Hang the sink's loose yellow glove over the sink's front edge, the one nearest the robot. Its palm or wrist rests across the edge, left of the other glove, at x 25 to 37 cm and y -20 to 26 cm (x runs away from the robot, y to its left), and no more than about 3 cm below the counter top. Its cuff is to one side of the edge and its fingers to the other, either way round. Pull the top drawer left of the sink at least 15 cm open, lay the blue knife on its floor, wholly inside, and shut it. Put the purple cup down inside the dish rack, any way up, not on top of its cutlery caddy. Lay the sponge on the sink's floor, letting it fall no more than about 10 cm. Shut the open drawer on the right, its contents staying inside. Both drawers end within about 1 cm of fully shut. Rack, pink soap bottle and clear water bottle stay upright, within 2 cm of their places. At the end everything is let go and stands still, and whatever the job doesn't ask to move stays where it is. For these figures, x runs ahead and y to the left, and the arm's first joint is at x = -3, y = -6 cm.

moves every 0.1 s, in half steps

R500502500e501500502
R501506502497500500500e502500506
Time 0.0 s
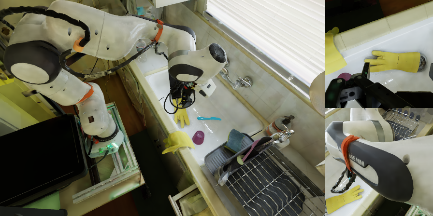C556 R521659375475594524491473596088e424561342

R502514506494500499500e505500514
R504524509489500498500e509498523
R507534510484500499500e515498531
R508546511482500499500e520498537
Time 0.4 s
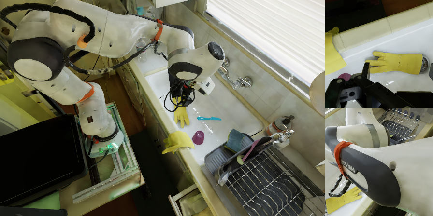C556 R521662378474594521490476597088e426561345

R509556513479498498500e525500541
R509566513476498498500e530500545
R508574514473498497500e536502546
R505580516474496499500e539504546
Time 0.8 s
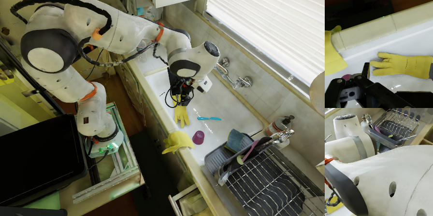C556 R521671382474596510488486598088e430561351

R501584522474494499500e544506542
R497588527477494499500e548506539
R492590533480492500500e551508532
R487590539484492499500e552510526
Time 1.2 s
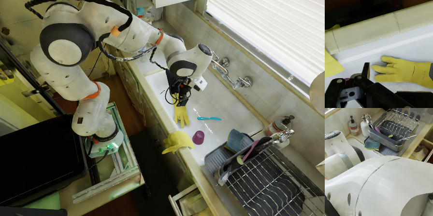C556 R519684388473596500483496598088e436562356

R483588547487490499500e553510518
R479582555492490499500e551510512
R476574562496490498500e551510505
R474564569500490497500e548510497
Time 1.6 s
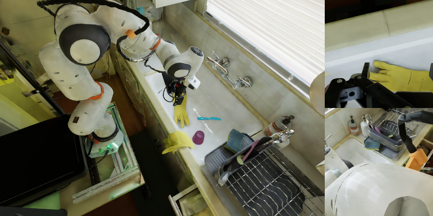C556 R514696397473596495477499597088e443563358

R471552576505490496500e543510491
R472540580508490494500e540508483
R473526585512490493500e535506474
R477512587516492491500e531506465
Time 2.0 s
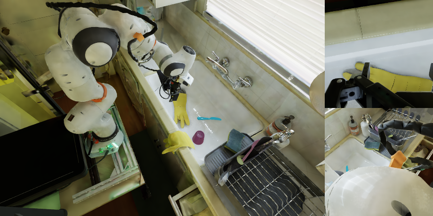C556 R509702410474597497471495596088e448564358

R479500593517492490500e528504460
R479488593520494490500e522504456
R481478586520494490500e516502458
R484472576520496490500e511502457
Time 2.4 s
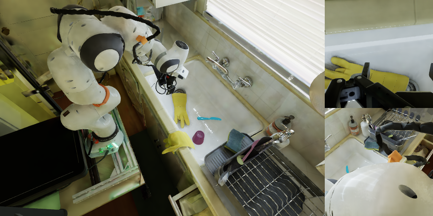C556 R504700424478598505466488593088e450565353

R489468566519496489500e508500460
R493468555517498490500e504500462
R496470545514500489500e502500466
R499474533511500492500e501500472
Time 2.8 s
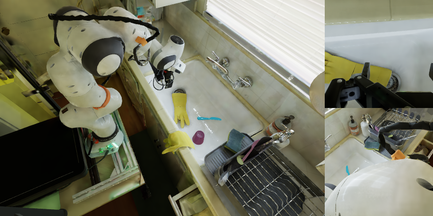C556 R502696432482598512464482592088e451565350

R500482520508500494500e502500479
R503490508505502496500e501500484
R506496501
R506498498
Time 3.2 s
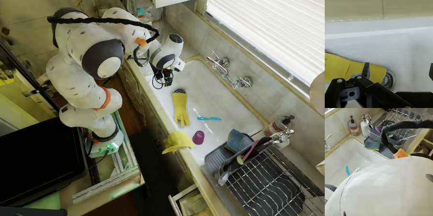C556 R502694435483597515463480591088e451565348

R506498498
R506498498
R506500498
hold
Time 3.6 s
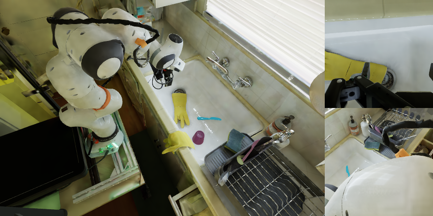C556 R502694435484598515464480591088e451565347

hold
hold
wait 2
R496500501e502500496
R487498502498496501500e509504486
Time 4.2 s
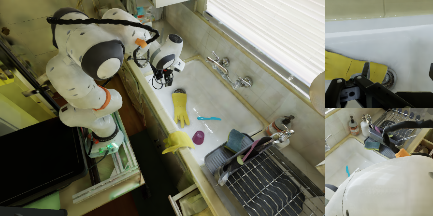C556 R502694435485598515464480591088e451565347

R471496504498494504500e520508470
R452494506498490507500e533514451
R432492508497486510500e549524432
R416492507498484511500e564536415
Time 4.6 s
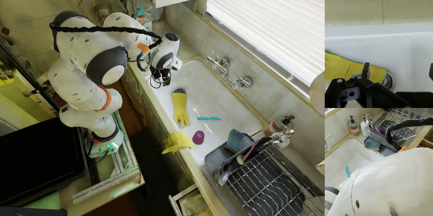C556 R498694435485598512459483590088e454566342

R407492509498482511500e579550405
R403494507498482511500e591564398
R406496507500482510500e602580400
R410500509502484506500e610594404
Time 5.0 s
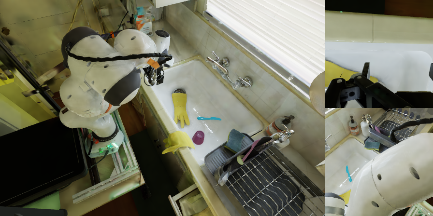C556 R486693436485598509451485586088e464573330

R417504512505486504500e614608411
R422508515507488502500e615618423
R429510518508490501500e610624437
R437512522510492500500e603626451
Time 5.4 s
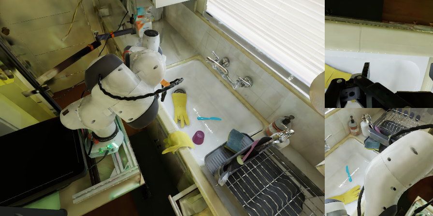C556 R478692439490599512446484582088e477586319

R443512524510494500500e591620465
R451512524508496501500e579610476
R460512520507498502500e563592488
R469514513e548570497
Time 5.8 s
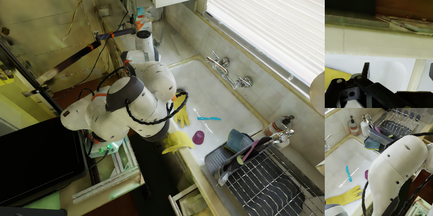C556 R473692443493598519444480581088e486598315

R478516504e531546502
R485518496495498504500
R490520493492498503500
R491522492492496503500
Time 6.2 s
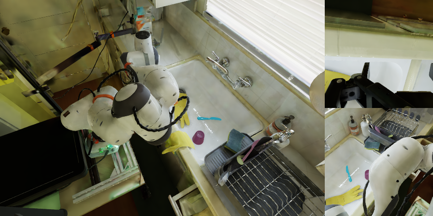C556 R471692444492597521445478580088e489603314

R492518493494498502500
R496512498
R500504500
hold
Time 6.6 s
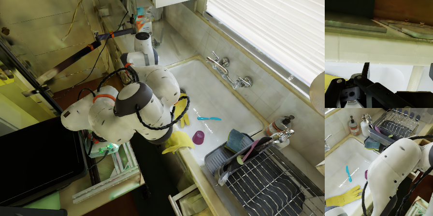C556 R469694443490598519444479580088e490604315

R506498501
R506498501
R506498501
hold
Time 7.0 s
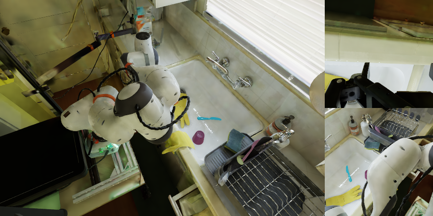C556 R470694443491598519444479580088e490604315

hold
hold
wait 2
R470506510502500499492
R438514521504500499492
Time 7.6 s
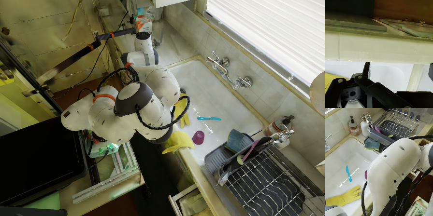C556 R470694444491598519444479580087e490604315

R395530540509502498481
R362546552513502498488
R353570561514502495486
R357588563515504494500
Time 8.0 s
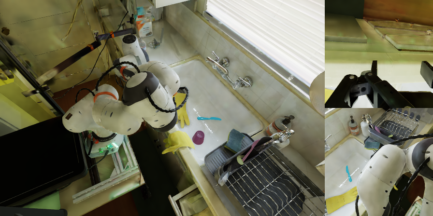C556 R451700452492596525445475579066e494603329

R378606567514506492500
R395616570514506492500
R411620578514508492500
R418618588517508493500
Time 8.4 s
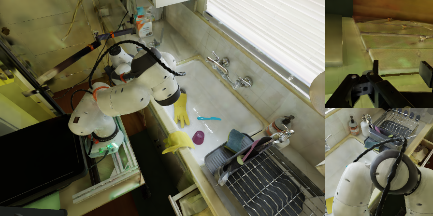C556 R435718461498595532446472579064e497604356

R418610601518510494500
R411602612519510496500
R411584628518512497500
R410570641518514497500
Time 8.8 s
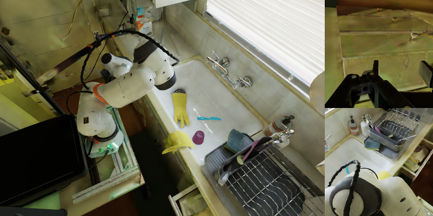C556 R424732477506591541447468579064e494613382

R414552653518516497500
R419538659516516495500
R427530651516514495500
R434526640514514495500
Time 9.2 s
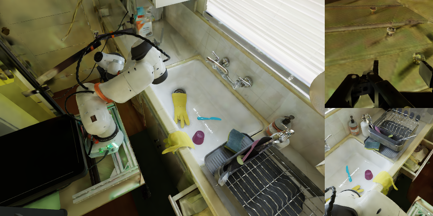C556 R413736500514586549451463579064e486625401

R449524610510510497500
R460522584507508500500
R477518549504506502500
R489514523
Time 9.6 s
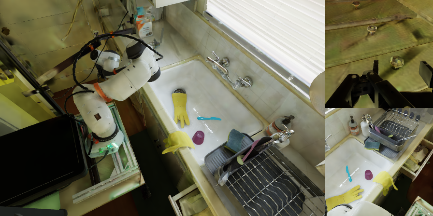C556 R407738512518583552454460579064e479632410

R495510506
R497506500
R495504496
R494504495
R494504495
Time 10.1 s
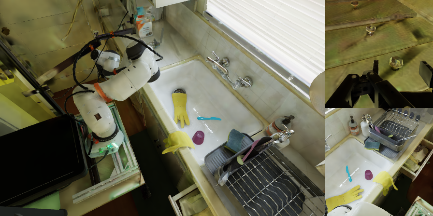C556 R407739513518584552455460580064e478633410

R495502496
R495502496
R496500498
hold
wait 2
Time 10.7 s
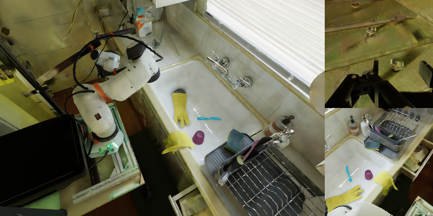C556 R407739513517584552455460580064e478634410

hold
hold
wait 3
R512512516
R522528533500500497500
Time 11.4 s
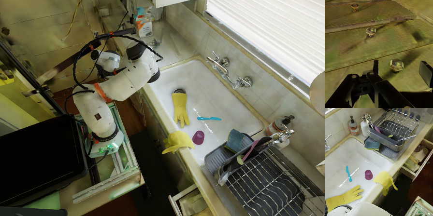C556 R407739513517584552455460580064e478634410

R534542552500502497493
R536552565500502497493
R529552566500500497492
R521552562
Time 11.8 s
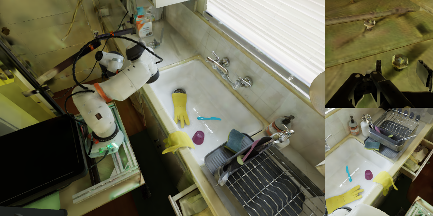C556 R412744519519583553456459580057e477636412

R510540544
R503528530e483524515
R499518518497496500460e487514509
R497512512497496500460
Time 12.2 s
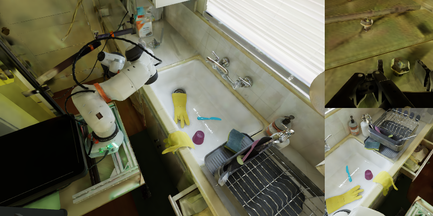C556 R414748523519582553455459579047e475640413

R499508508497498500460
R500508507497498500460
R500508507497498500468
R501508504497498500471
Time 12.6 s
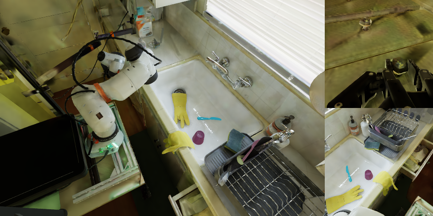C556 R414748524519582554455459579029e475640414

R501508504497498500471
R501508504497498500471
R501508504
R501508504
R501508504
R501508504
R488508497
R474508492496498501490
R438508473494496505490
R405508456492494509490
R363508435489492513490
R328508418487490517490e462502526
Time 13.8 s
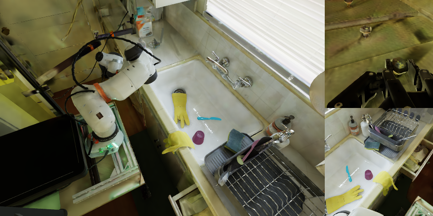C556 R407748521517583553455459579029e474640414

R307508406487488519490e455506530
R302508403485488521490
R310508407487490519490
R323508415487492519490
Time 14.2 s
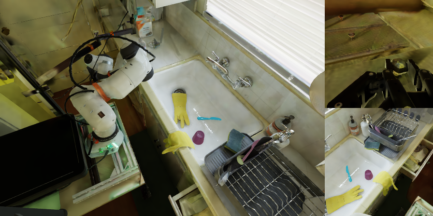C556 R384748509507586550453459578029e468639418

R355508431489494516490
R382508445491496514490
R422508465493498510490
R454508482493500508490
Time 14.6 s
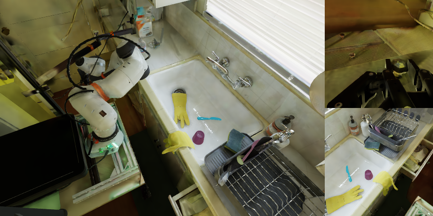C556 R369748501502588548453458578029e463640421

R476508491494502505490
R485508496495502504490
R485508496495502504490
R485508496495502504490
R485508496495502504490
R485508496495502504490
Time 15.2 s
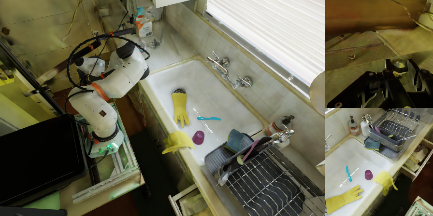C556 R368748501501588548453458578029e463640421

R492504499497502502523
R500500500500500500523
R482498469492494509522
R463494440482490516514
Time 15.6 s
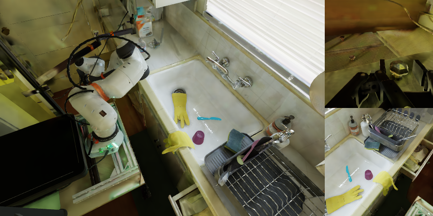C556 R367748499499588547453458577049e464641420

R464488395471486524500
R474482360464484529500
R509474337467486529494
R539468324472488526494e619474415
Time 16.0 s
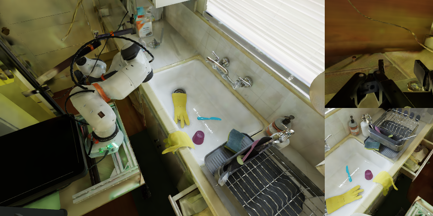C556 R363748483486593534452464580047e471641416

R561466316473490525492e624464399
R573464309475492521500
R587454314476492518494
R596444320473490515500
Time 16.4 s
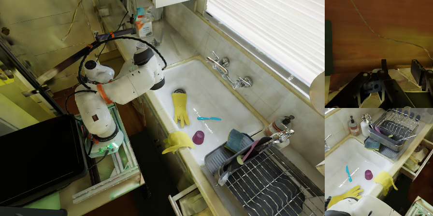C556 R371745459473594522453467582040e487638401

R610420342474490512500
R622404363474488509500e582380325
R638390391478490504500e561364313
R645382410481490501500
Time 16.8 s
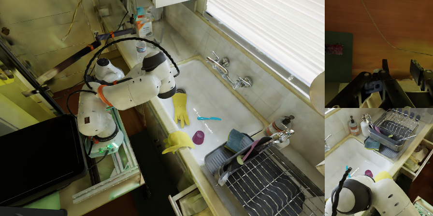C556 R388734443465593508452474584039e499627379

R653388434484492495500
R659398450487494489500
R663412465489496481500
R663420475491496477500
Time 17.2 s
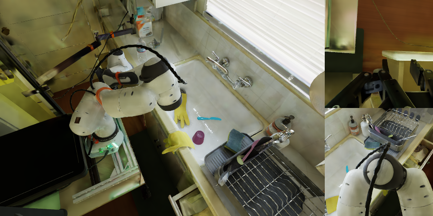C556 R412719441467594504452480585039e502613353

R660424481491496477500
R658424485492496479500
R662424490490498480500
R665424495490498480500
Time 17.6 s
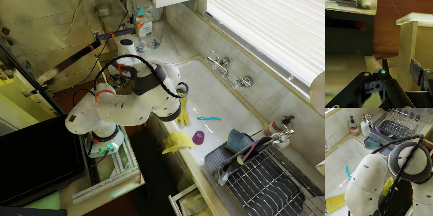C556 R435708442476597502452486586039e499607337

R670430491490502480500
R671436486490504480500
R673450472490508480500
R676462459490510480500
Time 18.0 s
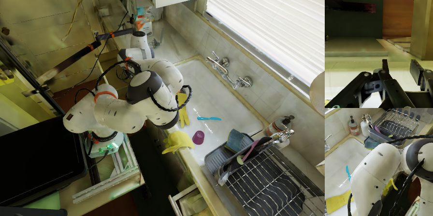C556 R461701442485599502455491589039e495605327

R676476445490514483500
R677484437490516483500
R676490432491516482500
R679494433493516480500
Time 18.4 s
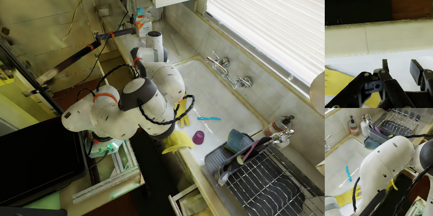C556 R486699436491600502464495593039e492604319

R679498433493518480500
R679500430493518480500
R678504431491518482500
R678506431491518482500e484484489
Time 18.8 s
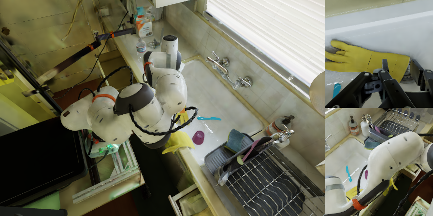C556 R512700429499600502475497597039e489604313

R672522430493518483500
R671534431493518483500
R663554432495518486500
R655568433496518488500
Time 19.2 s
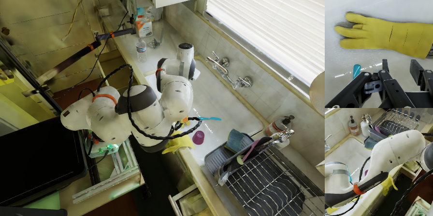C556 R537706419506600501486500599039e489606312

R648582438497518490500
R642588443497516492500
R638594448498516494500
R637598454502516496500
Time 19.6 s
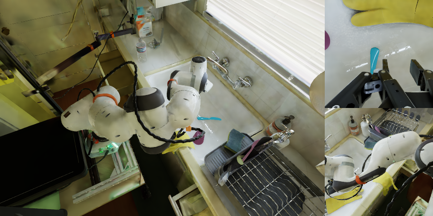C556 R558719409512599498497502600039e493612313

R636602455502516496500
R634608456503516498500
R613618464503514498500
R591626472503510500500
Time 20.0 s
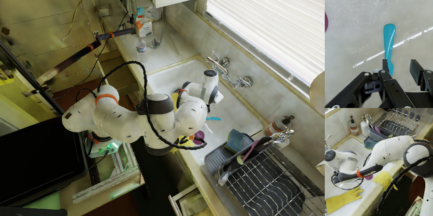C556 R577734401514599498506501600039e498622316

R559616486
R536600496
R520564503
R511536504
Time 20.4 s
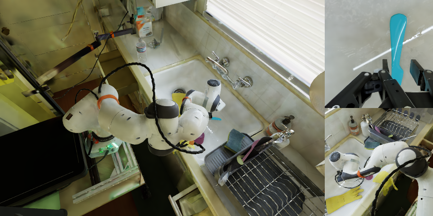C556 R582747399514599499508500600039e501632319

R507514502
R503506500
hold
R497504500
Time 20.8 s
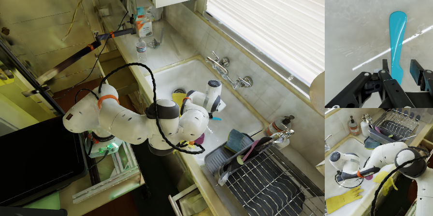C556 R583748399514599499508500600039e502633319

R497504500
R497504500
R497504500
hold
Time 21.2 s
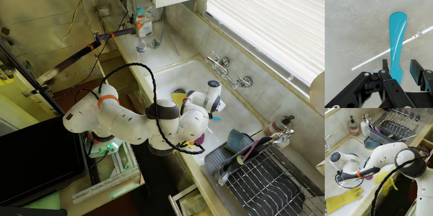C556 R583748399514599499507500600039e502634319

hold
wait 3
R500512500500498500500
R501524502500494500500
R501530502
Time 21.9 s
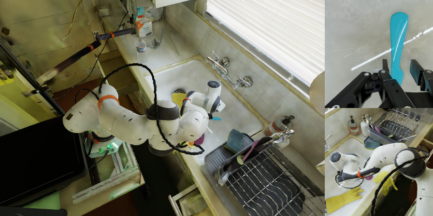C556 R583749399514599499506500600039e502635319

R501532502
R503528500
R503522500
R504518502
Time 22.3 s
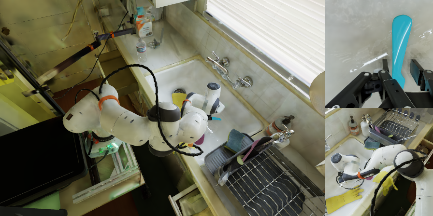C556 R583753399513599499505500600039e502638319

R504516502
R504516502
R504516502
R504512502
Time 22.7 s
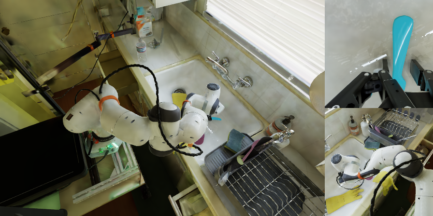C556 R583755399513599499505501600039e502639320

R504510502
R504510502
R503510500
R503510500502500499462
R503510500502500499462
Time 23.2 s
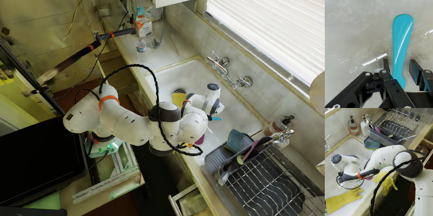C556 R583755399513599499505501600031e503639320

R501510502502498499464
R497512502502498499474
R494512505500500500484
R492512503500500500485
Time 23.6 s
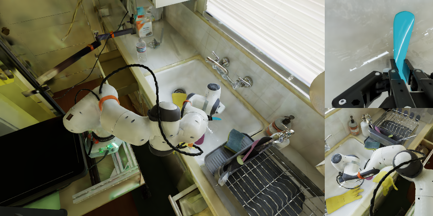C556 R584754399514599499504501600016e503638320

R492512503500500500485
R492512503
R492512503
R492512503
R492512503
R492512503
R492512503
R492512503
R492512503
R492512503
R492512503
R492512503
R492512503
R492472506
R490432507
R470386520500496500490
R450342527500492503490
R412328535498482507490
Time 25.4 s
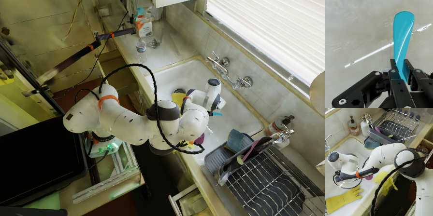C556 R584744405515599503502497600016e502634320

R380334536494472509490
R350366543493462510490
R334394548491454512490
R325412549491450512490
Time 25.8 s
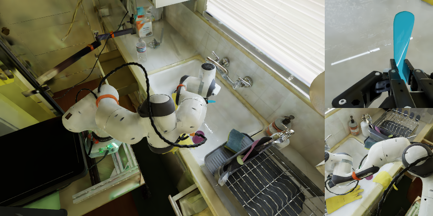C556 R567726417511599506483496599016e499623317

R325420552494448512490
R329420551494448509490
R332418549496448508490
R336418547496448508490
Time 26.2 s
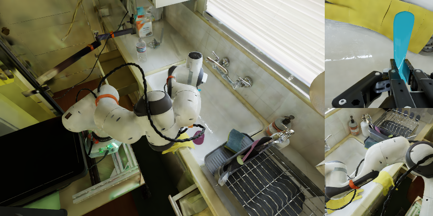C556 R544717431505599511459492591016e498619318

R338420547495448506490
R340422546496448505490
R341424547498448504490
R338430543500450503490
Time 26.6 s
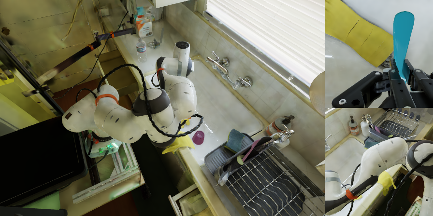C556 R522707443498599515437487577016e498616319

R334436538498452501490
R327450525498456501490
R323460516501458502490
R318470502501464502490
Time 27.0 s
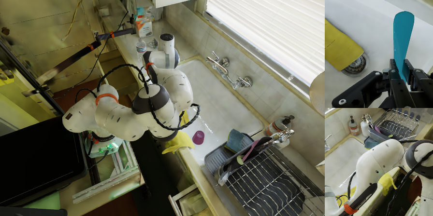C556 R498702452494598518422484561016e498615322

R318476495505468504490
R314480493508470504490
R314482493510474503490
R315482495511476502490
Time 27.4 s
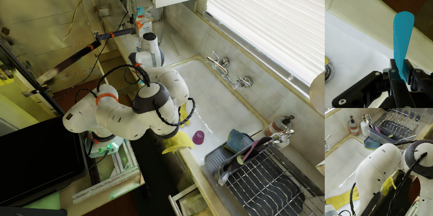C556 R471700454487597520414479546016e499614325

R317484498513476501490
R322490505513476498490
R326498509515476497490
R347514521515476494490
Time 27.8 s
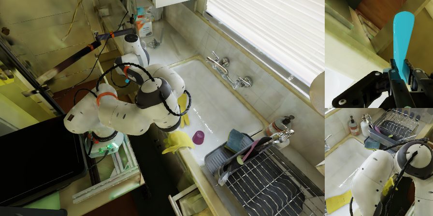C556 R444699457483595526409475532016e501615332

R364530531515476494490
R392552542514478492490
R411566551514480492490
R432574563516482491490
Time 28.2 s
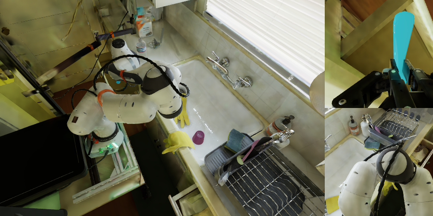C556 R425707463480593531405474517016e503618349

R445578573516482488490
R448578578516482488490
R449578582516482488490
R454582579511484487490
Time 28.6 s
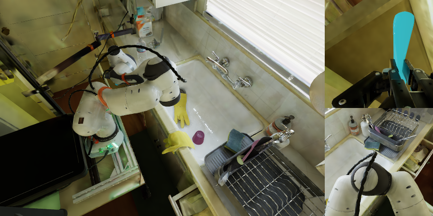C556 R418719472482592535402479506016e503622366

R460588577505486486490
R474596569497488482490
R486602565492490479490
R497606560487490475490
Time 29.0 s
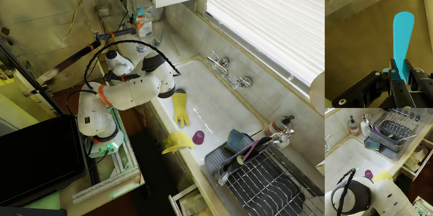C556 R412738481487594532401487497016e498631385

R503606558483488473490
R505588551485490476490
R504570542486492481490
R505538526489496488490
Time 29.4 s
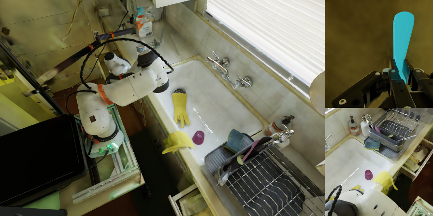C556 R411753488496597525400498492016e491637398

R506512515492498493490
R510496507495500496490
R513492501
R513492498495502496490
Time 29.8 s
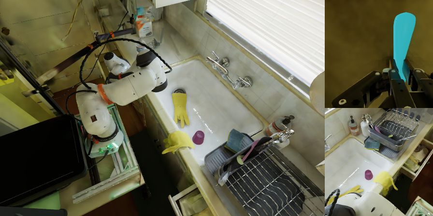C556 R411754489497597524400499490016e489639400

R512492496496502498490
R510492497
R508492497
R505492496
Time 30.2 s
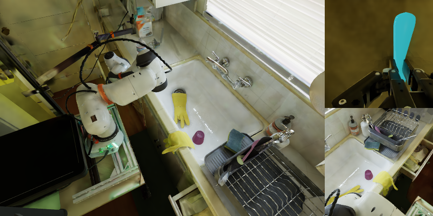C556 R412754489498597523400500491016e489639400

R503492498
R500492497
R499492498
R496494498
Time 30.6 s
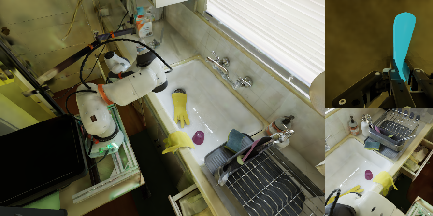C556 R413754489499597522400501492016e489639400

R493494498
R493496498
R495496496
hold
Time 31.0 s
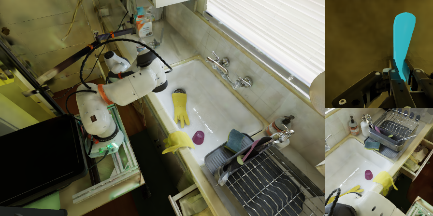C556 R412753489498597523400500491016e489639400

hold
hold
hold
hold
hold
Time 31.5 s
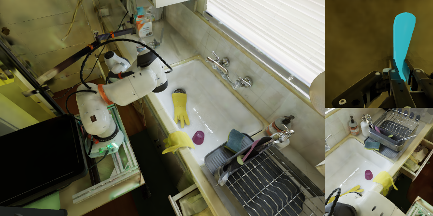C556 R412753489498597522400500491016e490639399

R498500501500500500521
R498500501500500500521
R497466490509510508521
R499434478517520517512
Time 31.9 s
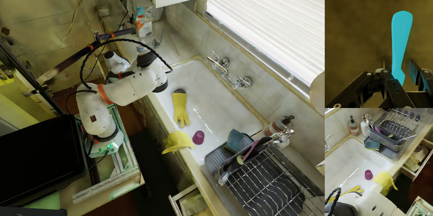C556 R411752489497597523400498493035e491638397

R500390453527534530494
R506362431533542538491
R498358402531548542478
R483366383526550543486
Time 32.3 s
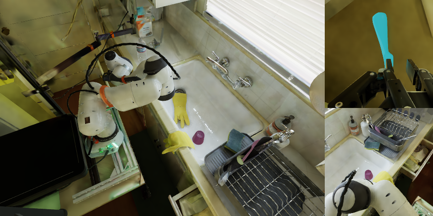C556 R410736483487592537402482509027e499635384

R445404374520550537481
R409438376515550534491
R381470386510550530488
R371486399507550530494
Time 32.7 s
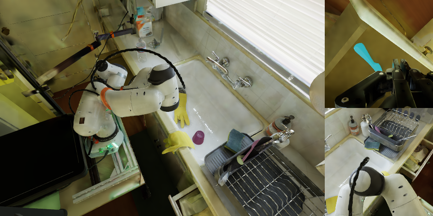C556 R399724462481586548413463532005e504635369

R387526427500558520493e480556577
R406564450494564512500e459558622
R437598482490564500500
R456616508491560492500
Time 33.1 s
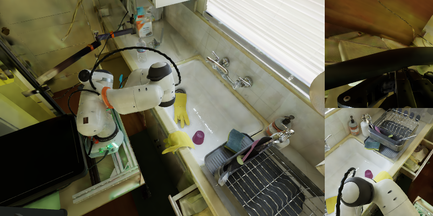C556 R387732451493587548427462558001e500642381

R483600527494548489500e425526635
R502580540496536491500e439508599
R523550545500526493500
R544530542501518494500
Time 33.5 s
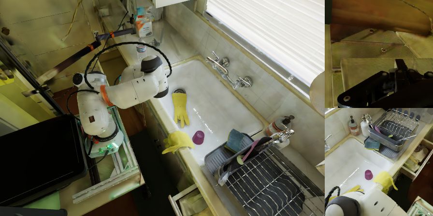C556 R386742454505588547436467569001e492645396

R553518535501514494500
R556512528501512494500e502464499
R568510532500512493500e504458492
R577508537501512492500
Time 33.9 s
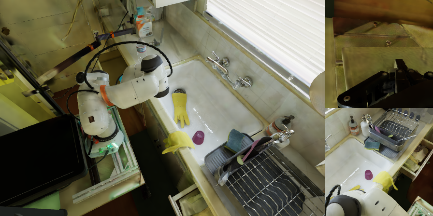C556 R392743458510588547438469572001e493643395

R601506552502514489500
R629506567502518486500
R650506578503520483500
R661506583503518480500
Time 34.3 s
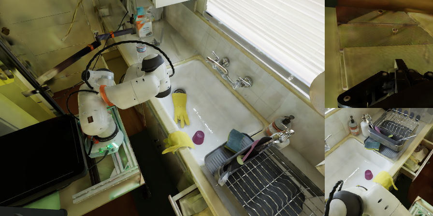C556 R405744465518587546442471576000e495639391

R662504585503518480500
R658504580503516480500
R637504571503514483500
R617504561504510485500
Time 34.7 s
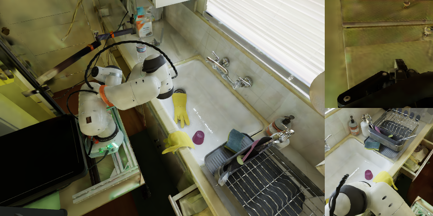C556 R425744474529584546447474581000e498636387

R589504546502506489500
R566504536501504492500
R554504530502502493500
R549504526502502493500
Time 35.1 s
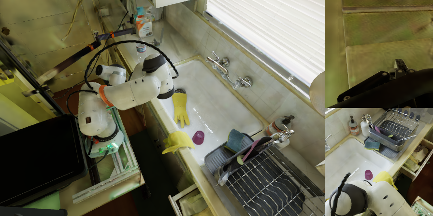C556 R433744478533583546448476582000e498635386

R550504528502502493500
R553504528502502493500
R546504526501502494500
R539504523
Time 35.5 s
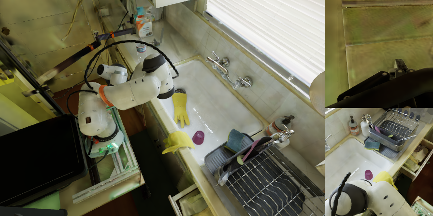C556 R436744480535582545449476583000e498634386

R533504518
R526504515
R522504513
R522504513
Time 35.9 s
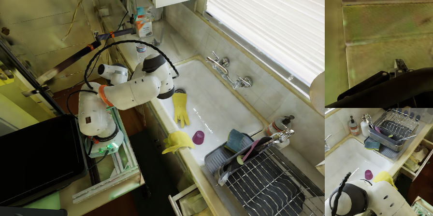C556 R437744480535582545449476583000e498634386

R522504513
R518504511
R514502509
R514502509
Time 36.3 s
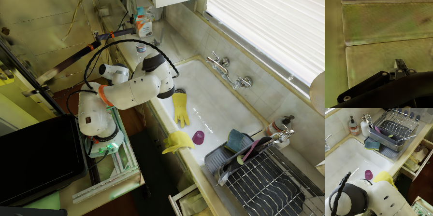C556 R438744481534582546448476582000e498633385

R514502509
R514502509
R483482487497496510500
R452462466495492524500
R439422438490486537514
R433386413484482546505
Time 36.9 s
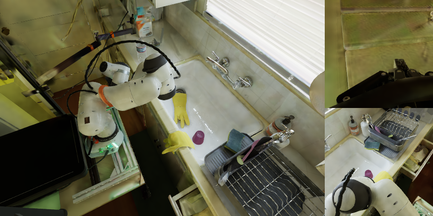C556 R433740478523587544448473581007e500631380

R461358397481482541512
R492344392480482537500
R521344390480484530517
R535348392480484527509
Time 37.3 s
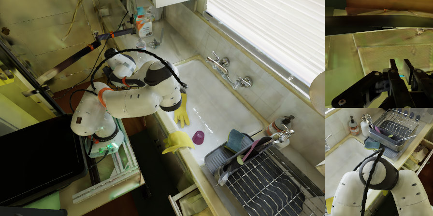C556 R434718466502594534448471581021e504621356

R560368393479494523515
R581388398480502520507
R609422405482516516511
R628450411480524510506
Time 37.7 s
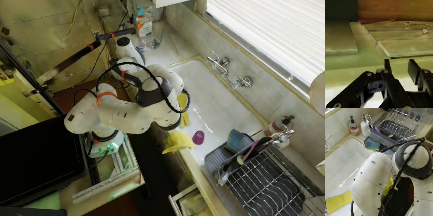C556 R446703455493596526453473584033e501615332

R639470415480530507510
R641478421479534505506
R645478430481536504510
R647476436481538504506
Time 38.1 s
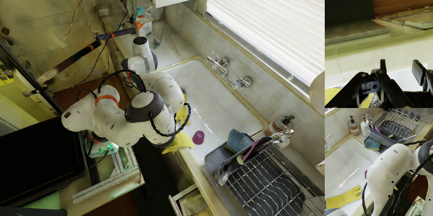C556 R472701442495598517473482595047e494613314

R647478434481540504510e469494448
R645480428481544504505e470488455
R643484414479552505509
R641490401478560507500
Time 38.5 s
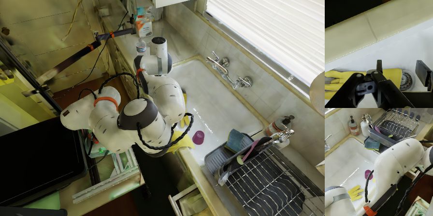C556 R495699432495599510497489599057e489612307

R630496387476570508510
R623504377476578508505
R615510370474584509509
R611514368474588509500
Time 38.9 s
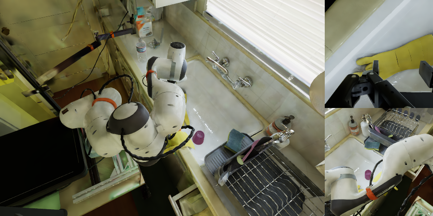C556 R516699415494600503536499593066e483610301

R610514369473588507509
R610514369472590506505
R608512370471590504509
R608512370471590504505
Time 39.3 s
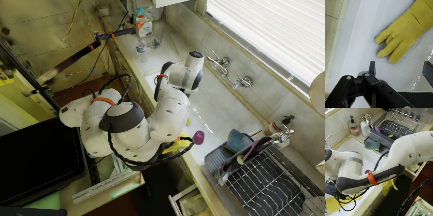C556 R533702398492600497569507572073e480607298

R604522371471588504510
R599534372471586504506e511476532
R590558379472580503505e524492532
R583578387474576502500
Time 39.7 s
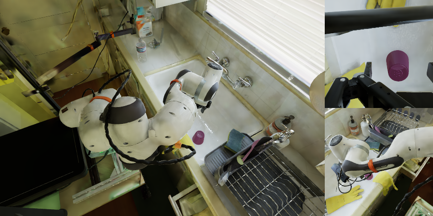C556 R552708376490599489595513529083e480605300

R567594409478564501500
R557604423483556500500
R541592445486540501500
R527580463488530501500
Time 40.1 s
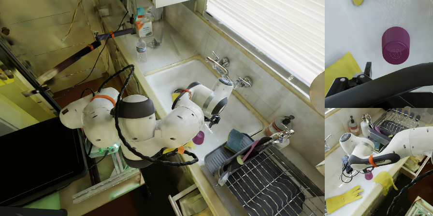C556 R562719361487598485599513501083e484607303

R512558489494518502500
R499542506497510502500
R491532514
R487526517
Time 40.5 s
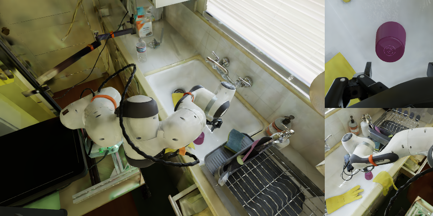C556 R564722359487598484599512494083e485609303

R486526515
R485528516
R485526513
R487520509
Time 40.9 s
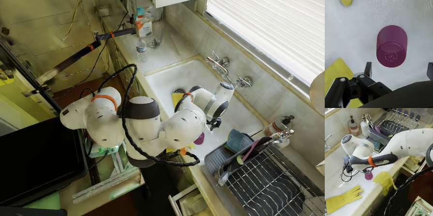C556 R563725361486598484599513495083e486610304

R491510502
R495500496
R498494494
R501492494
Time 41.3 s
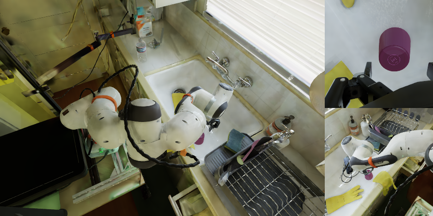C556 R562726361485598484599514494083e487612303

R500492497
R500492500
R500494500
R498494501
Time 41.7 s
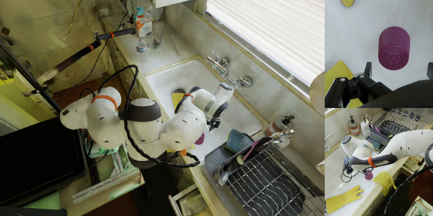C556 R563726361485597483599514494083e487612303

R499496498
hold
hold
hold
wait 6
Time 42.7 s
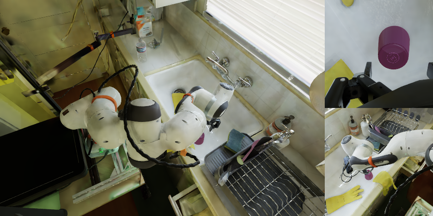C556 R563726361485597483599514494083e487612303

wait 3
R494526499
R494550495
R491576492
R493596490
R496600498
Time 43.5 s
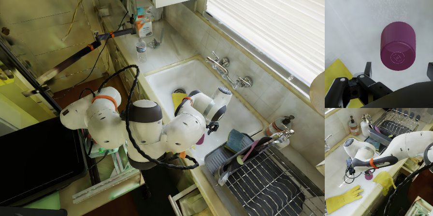C556 R561733357484597481599515494083e487614303

R498596504
R502570513
R507548517
R513528518
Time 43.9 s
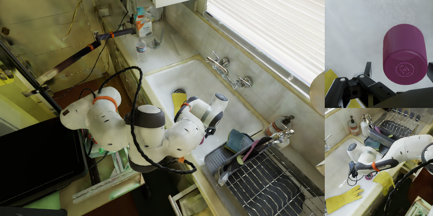C556 R559741356483597482599516495083e488618302

R515520517
R516518515502502496460
R516518515502502496460
R512518513502502496460
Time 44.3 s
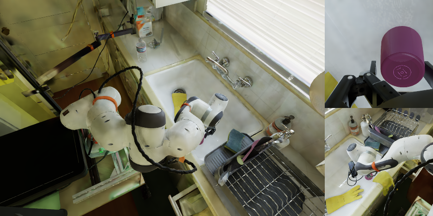C556 R560741357484597483599515496067e489618302

R508518511500502497460
R505514506502502499460
R501514504502502499460
R501514504502502499460
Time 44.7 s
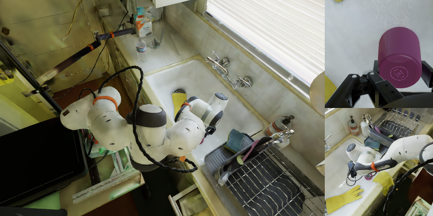C556 R561741358485597482599514495063e489619303

R500514503
R500514503
R500514503
R500514503
R500514503
R500514503
R500514503
R500514503
R500514503
R500514503
R500514503
R500514503
R504474509
R508436514500500500490
R511386522500494497490
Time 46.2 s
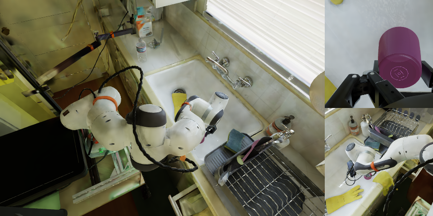C556 R563739360487598483599513495063e489617303

R507342522502488496490
R494314509502476493490
R481302494504462489490
R461306477503446483490
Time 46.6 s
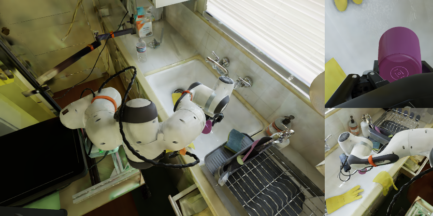C556 R569714366497599487600504506063e483609301

R445314466502434479490
R442324451498426474490
R446334443497422472490
R459350418491426474490
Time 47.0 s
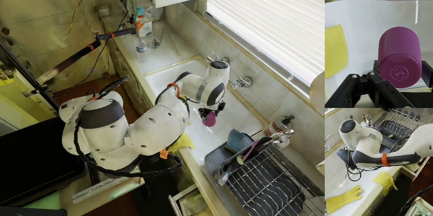C556 R566686361514599492591490539063e465598292

R475364399486432478490
R494382378483440483490
R507396368483448487490
R514404361484454492490
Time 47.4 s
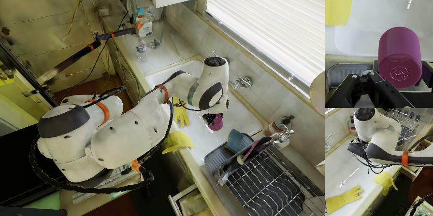C556 R567668344527596492576485564063e448595286

R520406356484458495490
R526408349483462497490
R528410345482464499490
R533424342484472502490
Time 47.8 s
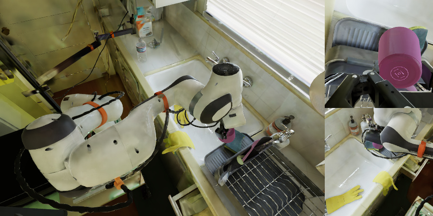C556 R573656323532594491563486577063e441598282

R536436339488478504490
R542454335492488506490
R548470333494494509490
R551488336497498512490
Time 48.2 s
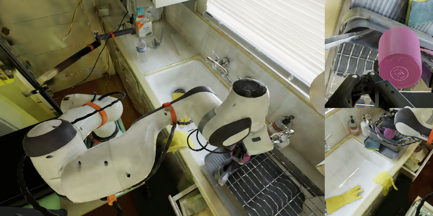C556 R580650299532594490559488580063e442601280

R555496345501502514490
R551520373500506517490
R547542398501512519490
R534572438501516522490
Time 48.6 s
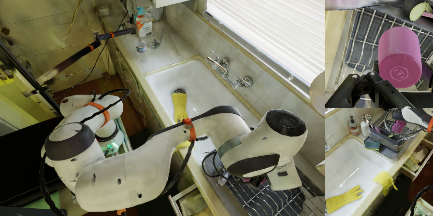C556 R588655280527596490564490576063e451605280

R524592465499520523490
R514600482499522523490
R509600488498524521490
R503578488497520517490
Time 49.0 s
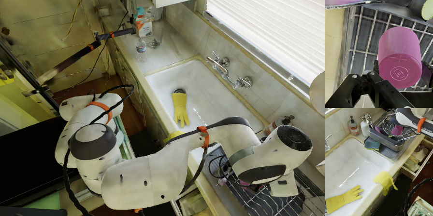C556 R592672279517598489572495570063e460610282

R499558486496516515490
R495538486497510510490
R492528486496506508490
R491524487496504505490
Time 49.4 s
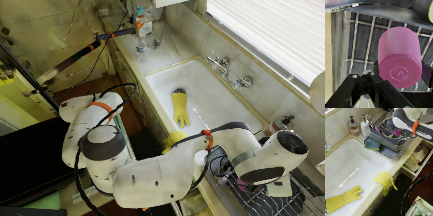C556 R593681279513598488575498566063e464613282

R491524487496502505490
R492514489
R493506490
R493504490
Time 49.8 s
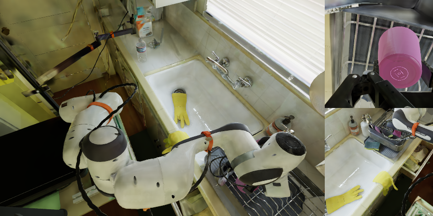C556 R593683278512598487575499566063e465613282

R493504490
R491504492
R492504493
R492504493
R492504493
R496502498500500500522
R501500502500500500522
R497468502500500500522
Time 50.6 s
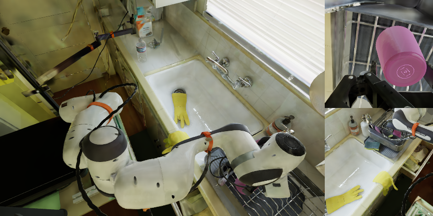C556 R593683278512598487575500566074e464613282

R495436506500500500515
R490396517499492498506
R480370527499482498500
R466374562494448495500
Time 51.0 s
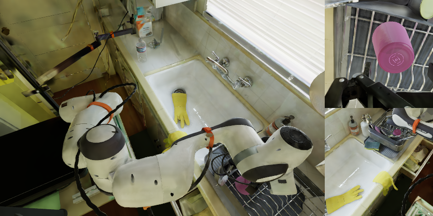C556 R594673280515598487572498569085e463611283

R454390589487418492500
R442420620478392494500
R437444641472376493500
R447464654464368499500
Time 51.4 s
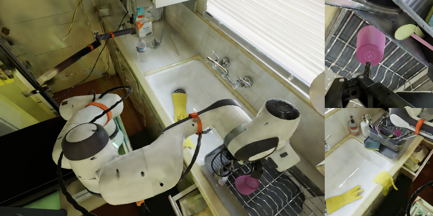C556 R591662294523597489538501593085e457607281

R457476658456366505500
R475492662451368514500
R489502664447370519500
R507530651447378519500
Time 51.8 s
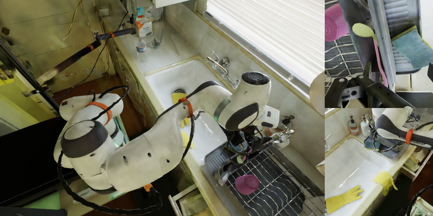C556 R588664322526596487465522591085e460606284

R520552635447382516500
R530574597455400506500
R534586569464416499500
R531574542477436492500
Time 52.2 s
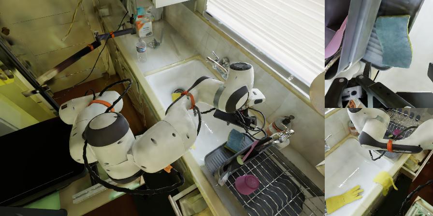C556 R592676339530593480427536558085e470607289

R525558527484450492500
R513526515492468493500
R506502511498480494500
R503486510499486496500
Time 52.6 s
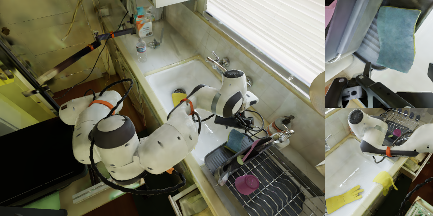C556 R594684340534592480420539545085e472610289

R502480509501490494500
R500480507501492494500
R500480507501494494500
R496482505500494497500
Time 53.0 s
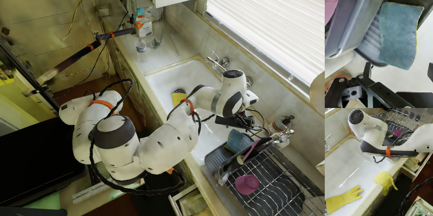C556 R595683341535592481419540543085e472610289

R494486502
R493490498
R495494496
R496498498
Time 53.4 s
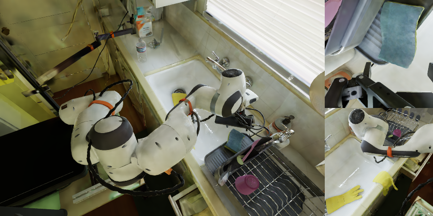C556 R595682341536591482419541542085e471610288

hold
hold
hold
hold
hold
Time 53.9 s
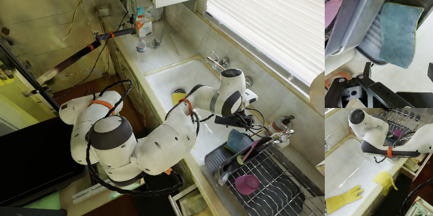C556 R595682341536591481419541542085e471610288

hold
hold
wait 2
R501528492505502506500
R503554483507502512500
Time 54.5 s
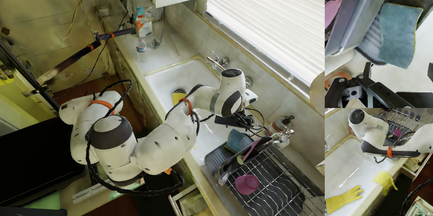C556 R594683341535592481419540542085e471610288

R507576475508500514500
R515586474509500516500
R523582483509498513500
R525576494510498510500
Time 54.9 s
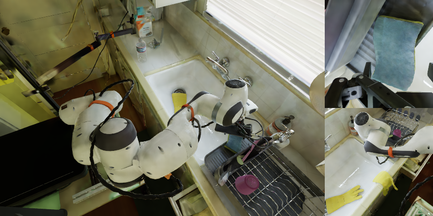C556 R594692336530594482417535544085e472612288

R528568504509498506500
R528564507508496504500
R524548509506496501500
R522534509
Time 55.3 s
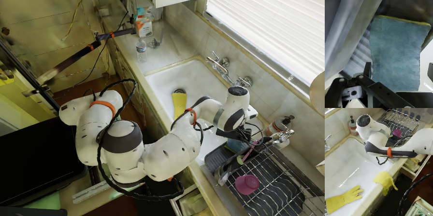C556 R595700335527595484416531545085e474616288

R519522509504496499460
R518516507502496499460
R518516507502496499460
R513516508502498499460
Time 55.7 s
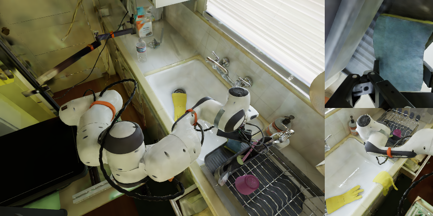C556 R597700335527595485416531544057e475617288

R509516508503498500460
R505512504501500502460
R502506499500500500460
R499502496498500501465
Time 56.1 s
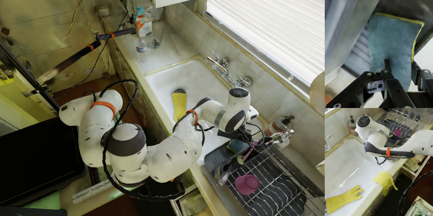C556 R598701337528595486416531544032e476619288

R496504495498500501468
R495506494498500501469
R495506494498500501470
R495508494500500503470
R495508494
R495508494
R494508495
R494508495
R494510495
R494510495
R494510495
R494510495
R494510495
R494510495
R494510495
R494510495
R492480506500500500490
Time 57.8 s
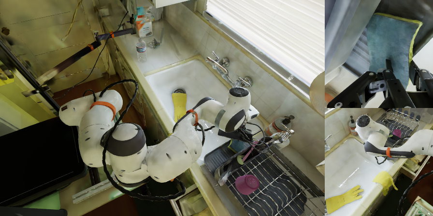C556 R598701337529595486416532543028e476619288

R490450520
R481430534500502500490
R469416545500506503476
R445430573502520509481
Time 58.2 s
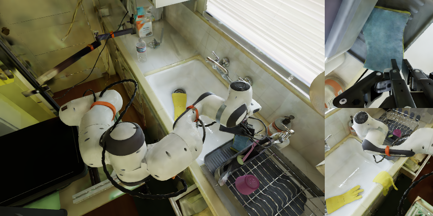C556 R599693342531595489416532544010e477618289

R425446597501534514487
R413482611500544517493
R500500500500500500500
R500500500500500500500
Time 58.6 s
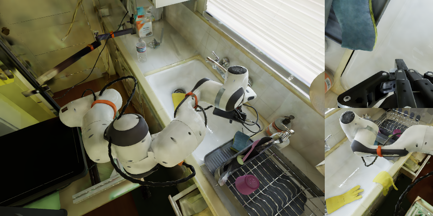C556 R594690356526596489419527553001e480615294

R508498467
R499494476
R493492490
R490492497e492500493
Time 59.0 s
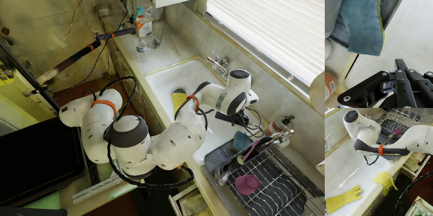C556 R596691353526596490420527553001e480616293

R490492497e492500493
R490492497
R490490497
R489490496
R489492496
R489498496
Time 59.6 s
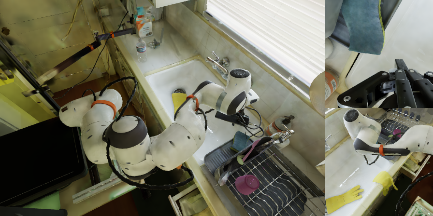C556 R596690353526596490420528553001e479616293

R490500497
R494502499
hold
hold
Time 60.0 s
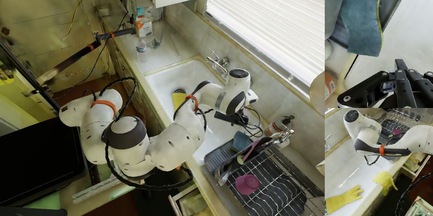C556 R595690353526596490419527552001e479616292

hold
hold
R514500492490500507522
R525498484481500514522
R541496478471500521540
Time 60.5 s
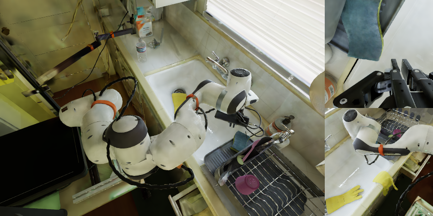C556 R594690350522596485418527551017e481616294

R556494478465500523535
R565492477463500527540
R567488473461500528540
R561482472465502526540
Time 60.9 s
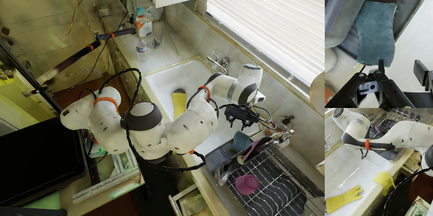C556 R600692347510595469415524546054e491617307

R554478472469504523537
R540476480481504514528
R528478484489502508519
R518480487494502505510
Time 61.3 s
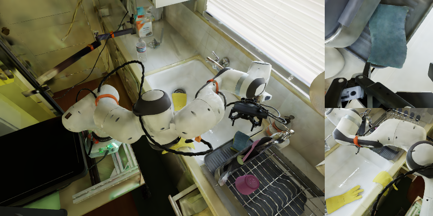C556 R605691346503592460413523545086e498618318

R511484487
R507486492
R505488496
R504490502
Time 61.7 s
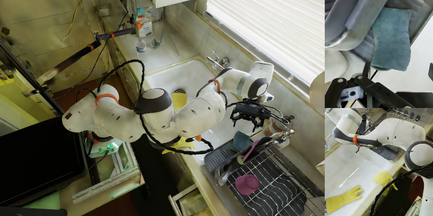C556 R606690344502591459414522545087e498617319

R502490503
R501494502
hold
R498504497
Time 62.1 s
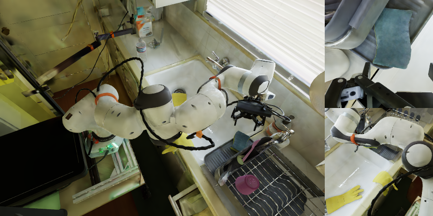C556 R607688345502591458413523545087e498616321

R496506498
R497506500
R498504501
R498504501
R498504501
R498504501
R498504501
R498504501
R498504501
R497504502
R497504502
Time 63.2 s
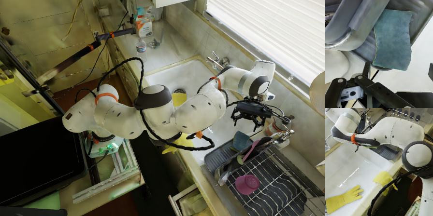C556 R607689344502591458413522545087e498616321

R498502504
hold
hold
hold
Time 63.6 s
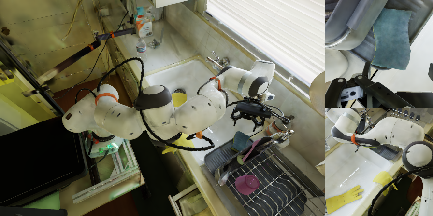C556 R606689345502591459413522545087e498616321

hold
hold
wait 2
R502520493500502500500
R505540486501506502500
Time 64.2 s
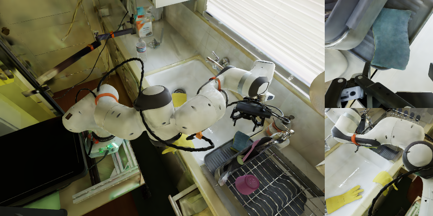C556 R606690345501591459413521545087e498617321

R506556478502508503500
R510566473502508503500
R514562475501508502500
R519554479
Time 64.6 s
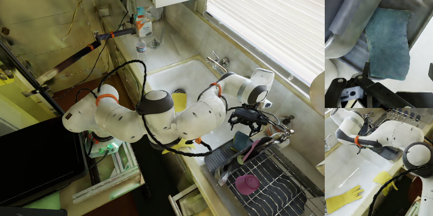C556 R604699342496592461414517548087e499621319

R522544479
R523540481498502494500
R522538479497502492500
R522538479497502492500
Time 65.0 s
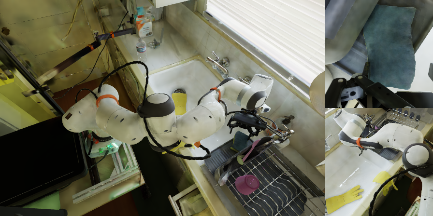C556 R604704340496592462414516549087e499623318

R520528483495502494500
R517520485495500494500
R516516488496500495460
R516516488496500495460
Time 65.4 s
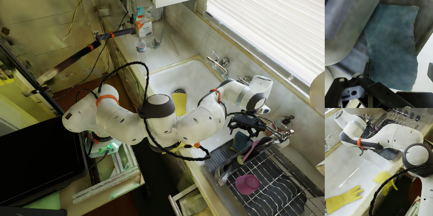C556 R605705339496592462414517549085e500624318

R513516488496502495460
R506524491497502500460
R503526490497502500460
R505520494499502498460
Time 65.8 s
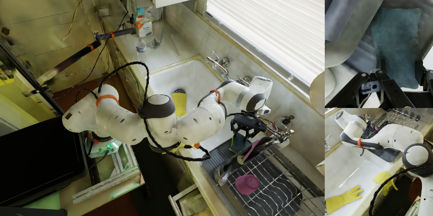C556 R606706338497592461414518548042e500624318

R509514496498502497460
R509510496498500497462
R506516495499500498470
R506518495499500498476
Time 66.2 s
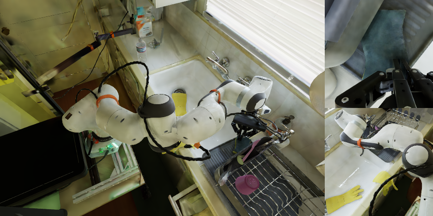C556 R606705338497592460415519549007e500624318

R508516497499500498494
R508512497
R509510498
R509510498
R509510498
R509510498
R509510498
R509510498
R509510498
R509510498
R509510498
R509510498
R509510498
R509510498
R509510498
R509510498
R504510502
R498510507
R491510512
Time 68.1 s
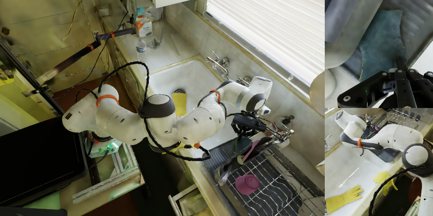C556 R606706338497592460415518549001e500624318

R486510515
R485510516
R481510519
R478510521
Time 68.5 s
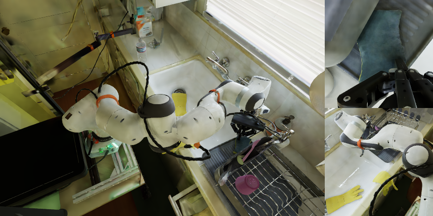C556 R605706339497592460415519549001e499624318

R477510519
R475510521
R474510522
R477510519
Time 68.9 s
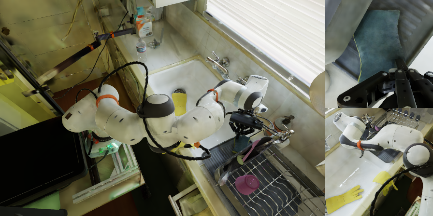C556 R603706340498591459415520549001e499623317

R479508515
R482508513
R484508512
R486508511
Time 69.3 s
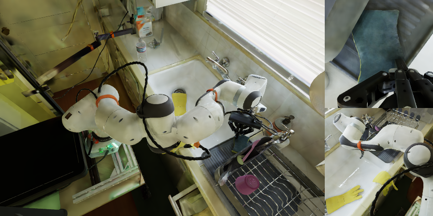C556 R603706341498591459415520549001e499623317

R486508511
R486508511
R486508511
R495490506503500500514
R502472503500500500500
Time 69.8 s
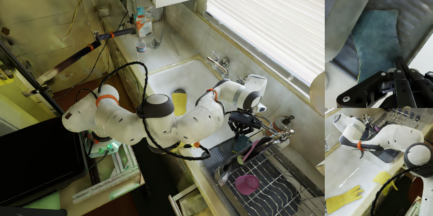C556 R603706341498591459415520549008e499623317

R504458505500500500507
R506444505
R512434506499500506527
R519426509500498510532
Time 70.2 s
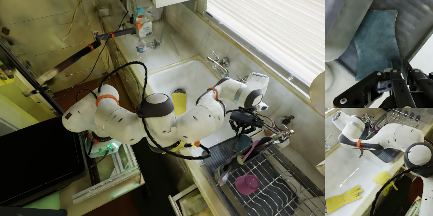C556 R604703341498591460415520549017e499622318

R528426511500496520540
R539430516501496524540
R532444516501496522540
R520464517502498516540
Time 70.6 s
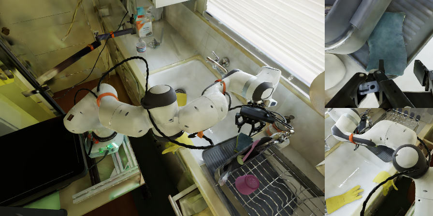C556 R609695341494591458413516547049e502623327

R507482512504500512539
R498490504504502509530
R494490499503502508521
R493488500503502508512
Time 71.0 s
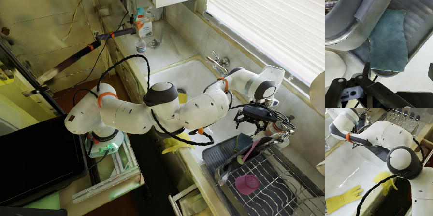C556 R610695342491591459413512547087e504624332

R495486504
R498488507
R499494506
hold
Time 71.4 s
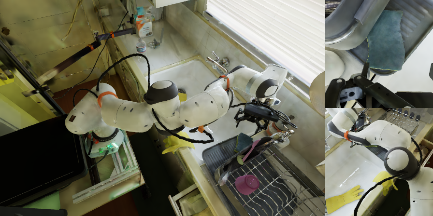C556 R609693343489591460412510547089e504624334

hold
R499502496
R499500496
hold
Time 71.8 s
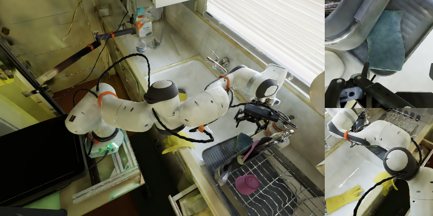C556 R609693343488591460413510547089e504625334

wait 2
R486512491498502497500
R470526483495504496500
R457538475491504494500
R447542472490504493500
R450540472487504489500
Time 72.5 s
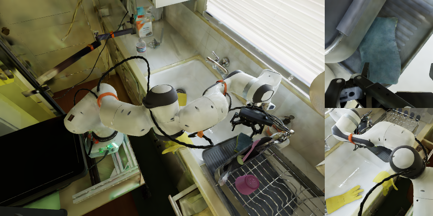C556 R604699339486589458414510550089e503624328

R451536474488502487500
R466530481489500488500
R478524484491498487500
R491522487491498487500
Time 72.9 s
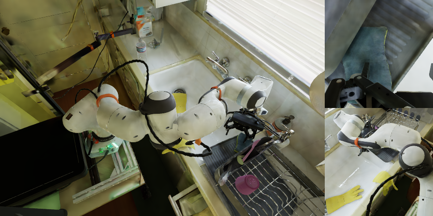C556 R598705337485589456415511551089e500624321

R500520490492496489500
R499514498492496489500
R496508505494498489500
R493504510494498489500
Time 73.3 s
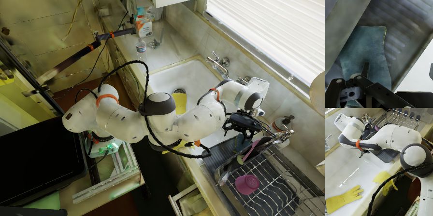C556 R597708337486588455415512551089e500624319

R491500514494498489500
R494498512494498489500
R499496508496498488500
R502494506497498490500
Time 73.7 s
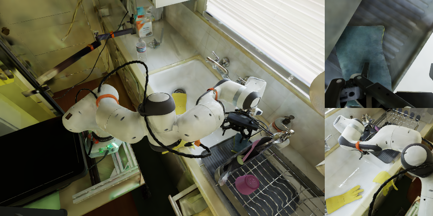C556 R595708338486588454415513551089e500623319

R504492502497496490500
R505492504497498490500
R505494504497498490500
R504494502498498491500
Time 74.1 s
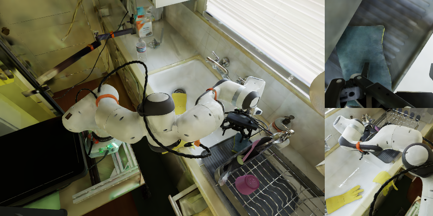C556 R595708338488588454415515551089e499622318

R504496502498498494500
R504498502
hold
hold
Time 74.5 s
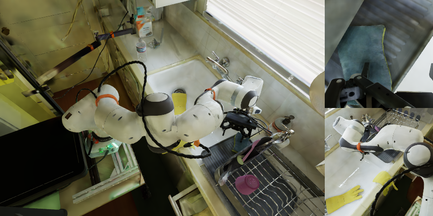C556 R595707338490588453415517550089e498621317

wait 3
R501486502
R503472500
R508462501502502499500
R514456499502504499500
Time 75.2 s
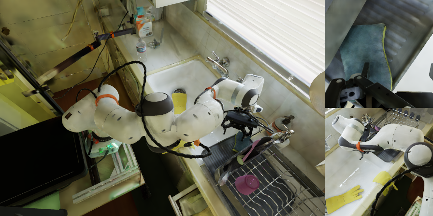C556 R597705339492588454415519550089e498621317

R532464499505508494500
R547476500508512491500
R562490504512514489500
R570502508513516488500
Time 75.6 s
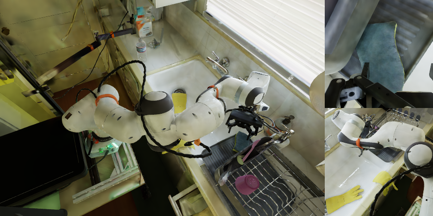C556 R603700338496590457418522553089e498620318

R571512512515518487500
R567520513514518489500
R549520509511514494500
R531520505506510498500
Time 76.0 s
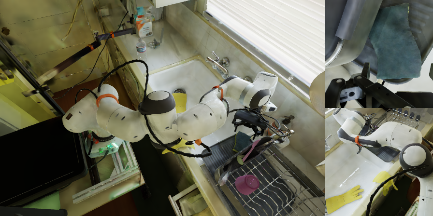C556 R610700340499593463423524560089e500623321

R518516501503506500500
R511514502
R510512500
R509510498
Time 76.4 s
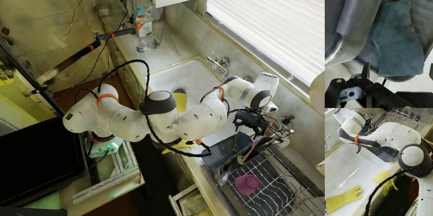C556 R611701340499593464424523561089e501624322

R507510500
R503508498
R500504497
R498500497
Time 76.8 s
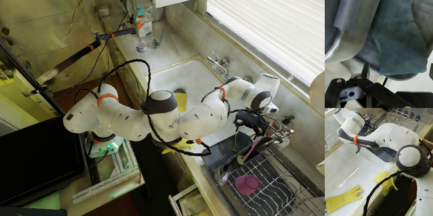C556 R613703341499593464425523562089e502626324

R496496495
R495496496
R495496496
R495496496
R496496498
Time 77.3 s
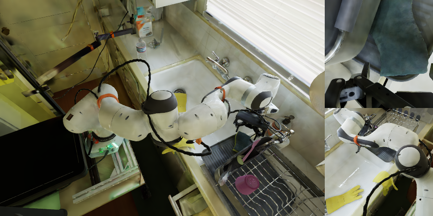C556 R612703340498593464425523562089e502626324

R497496500
R497496500
R497496500
R498496501
R498496501
R498496501
hold
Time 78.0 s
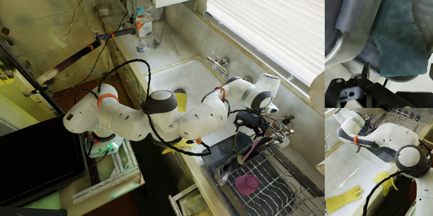C556 R612702340498593464425523562089e502626324

hold
hold
hold
hold
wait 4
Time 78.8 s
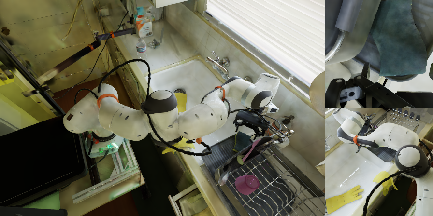C556 R612702340498593463424523561089e502626324

hold
R499508496504502499500
R500516493510504500500
R500526493512506499500
R499534496514506499500
R500542503516504498500
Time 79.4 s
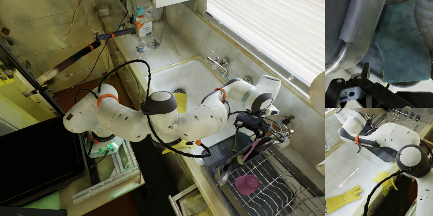C556 R612703338497593464425522563089e502626322

R502546509515504497500
R502546513513502498500
R503544515510502497500
R505536514510504497500
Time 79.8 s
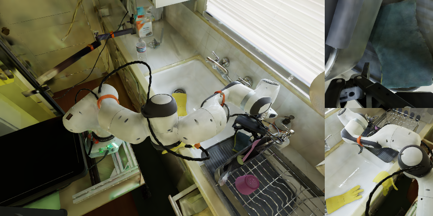C556 R611707337497594466425520563089e501628321

R507528512509504496500
R507524510509504496500
R509520508509504496500
R509520508508504494500
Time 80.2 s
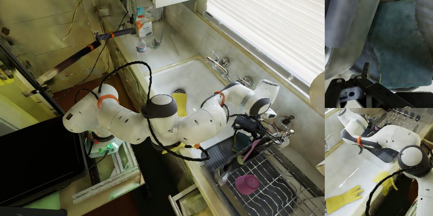C556 R611708338497594466425520563089e501628321

R507520510509504496500
R506518508508502497500
R503514508
R502506506
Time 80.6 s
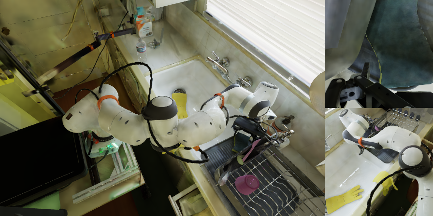C556 R612711338498595469426519564089e501629320

R499500506
R500496503
R500496503
hold
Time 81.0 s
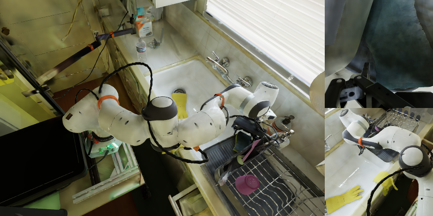C556 R612711339498595470426519565089e501630320

hold
hold
hold
R499498498498500501460
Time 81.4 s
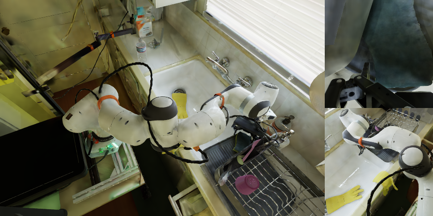C556 R612711339498595470426519565087e501629320

R499498498498500501460
R499498498498500501460
R496502495498500501460
R495508494497500502460
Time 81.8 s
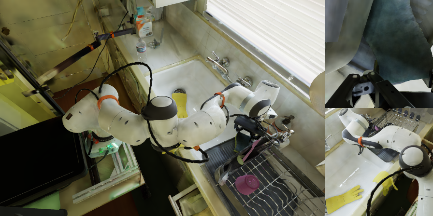C556 R612709340499596471427519565062e501629320

R495510494498500504460
R495510494497500502460
R495510494497500502460
R496508495
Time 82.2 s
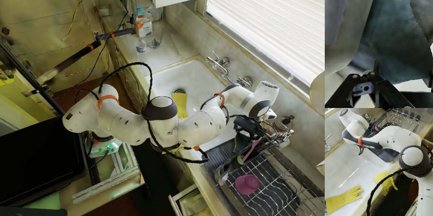C556 R612710339498595470427519565062e501629320

R498504497
hold
hold
hold
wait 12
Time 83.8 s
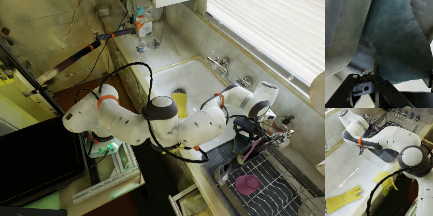C556 R611711339498595469426519565062e501629320

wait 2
R498498504500514500490
R495498506500530500490
R493498510500542500490
R490500517500548500490
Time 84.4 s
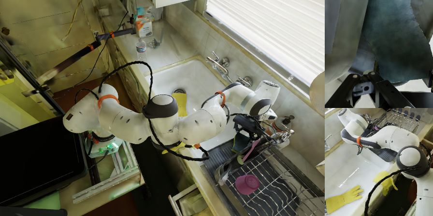C556 R611709339496595468432521571062e502629322

R488498521501548502490
R486496525501548502490
R487472527503536500490
R489448528506524501490
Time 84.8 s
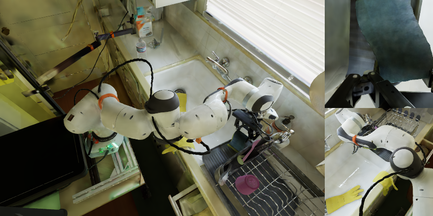C556 R610708340489594467448523582062e504630328

R478436538507512500490
R468426548509506498490
R439438579511500494490
R411456605511494492490
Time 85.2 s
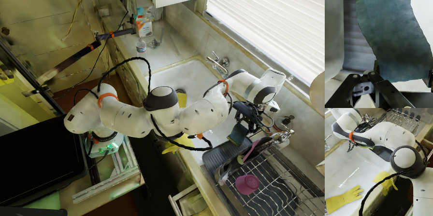C556 R607698349489595470451521584062e503625327

R389488616513490491490
R379514616513488488490
R396562592514488485490
R413600567515490487490
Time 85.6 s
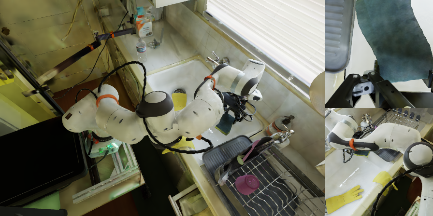C556 R594701365494596473447520582061e499622318

R437636539513492488490
R457658522513494488490
R471670519516496488490
R478672524518496487490
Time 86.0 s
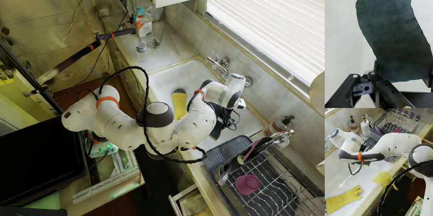C556 R587725366498597475444519580061e498628312

R483648527519498489490
R487624529517498490490
R493588528516500491490
R501560524513502491490e499522496
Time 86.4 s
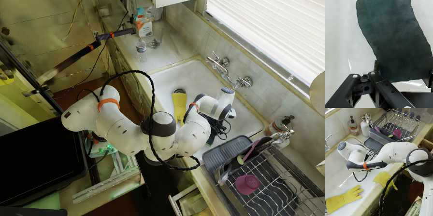C556 R584746367500598479442517580061e498638310

R505542524511502492490e501510502
R510536520508504491490
R511518522507504492490
R512506523507504492490
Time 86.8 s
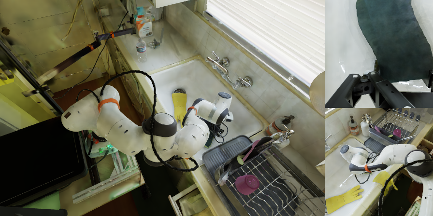C556 R583753367500598480442516580061e498640310

R515496524507502492490
R515492524507502492490
R514492522507502492490
R514492522507502492490
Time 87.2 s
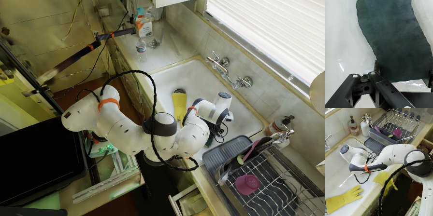C556 R584753368501598482442516580061e498640310

R509494518505502494490
R504496512
R500496507
R498496504
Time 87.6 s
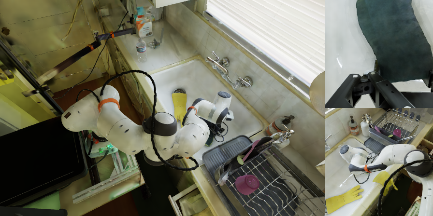C556 R586752370504599483444516581061e498640310

R497498502
R496498501
R496498501
R496498501
R497498500
hold
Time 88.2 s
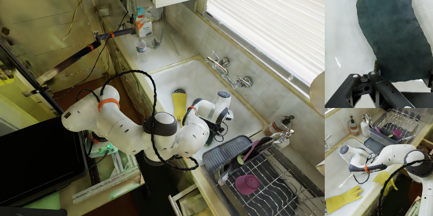C556 R585752370504599483444516581061e498640310

R498498497
R498498497
R498498497
R498498497
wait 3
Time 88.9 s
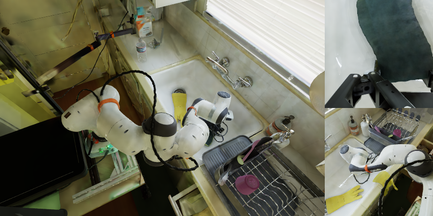C556 R585752370504599484444516581061e498640310

hold
hold
R503500500500500500526
R504500502500500500526
R500468507500500500526
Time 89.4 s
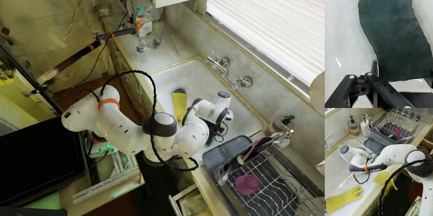C556 R585752370504599484444516581072e498640310

R498436511500500500518
R476406525506490505505
R452386533512478513500
R411394551525456524485e467442455
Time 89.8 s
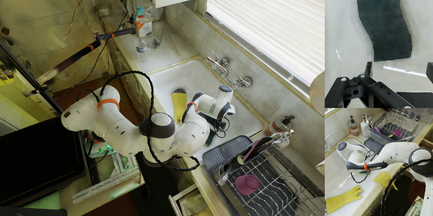C556 R584740376504599489439511578081e496637307

R382408562537436533489e460460445
R362426572547422533480
R354436578554416532490
R363444576556420526483
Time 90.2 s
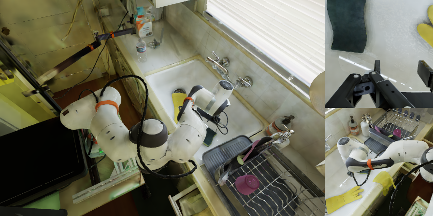C556 R566728386489599508415486551060e491633299

R374448578558424522492
R401458568552440516489e469528458
R423466557546454511500e477520472
R456476538533472508500
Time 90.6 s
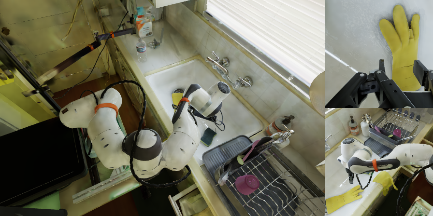C556 R551723395477594524406472520048e486636293

R482482526522484503500
R497486517514492502500
R503490515511496502500
R503490515511498502500
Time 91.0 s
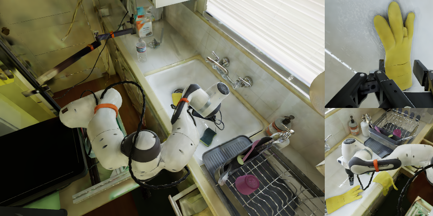C556 R549722396475593526406471515048e485636292

R505492514511498502500
R506494511508498501500
R506496505506500501500
R507498502
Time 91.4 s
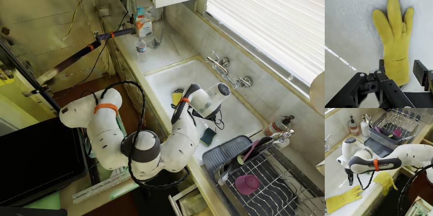C556 R549721397474592529406470513048e485636292

R506500501
R504502499
hold
hold
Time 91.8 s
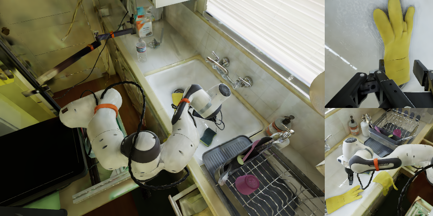C556 R549721397474592530406469513048e485636292

hold
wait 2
R501530512503502518500
R505558524507504532500
R507596537508504551500
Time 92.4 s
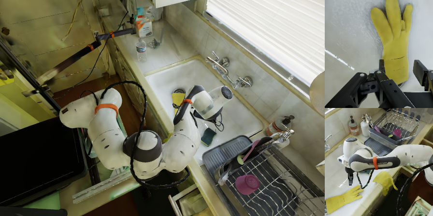C556 R549724398468589533409462514048e487639295

R511624549509502563500e591576627
R506628552507498564500e592576646
R504622549506494558500
R492588533501494542500
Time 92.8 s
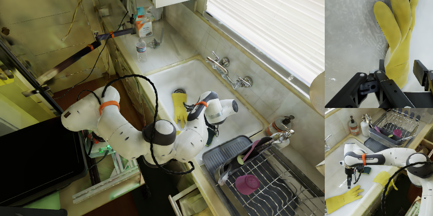C556 R549741405444574537424437512048e498649310

R477558519499494528500e533522575
R461536504499496518500e514492529
R447522489497496510500
R446514480495496504500
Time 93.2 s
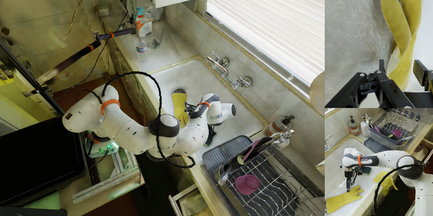C556 R545748409437567539430429510048e501653317

R441512481494496499500
R450506482494496499500e496452481
R460502482493496500500e498454487
R471500481493496500460
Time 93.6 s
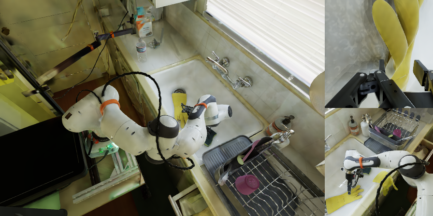C556 R540749409437567539431429510047e500651314

R480496483492496499460
R482498486493496498460
R483500487494496499465
R484500489494496499475
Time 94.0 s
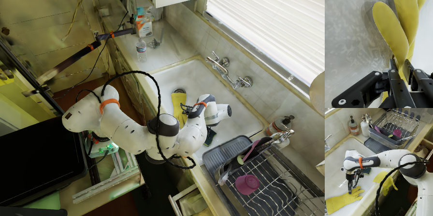C556 R539749408437568538430429510013e500648314

R488500491496498501484
R492502493497498500491
R496502495498498501491
R498502497500500500491
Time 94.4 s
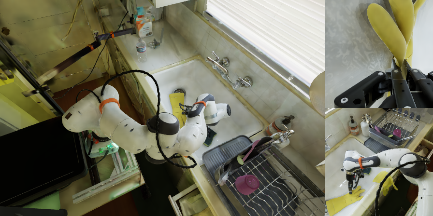C556 R538749407437568536430430511009e500646314

hold
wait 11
R498466504
R496428508
R491378512500502500492
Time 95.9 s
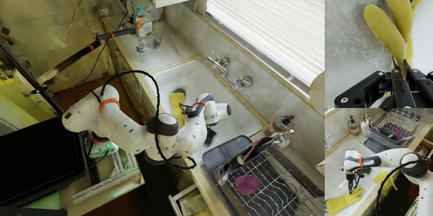C556 R538746407437568537430430510009e499645312

R485334513
R482308516492514503492
R480298517486522505492
R477300519482536509492
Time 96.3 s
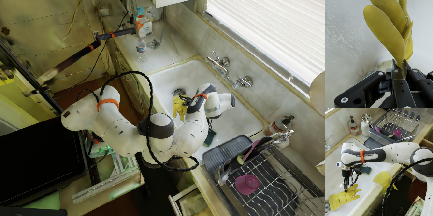C556 R536721410439568541431429515009e495634306

R475306523479546513492
R471318524478554514492
R465328523477558517492
R437362509479556515492
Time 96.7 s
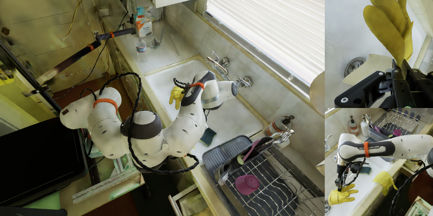C556 R532695414444567550444426536009e486620298

R411392494482552516492
R377436474485546513492e369428417
R352464458487542512492e349444410
R344480454491538512492
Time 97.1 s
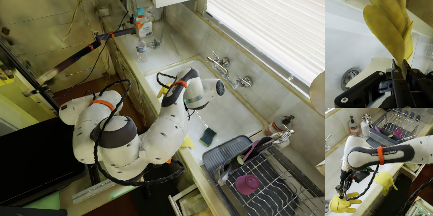C556 R514686410450567555458425552009e470610288

R348484456493536510492
R381502463495530506492
R410520472496522501492
R450532482496516498492
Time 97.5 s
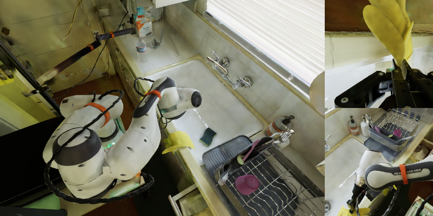C556 R492688404452564560469424557009e450608278

R479538488496510495492
R504540495495506494492e499502498
R518538497495504494492
R524536499497504492492
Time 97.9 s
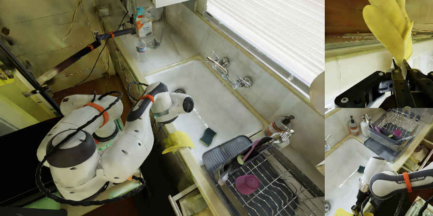C556 R487695402453565560472424559009e446608277

R530534503498504494492
R531522505500502493492
R531512505498500491492
R532504503498500491492
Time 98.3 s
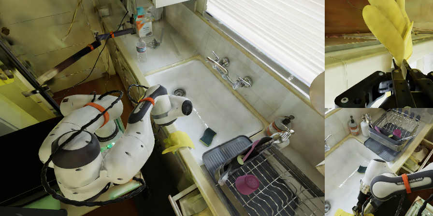C556 R486698402453564561473424559008e447609277

R534500502498500491492
R534500502498500491492
R534500502498500491492
R531498502497500492492
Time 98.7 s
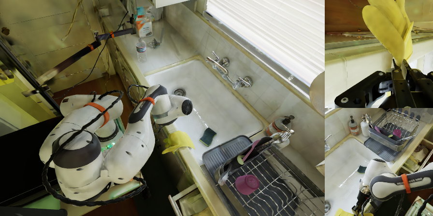C556 R488699403455565561471424559008e448609277

R527498500
R519498499
R510498497
R502498496
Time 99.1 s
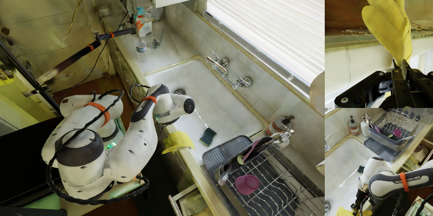C556 R491699403456566560469426559008e450609278

R498498497
R494498499
R493498500
R493498500
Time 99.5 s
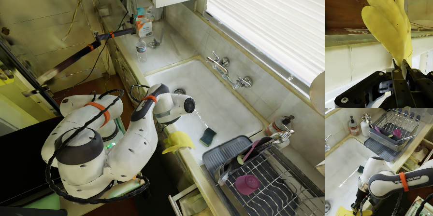C556 R492699402456567560469426560008e450608278

R493498500
R493498500
R493498500
R493498500
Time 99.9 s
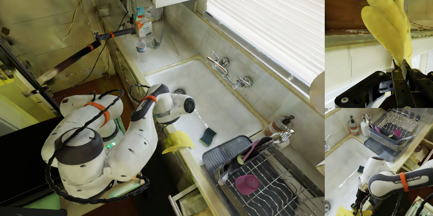C556 R491699402456567560469426560008e450608278

R494498499
R494498499
R497498500
hold
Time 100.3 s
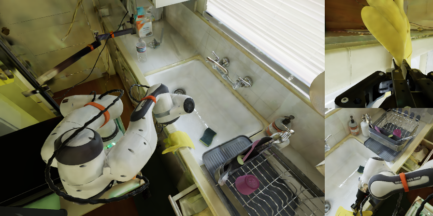C556 R491699402456567560469426560008e450608278

hold
hold
hold
hold
R501498502500500500531
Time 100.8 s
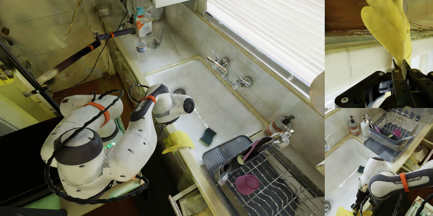C556 R491699402456567560469426560009e449608278

R502498503500500500531
R515490479499500498529
R527482455496500498520
R541472430492502496510
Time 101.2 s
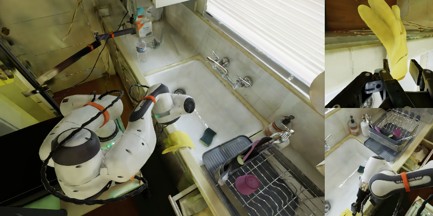C556 R492697400456568559469427561038e447608278

R554468415488502494500
R577460399477502489494
R595456386465502486495
R613456374453502480491
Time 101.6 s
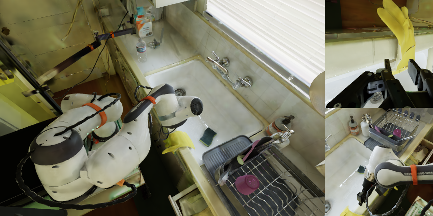C556 R501691386462575554467435568032e439604278

R625458366446502478495e500420550
R632470363441500474489e516418558
R638478364440500472493
R646488368442500468486
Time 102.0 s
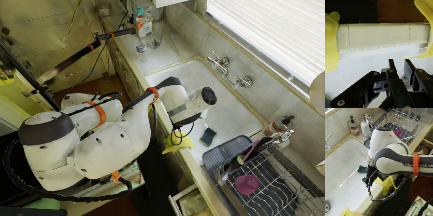C556 R519686367474590534461458582019e438595283

R651496371441498467492
R653508374441498464485
R657514379441496464491
R647538392448498466490e567450570
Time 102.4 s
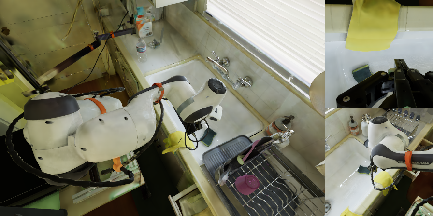C556 R538687349490599509456488589003e442588290

R632556403455498469500e571464562
R611578418463498473500
R592592430469498475500
R574584445476498481500
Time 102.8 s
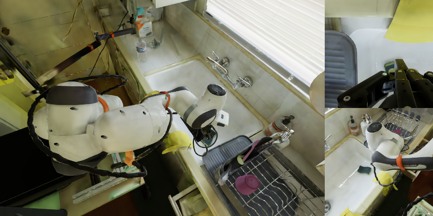C556 R551698337502600491456509589001e450586295

R561570458481498484500
R547538473487498489500
R540516483491498492500
R533500491494500492500
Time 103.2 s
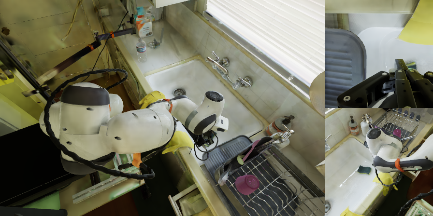C556 R554706334505599487455514588001e455587296

R530496493494500492500
R525498494495500494500
R524500495495498494500
R519500496495498496500
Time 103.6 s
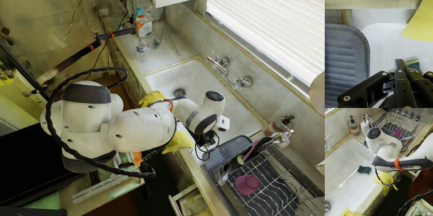C556 R556705333507599486456516588001e456586297

R513500498
R506498498
hold
hold
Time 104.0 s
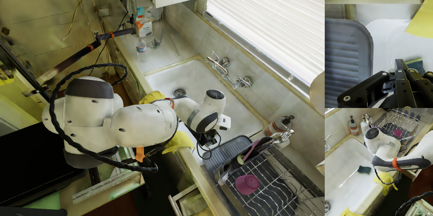C556 R558705333508598484455518588001e457585299

R497502500
R497504502
R497504502
R498502504
R498502504
R498502504
R498502504
R498502504
R498502504
R498502504
R498502504
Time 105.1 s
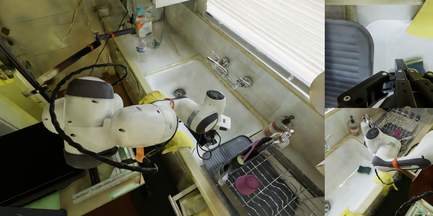C556 R558705333508598484456518588001e457585299

hold
hold
hold
hold
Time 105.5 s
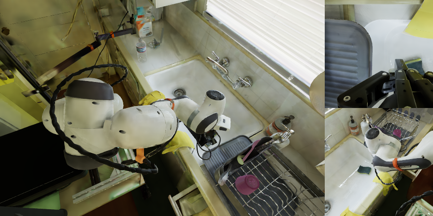C556 R558705333508599485456517588001e457586298

hold
R501502494
R503504490
R507508485499500498500
R509512481
R512514479496500498500
R513514481
R516512481
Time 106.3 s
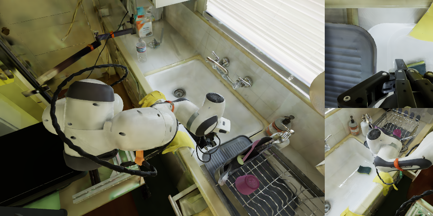C556 R558707331508598484456518588001e457586298

R519512481496500498500
R520512483
R520512483495498496500
R521510482495498496500
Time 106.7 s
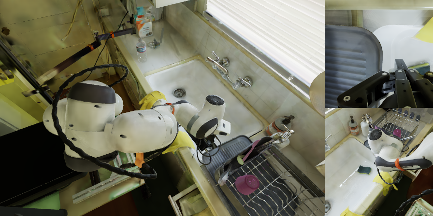C556 R558709328508598483456519588001e457587297

R521508482
R521506482
R522504479498500497500
R522504479495500496500
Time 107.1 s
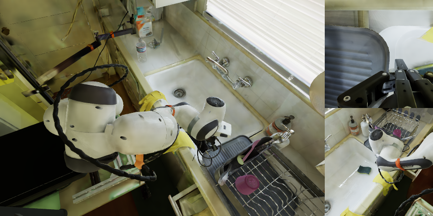C556 R559709325509598482456520588001e458587297

R520504480
R520502480
R522502479
R521502477
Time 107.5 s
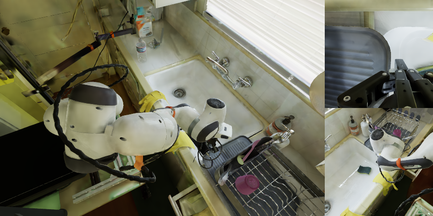C556 R560709323509598481457521588001e458588297

R522502476495498496500
R522502476495498496500
R522502476496498498500
R519500481
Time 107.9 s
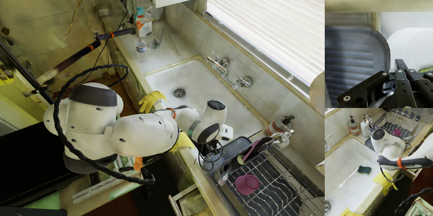C556 R561710321510597480457523588001e458588296

R518500487
R516502491
R514502492
R514502492
R514502492
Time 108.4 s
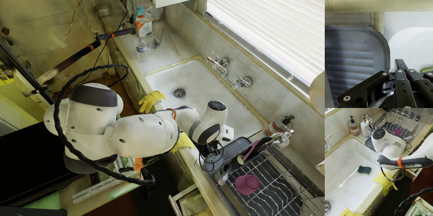C556 R562709320510597479457523587001e458588296

R514502495
R510500497
R504500499
hold
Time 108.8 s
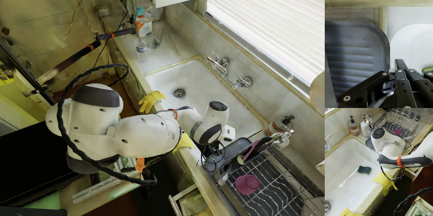C556 R563710319511597479457524587001e459588296

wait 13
R490478507
R483454517
R458426504499510506500
R430406489498518511500
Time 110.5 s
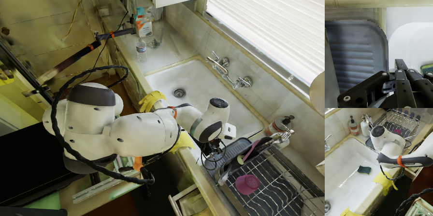C556 R562704320510597479458523588001e455587297

R398400453493528515500
R375402425487534517500
R360438397478536514500
R353472382473536510500
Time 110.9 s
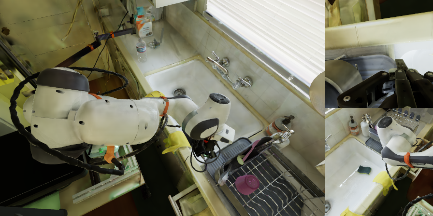C556 R548691308501596473471526592001e441578300

R356512375468534507500
R360534374464534502500
R371556376459532495500e460466550
R385570381460528490500e484470549
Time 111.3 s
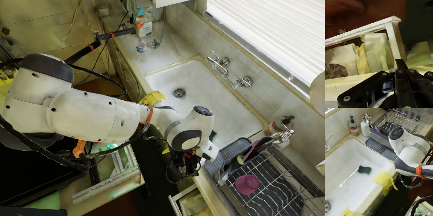C556 R528695287493590457485541590001e431573305

R394584390461524487500
R399594390461524484500
R403598392462520486500
R411598396465516486500
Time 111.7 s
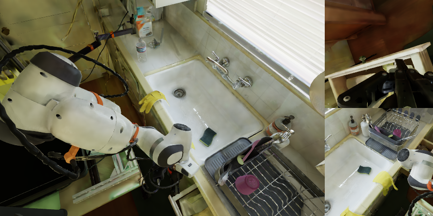C556 R511709269492580441497559581001e432573306

R433604425482496489500
R450612450498482494500
R467626482517464500500
R478640504531452502500
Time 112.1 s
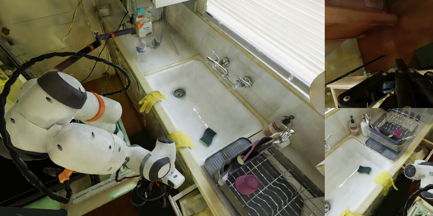C556 R502722258497576435492565576001e433578299

R490628517534452502500
R499610518532456503500
R511572514523472501500
R517540513516484498500
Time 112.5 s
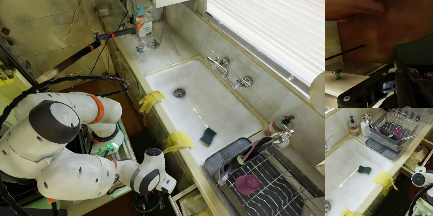C556 R498739259507584446473554580001e427588287

R520518510510492497500
R517508510508494497500
R514504509506496495500
R512504509506496495500
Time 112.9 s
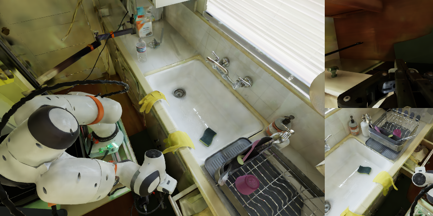C556 R499740259509585448471552580001e427590286

R508504507505498496500
R504504505
R500504503
hold
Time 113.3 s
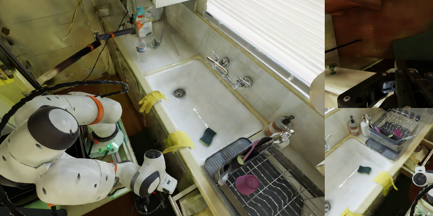C556 R500740260510586449471551581001e427590285

hold
hold
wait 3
R517500510505494496500
R533502521507490492500
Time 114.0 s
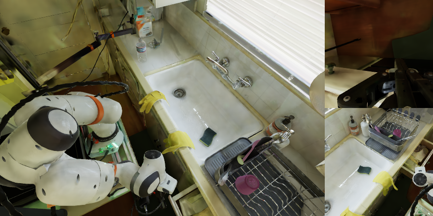C556 R501741261511586451470551581001e426591285

R547502527509486488500
R554504530511486487500
R561502532512484486500
R567502533511482484500
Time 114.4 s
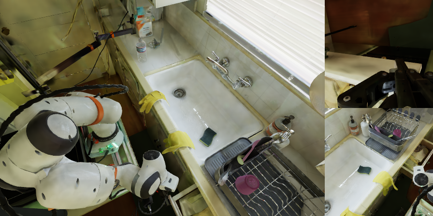C556 R507741265520588456467548581001e426593283

R589502544515476479500
R609502554520470473500
R633502569523466468500
R646502576526464464500
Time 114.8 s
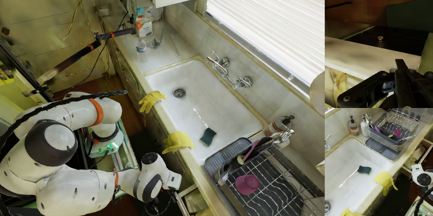C556 R518742270535588467461546580001e424599279

R637502575525468467500
R628502572522472469500e510592453
R605502562517478475500
R586500553513484481500
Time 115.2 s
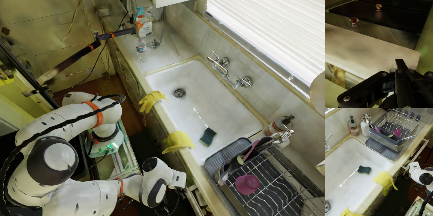C556 R532742277550584480457544579001e423610273

R572498544511486484500
R564496540508488487500
R559496536508488487500
R559496536509490488500
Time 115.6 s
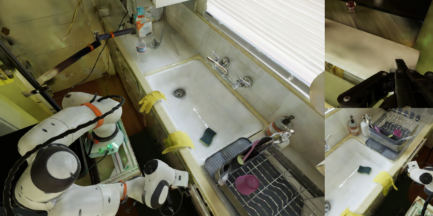C556 R538743280555582485455544578001e424615271

R549494533506492491500
R541494529505494494500e510528490
R533494525502496496500e508520494
R528494521
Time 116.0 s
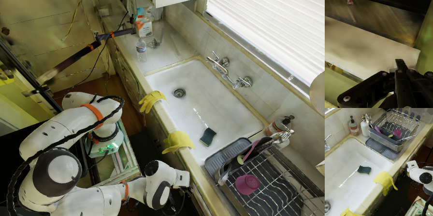C556 R540743282557581488454544578001e424619270

R524494519
R523492518
R520492517
R518492514
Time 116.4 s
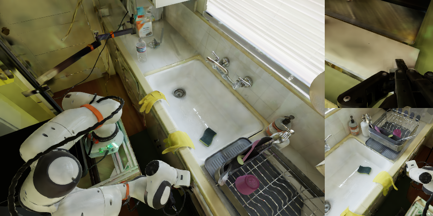C556 R541743283558581489454544578001e424620270

R516494511
R514494512
R514494512
R481486494501502504514
R447476479500506510514
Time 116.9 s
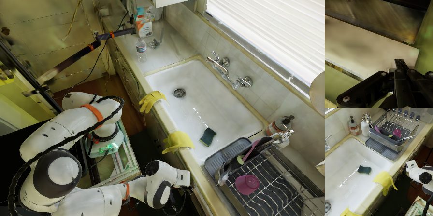C556 R541743283558581489454543578008e423619270

R418460466499508518530
R388448453496510525520
R384448454495510526526
R389454457493508525519
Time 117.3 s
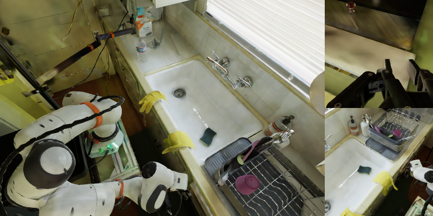C556 R534737278553584488454540580036e421610274

R411470471493506520509
R434482481495504516500
R450492490497504512500
R460498492500504510500
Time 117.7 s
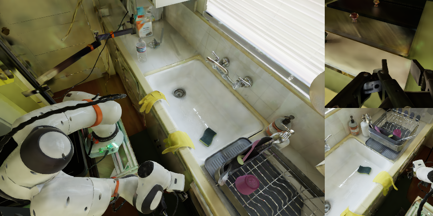C556 R528734276549586486453540579040e422602278

R464502494499504508500
R465502493499504508500
R472500493498504507500
R480496493498504504500
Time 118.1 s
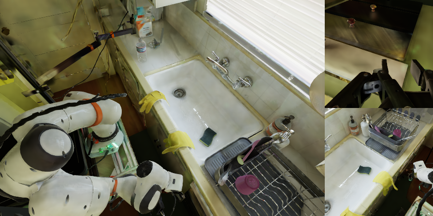C556 R525735276547587486453538580040e422600279

R491494494
R496496498
hold
hold
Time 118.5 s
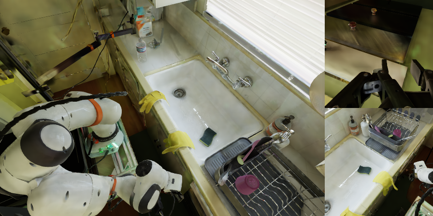C556 R523734275545588484453538579040e422597280

R504500502
R504500499
R504500499
R504500499
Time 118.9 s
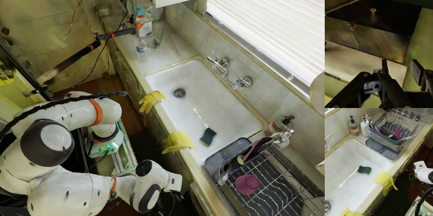C556 R523734275545588485454538580040e422597280

R504500499
R504500499
R504500499
R504500499
R504500499
R504500499
R504500499
R504500499
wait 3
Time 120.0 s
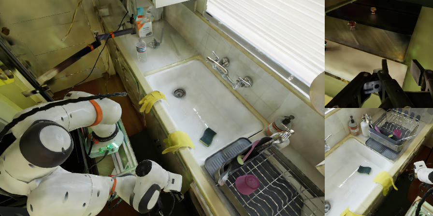C556 R524734276546588485454538580040e422598280

hold
hold
hold
hold
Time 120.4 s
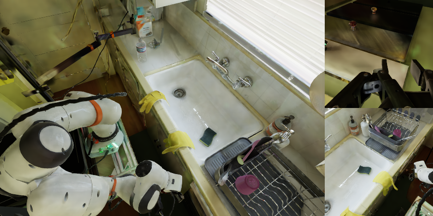C556 R524734275546587485454538580040e422598280

hold
hold
hold
hold
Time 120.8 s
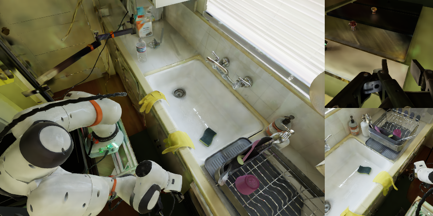C556 R524734275546587485454538580040e422598280

hold
hold
hold
hold
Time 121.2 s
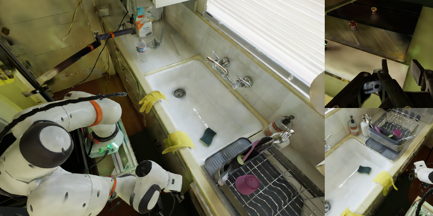C556 R524734275546587485454538580040e422598280

hold
hold
hold
hold
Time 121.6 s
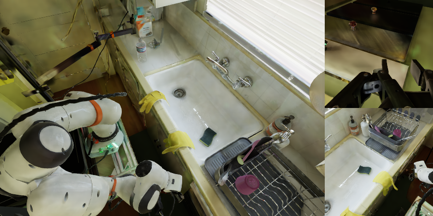C556 R524734275546587485454538580040e422598280

done
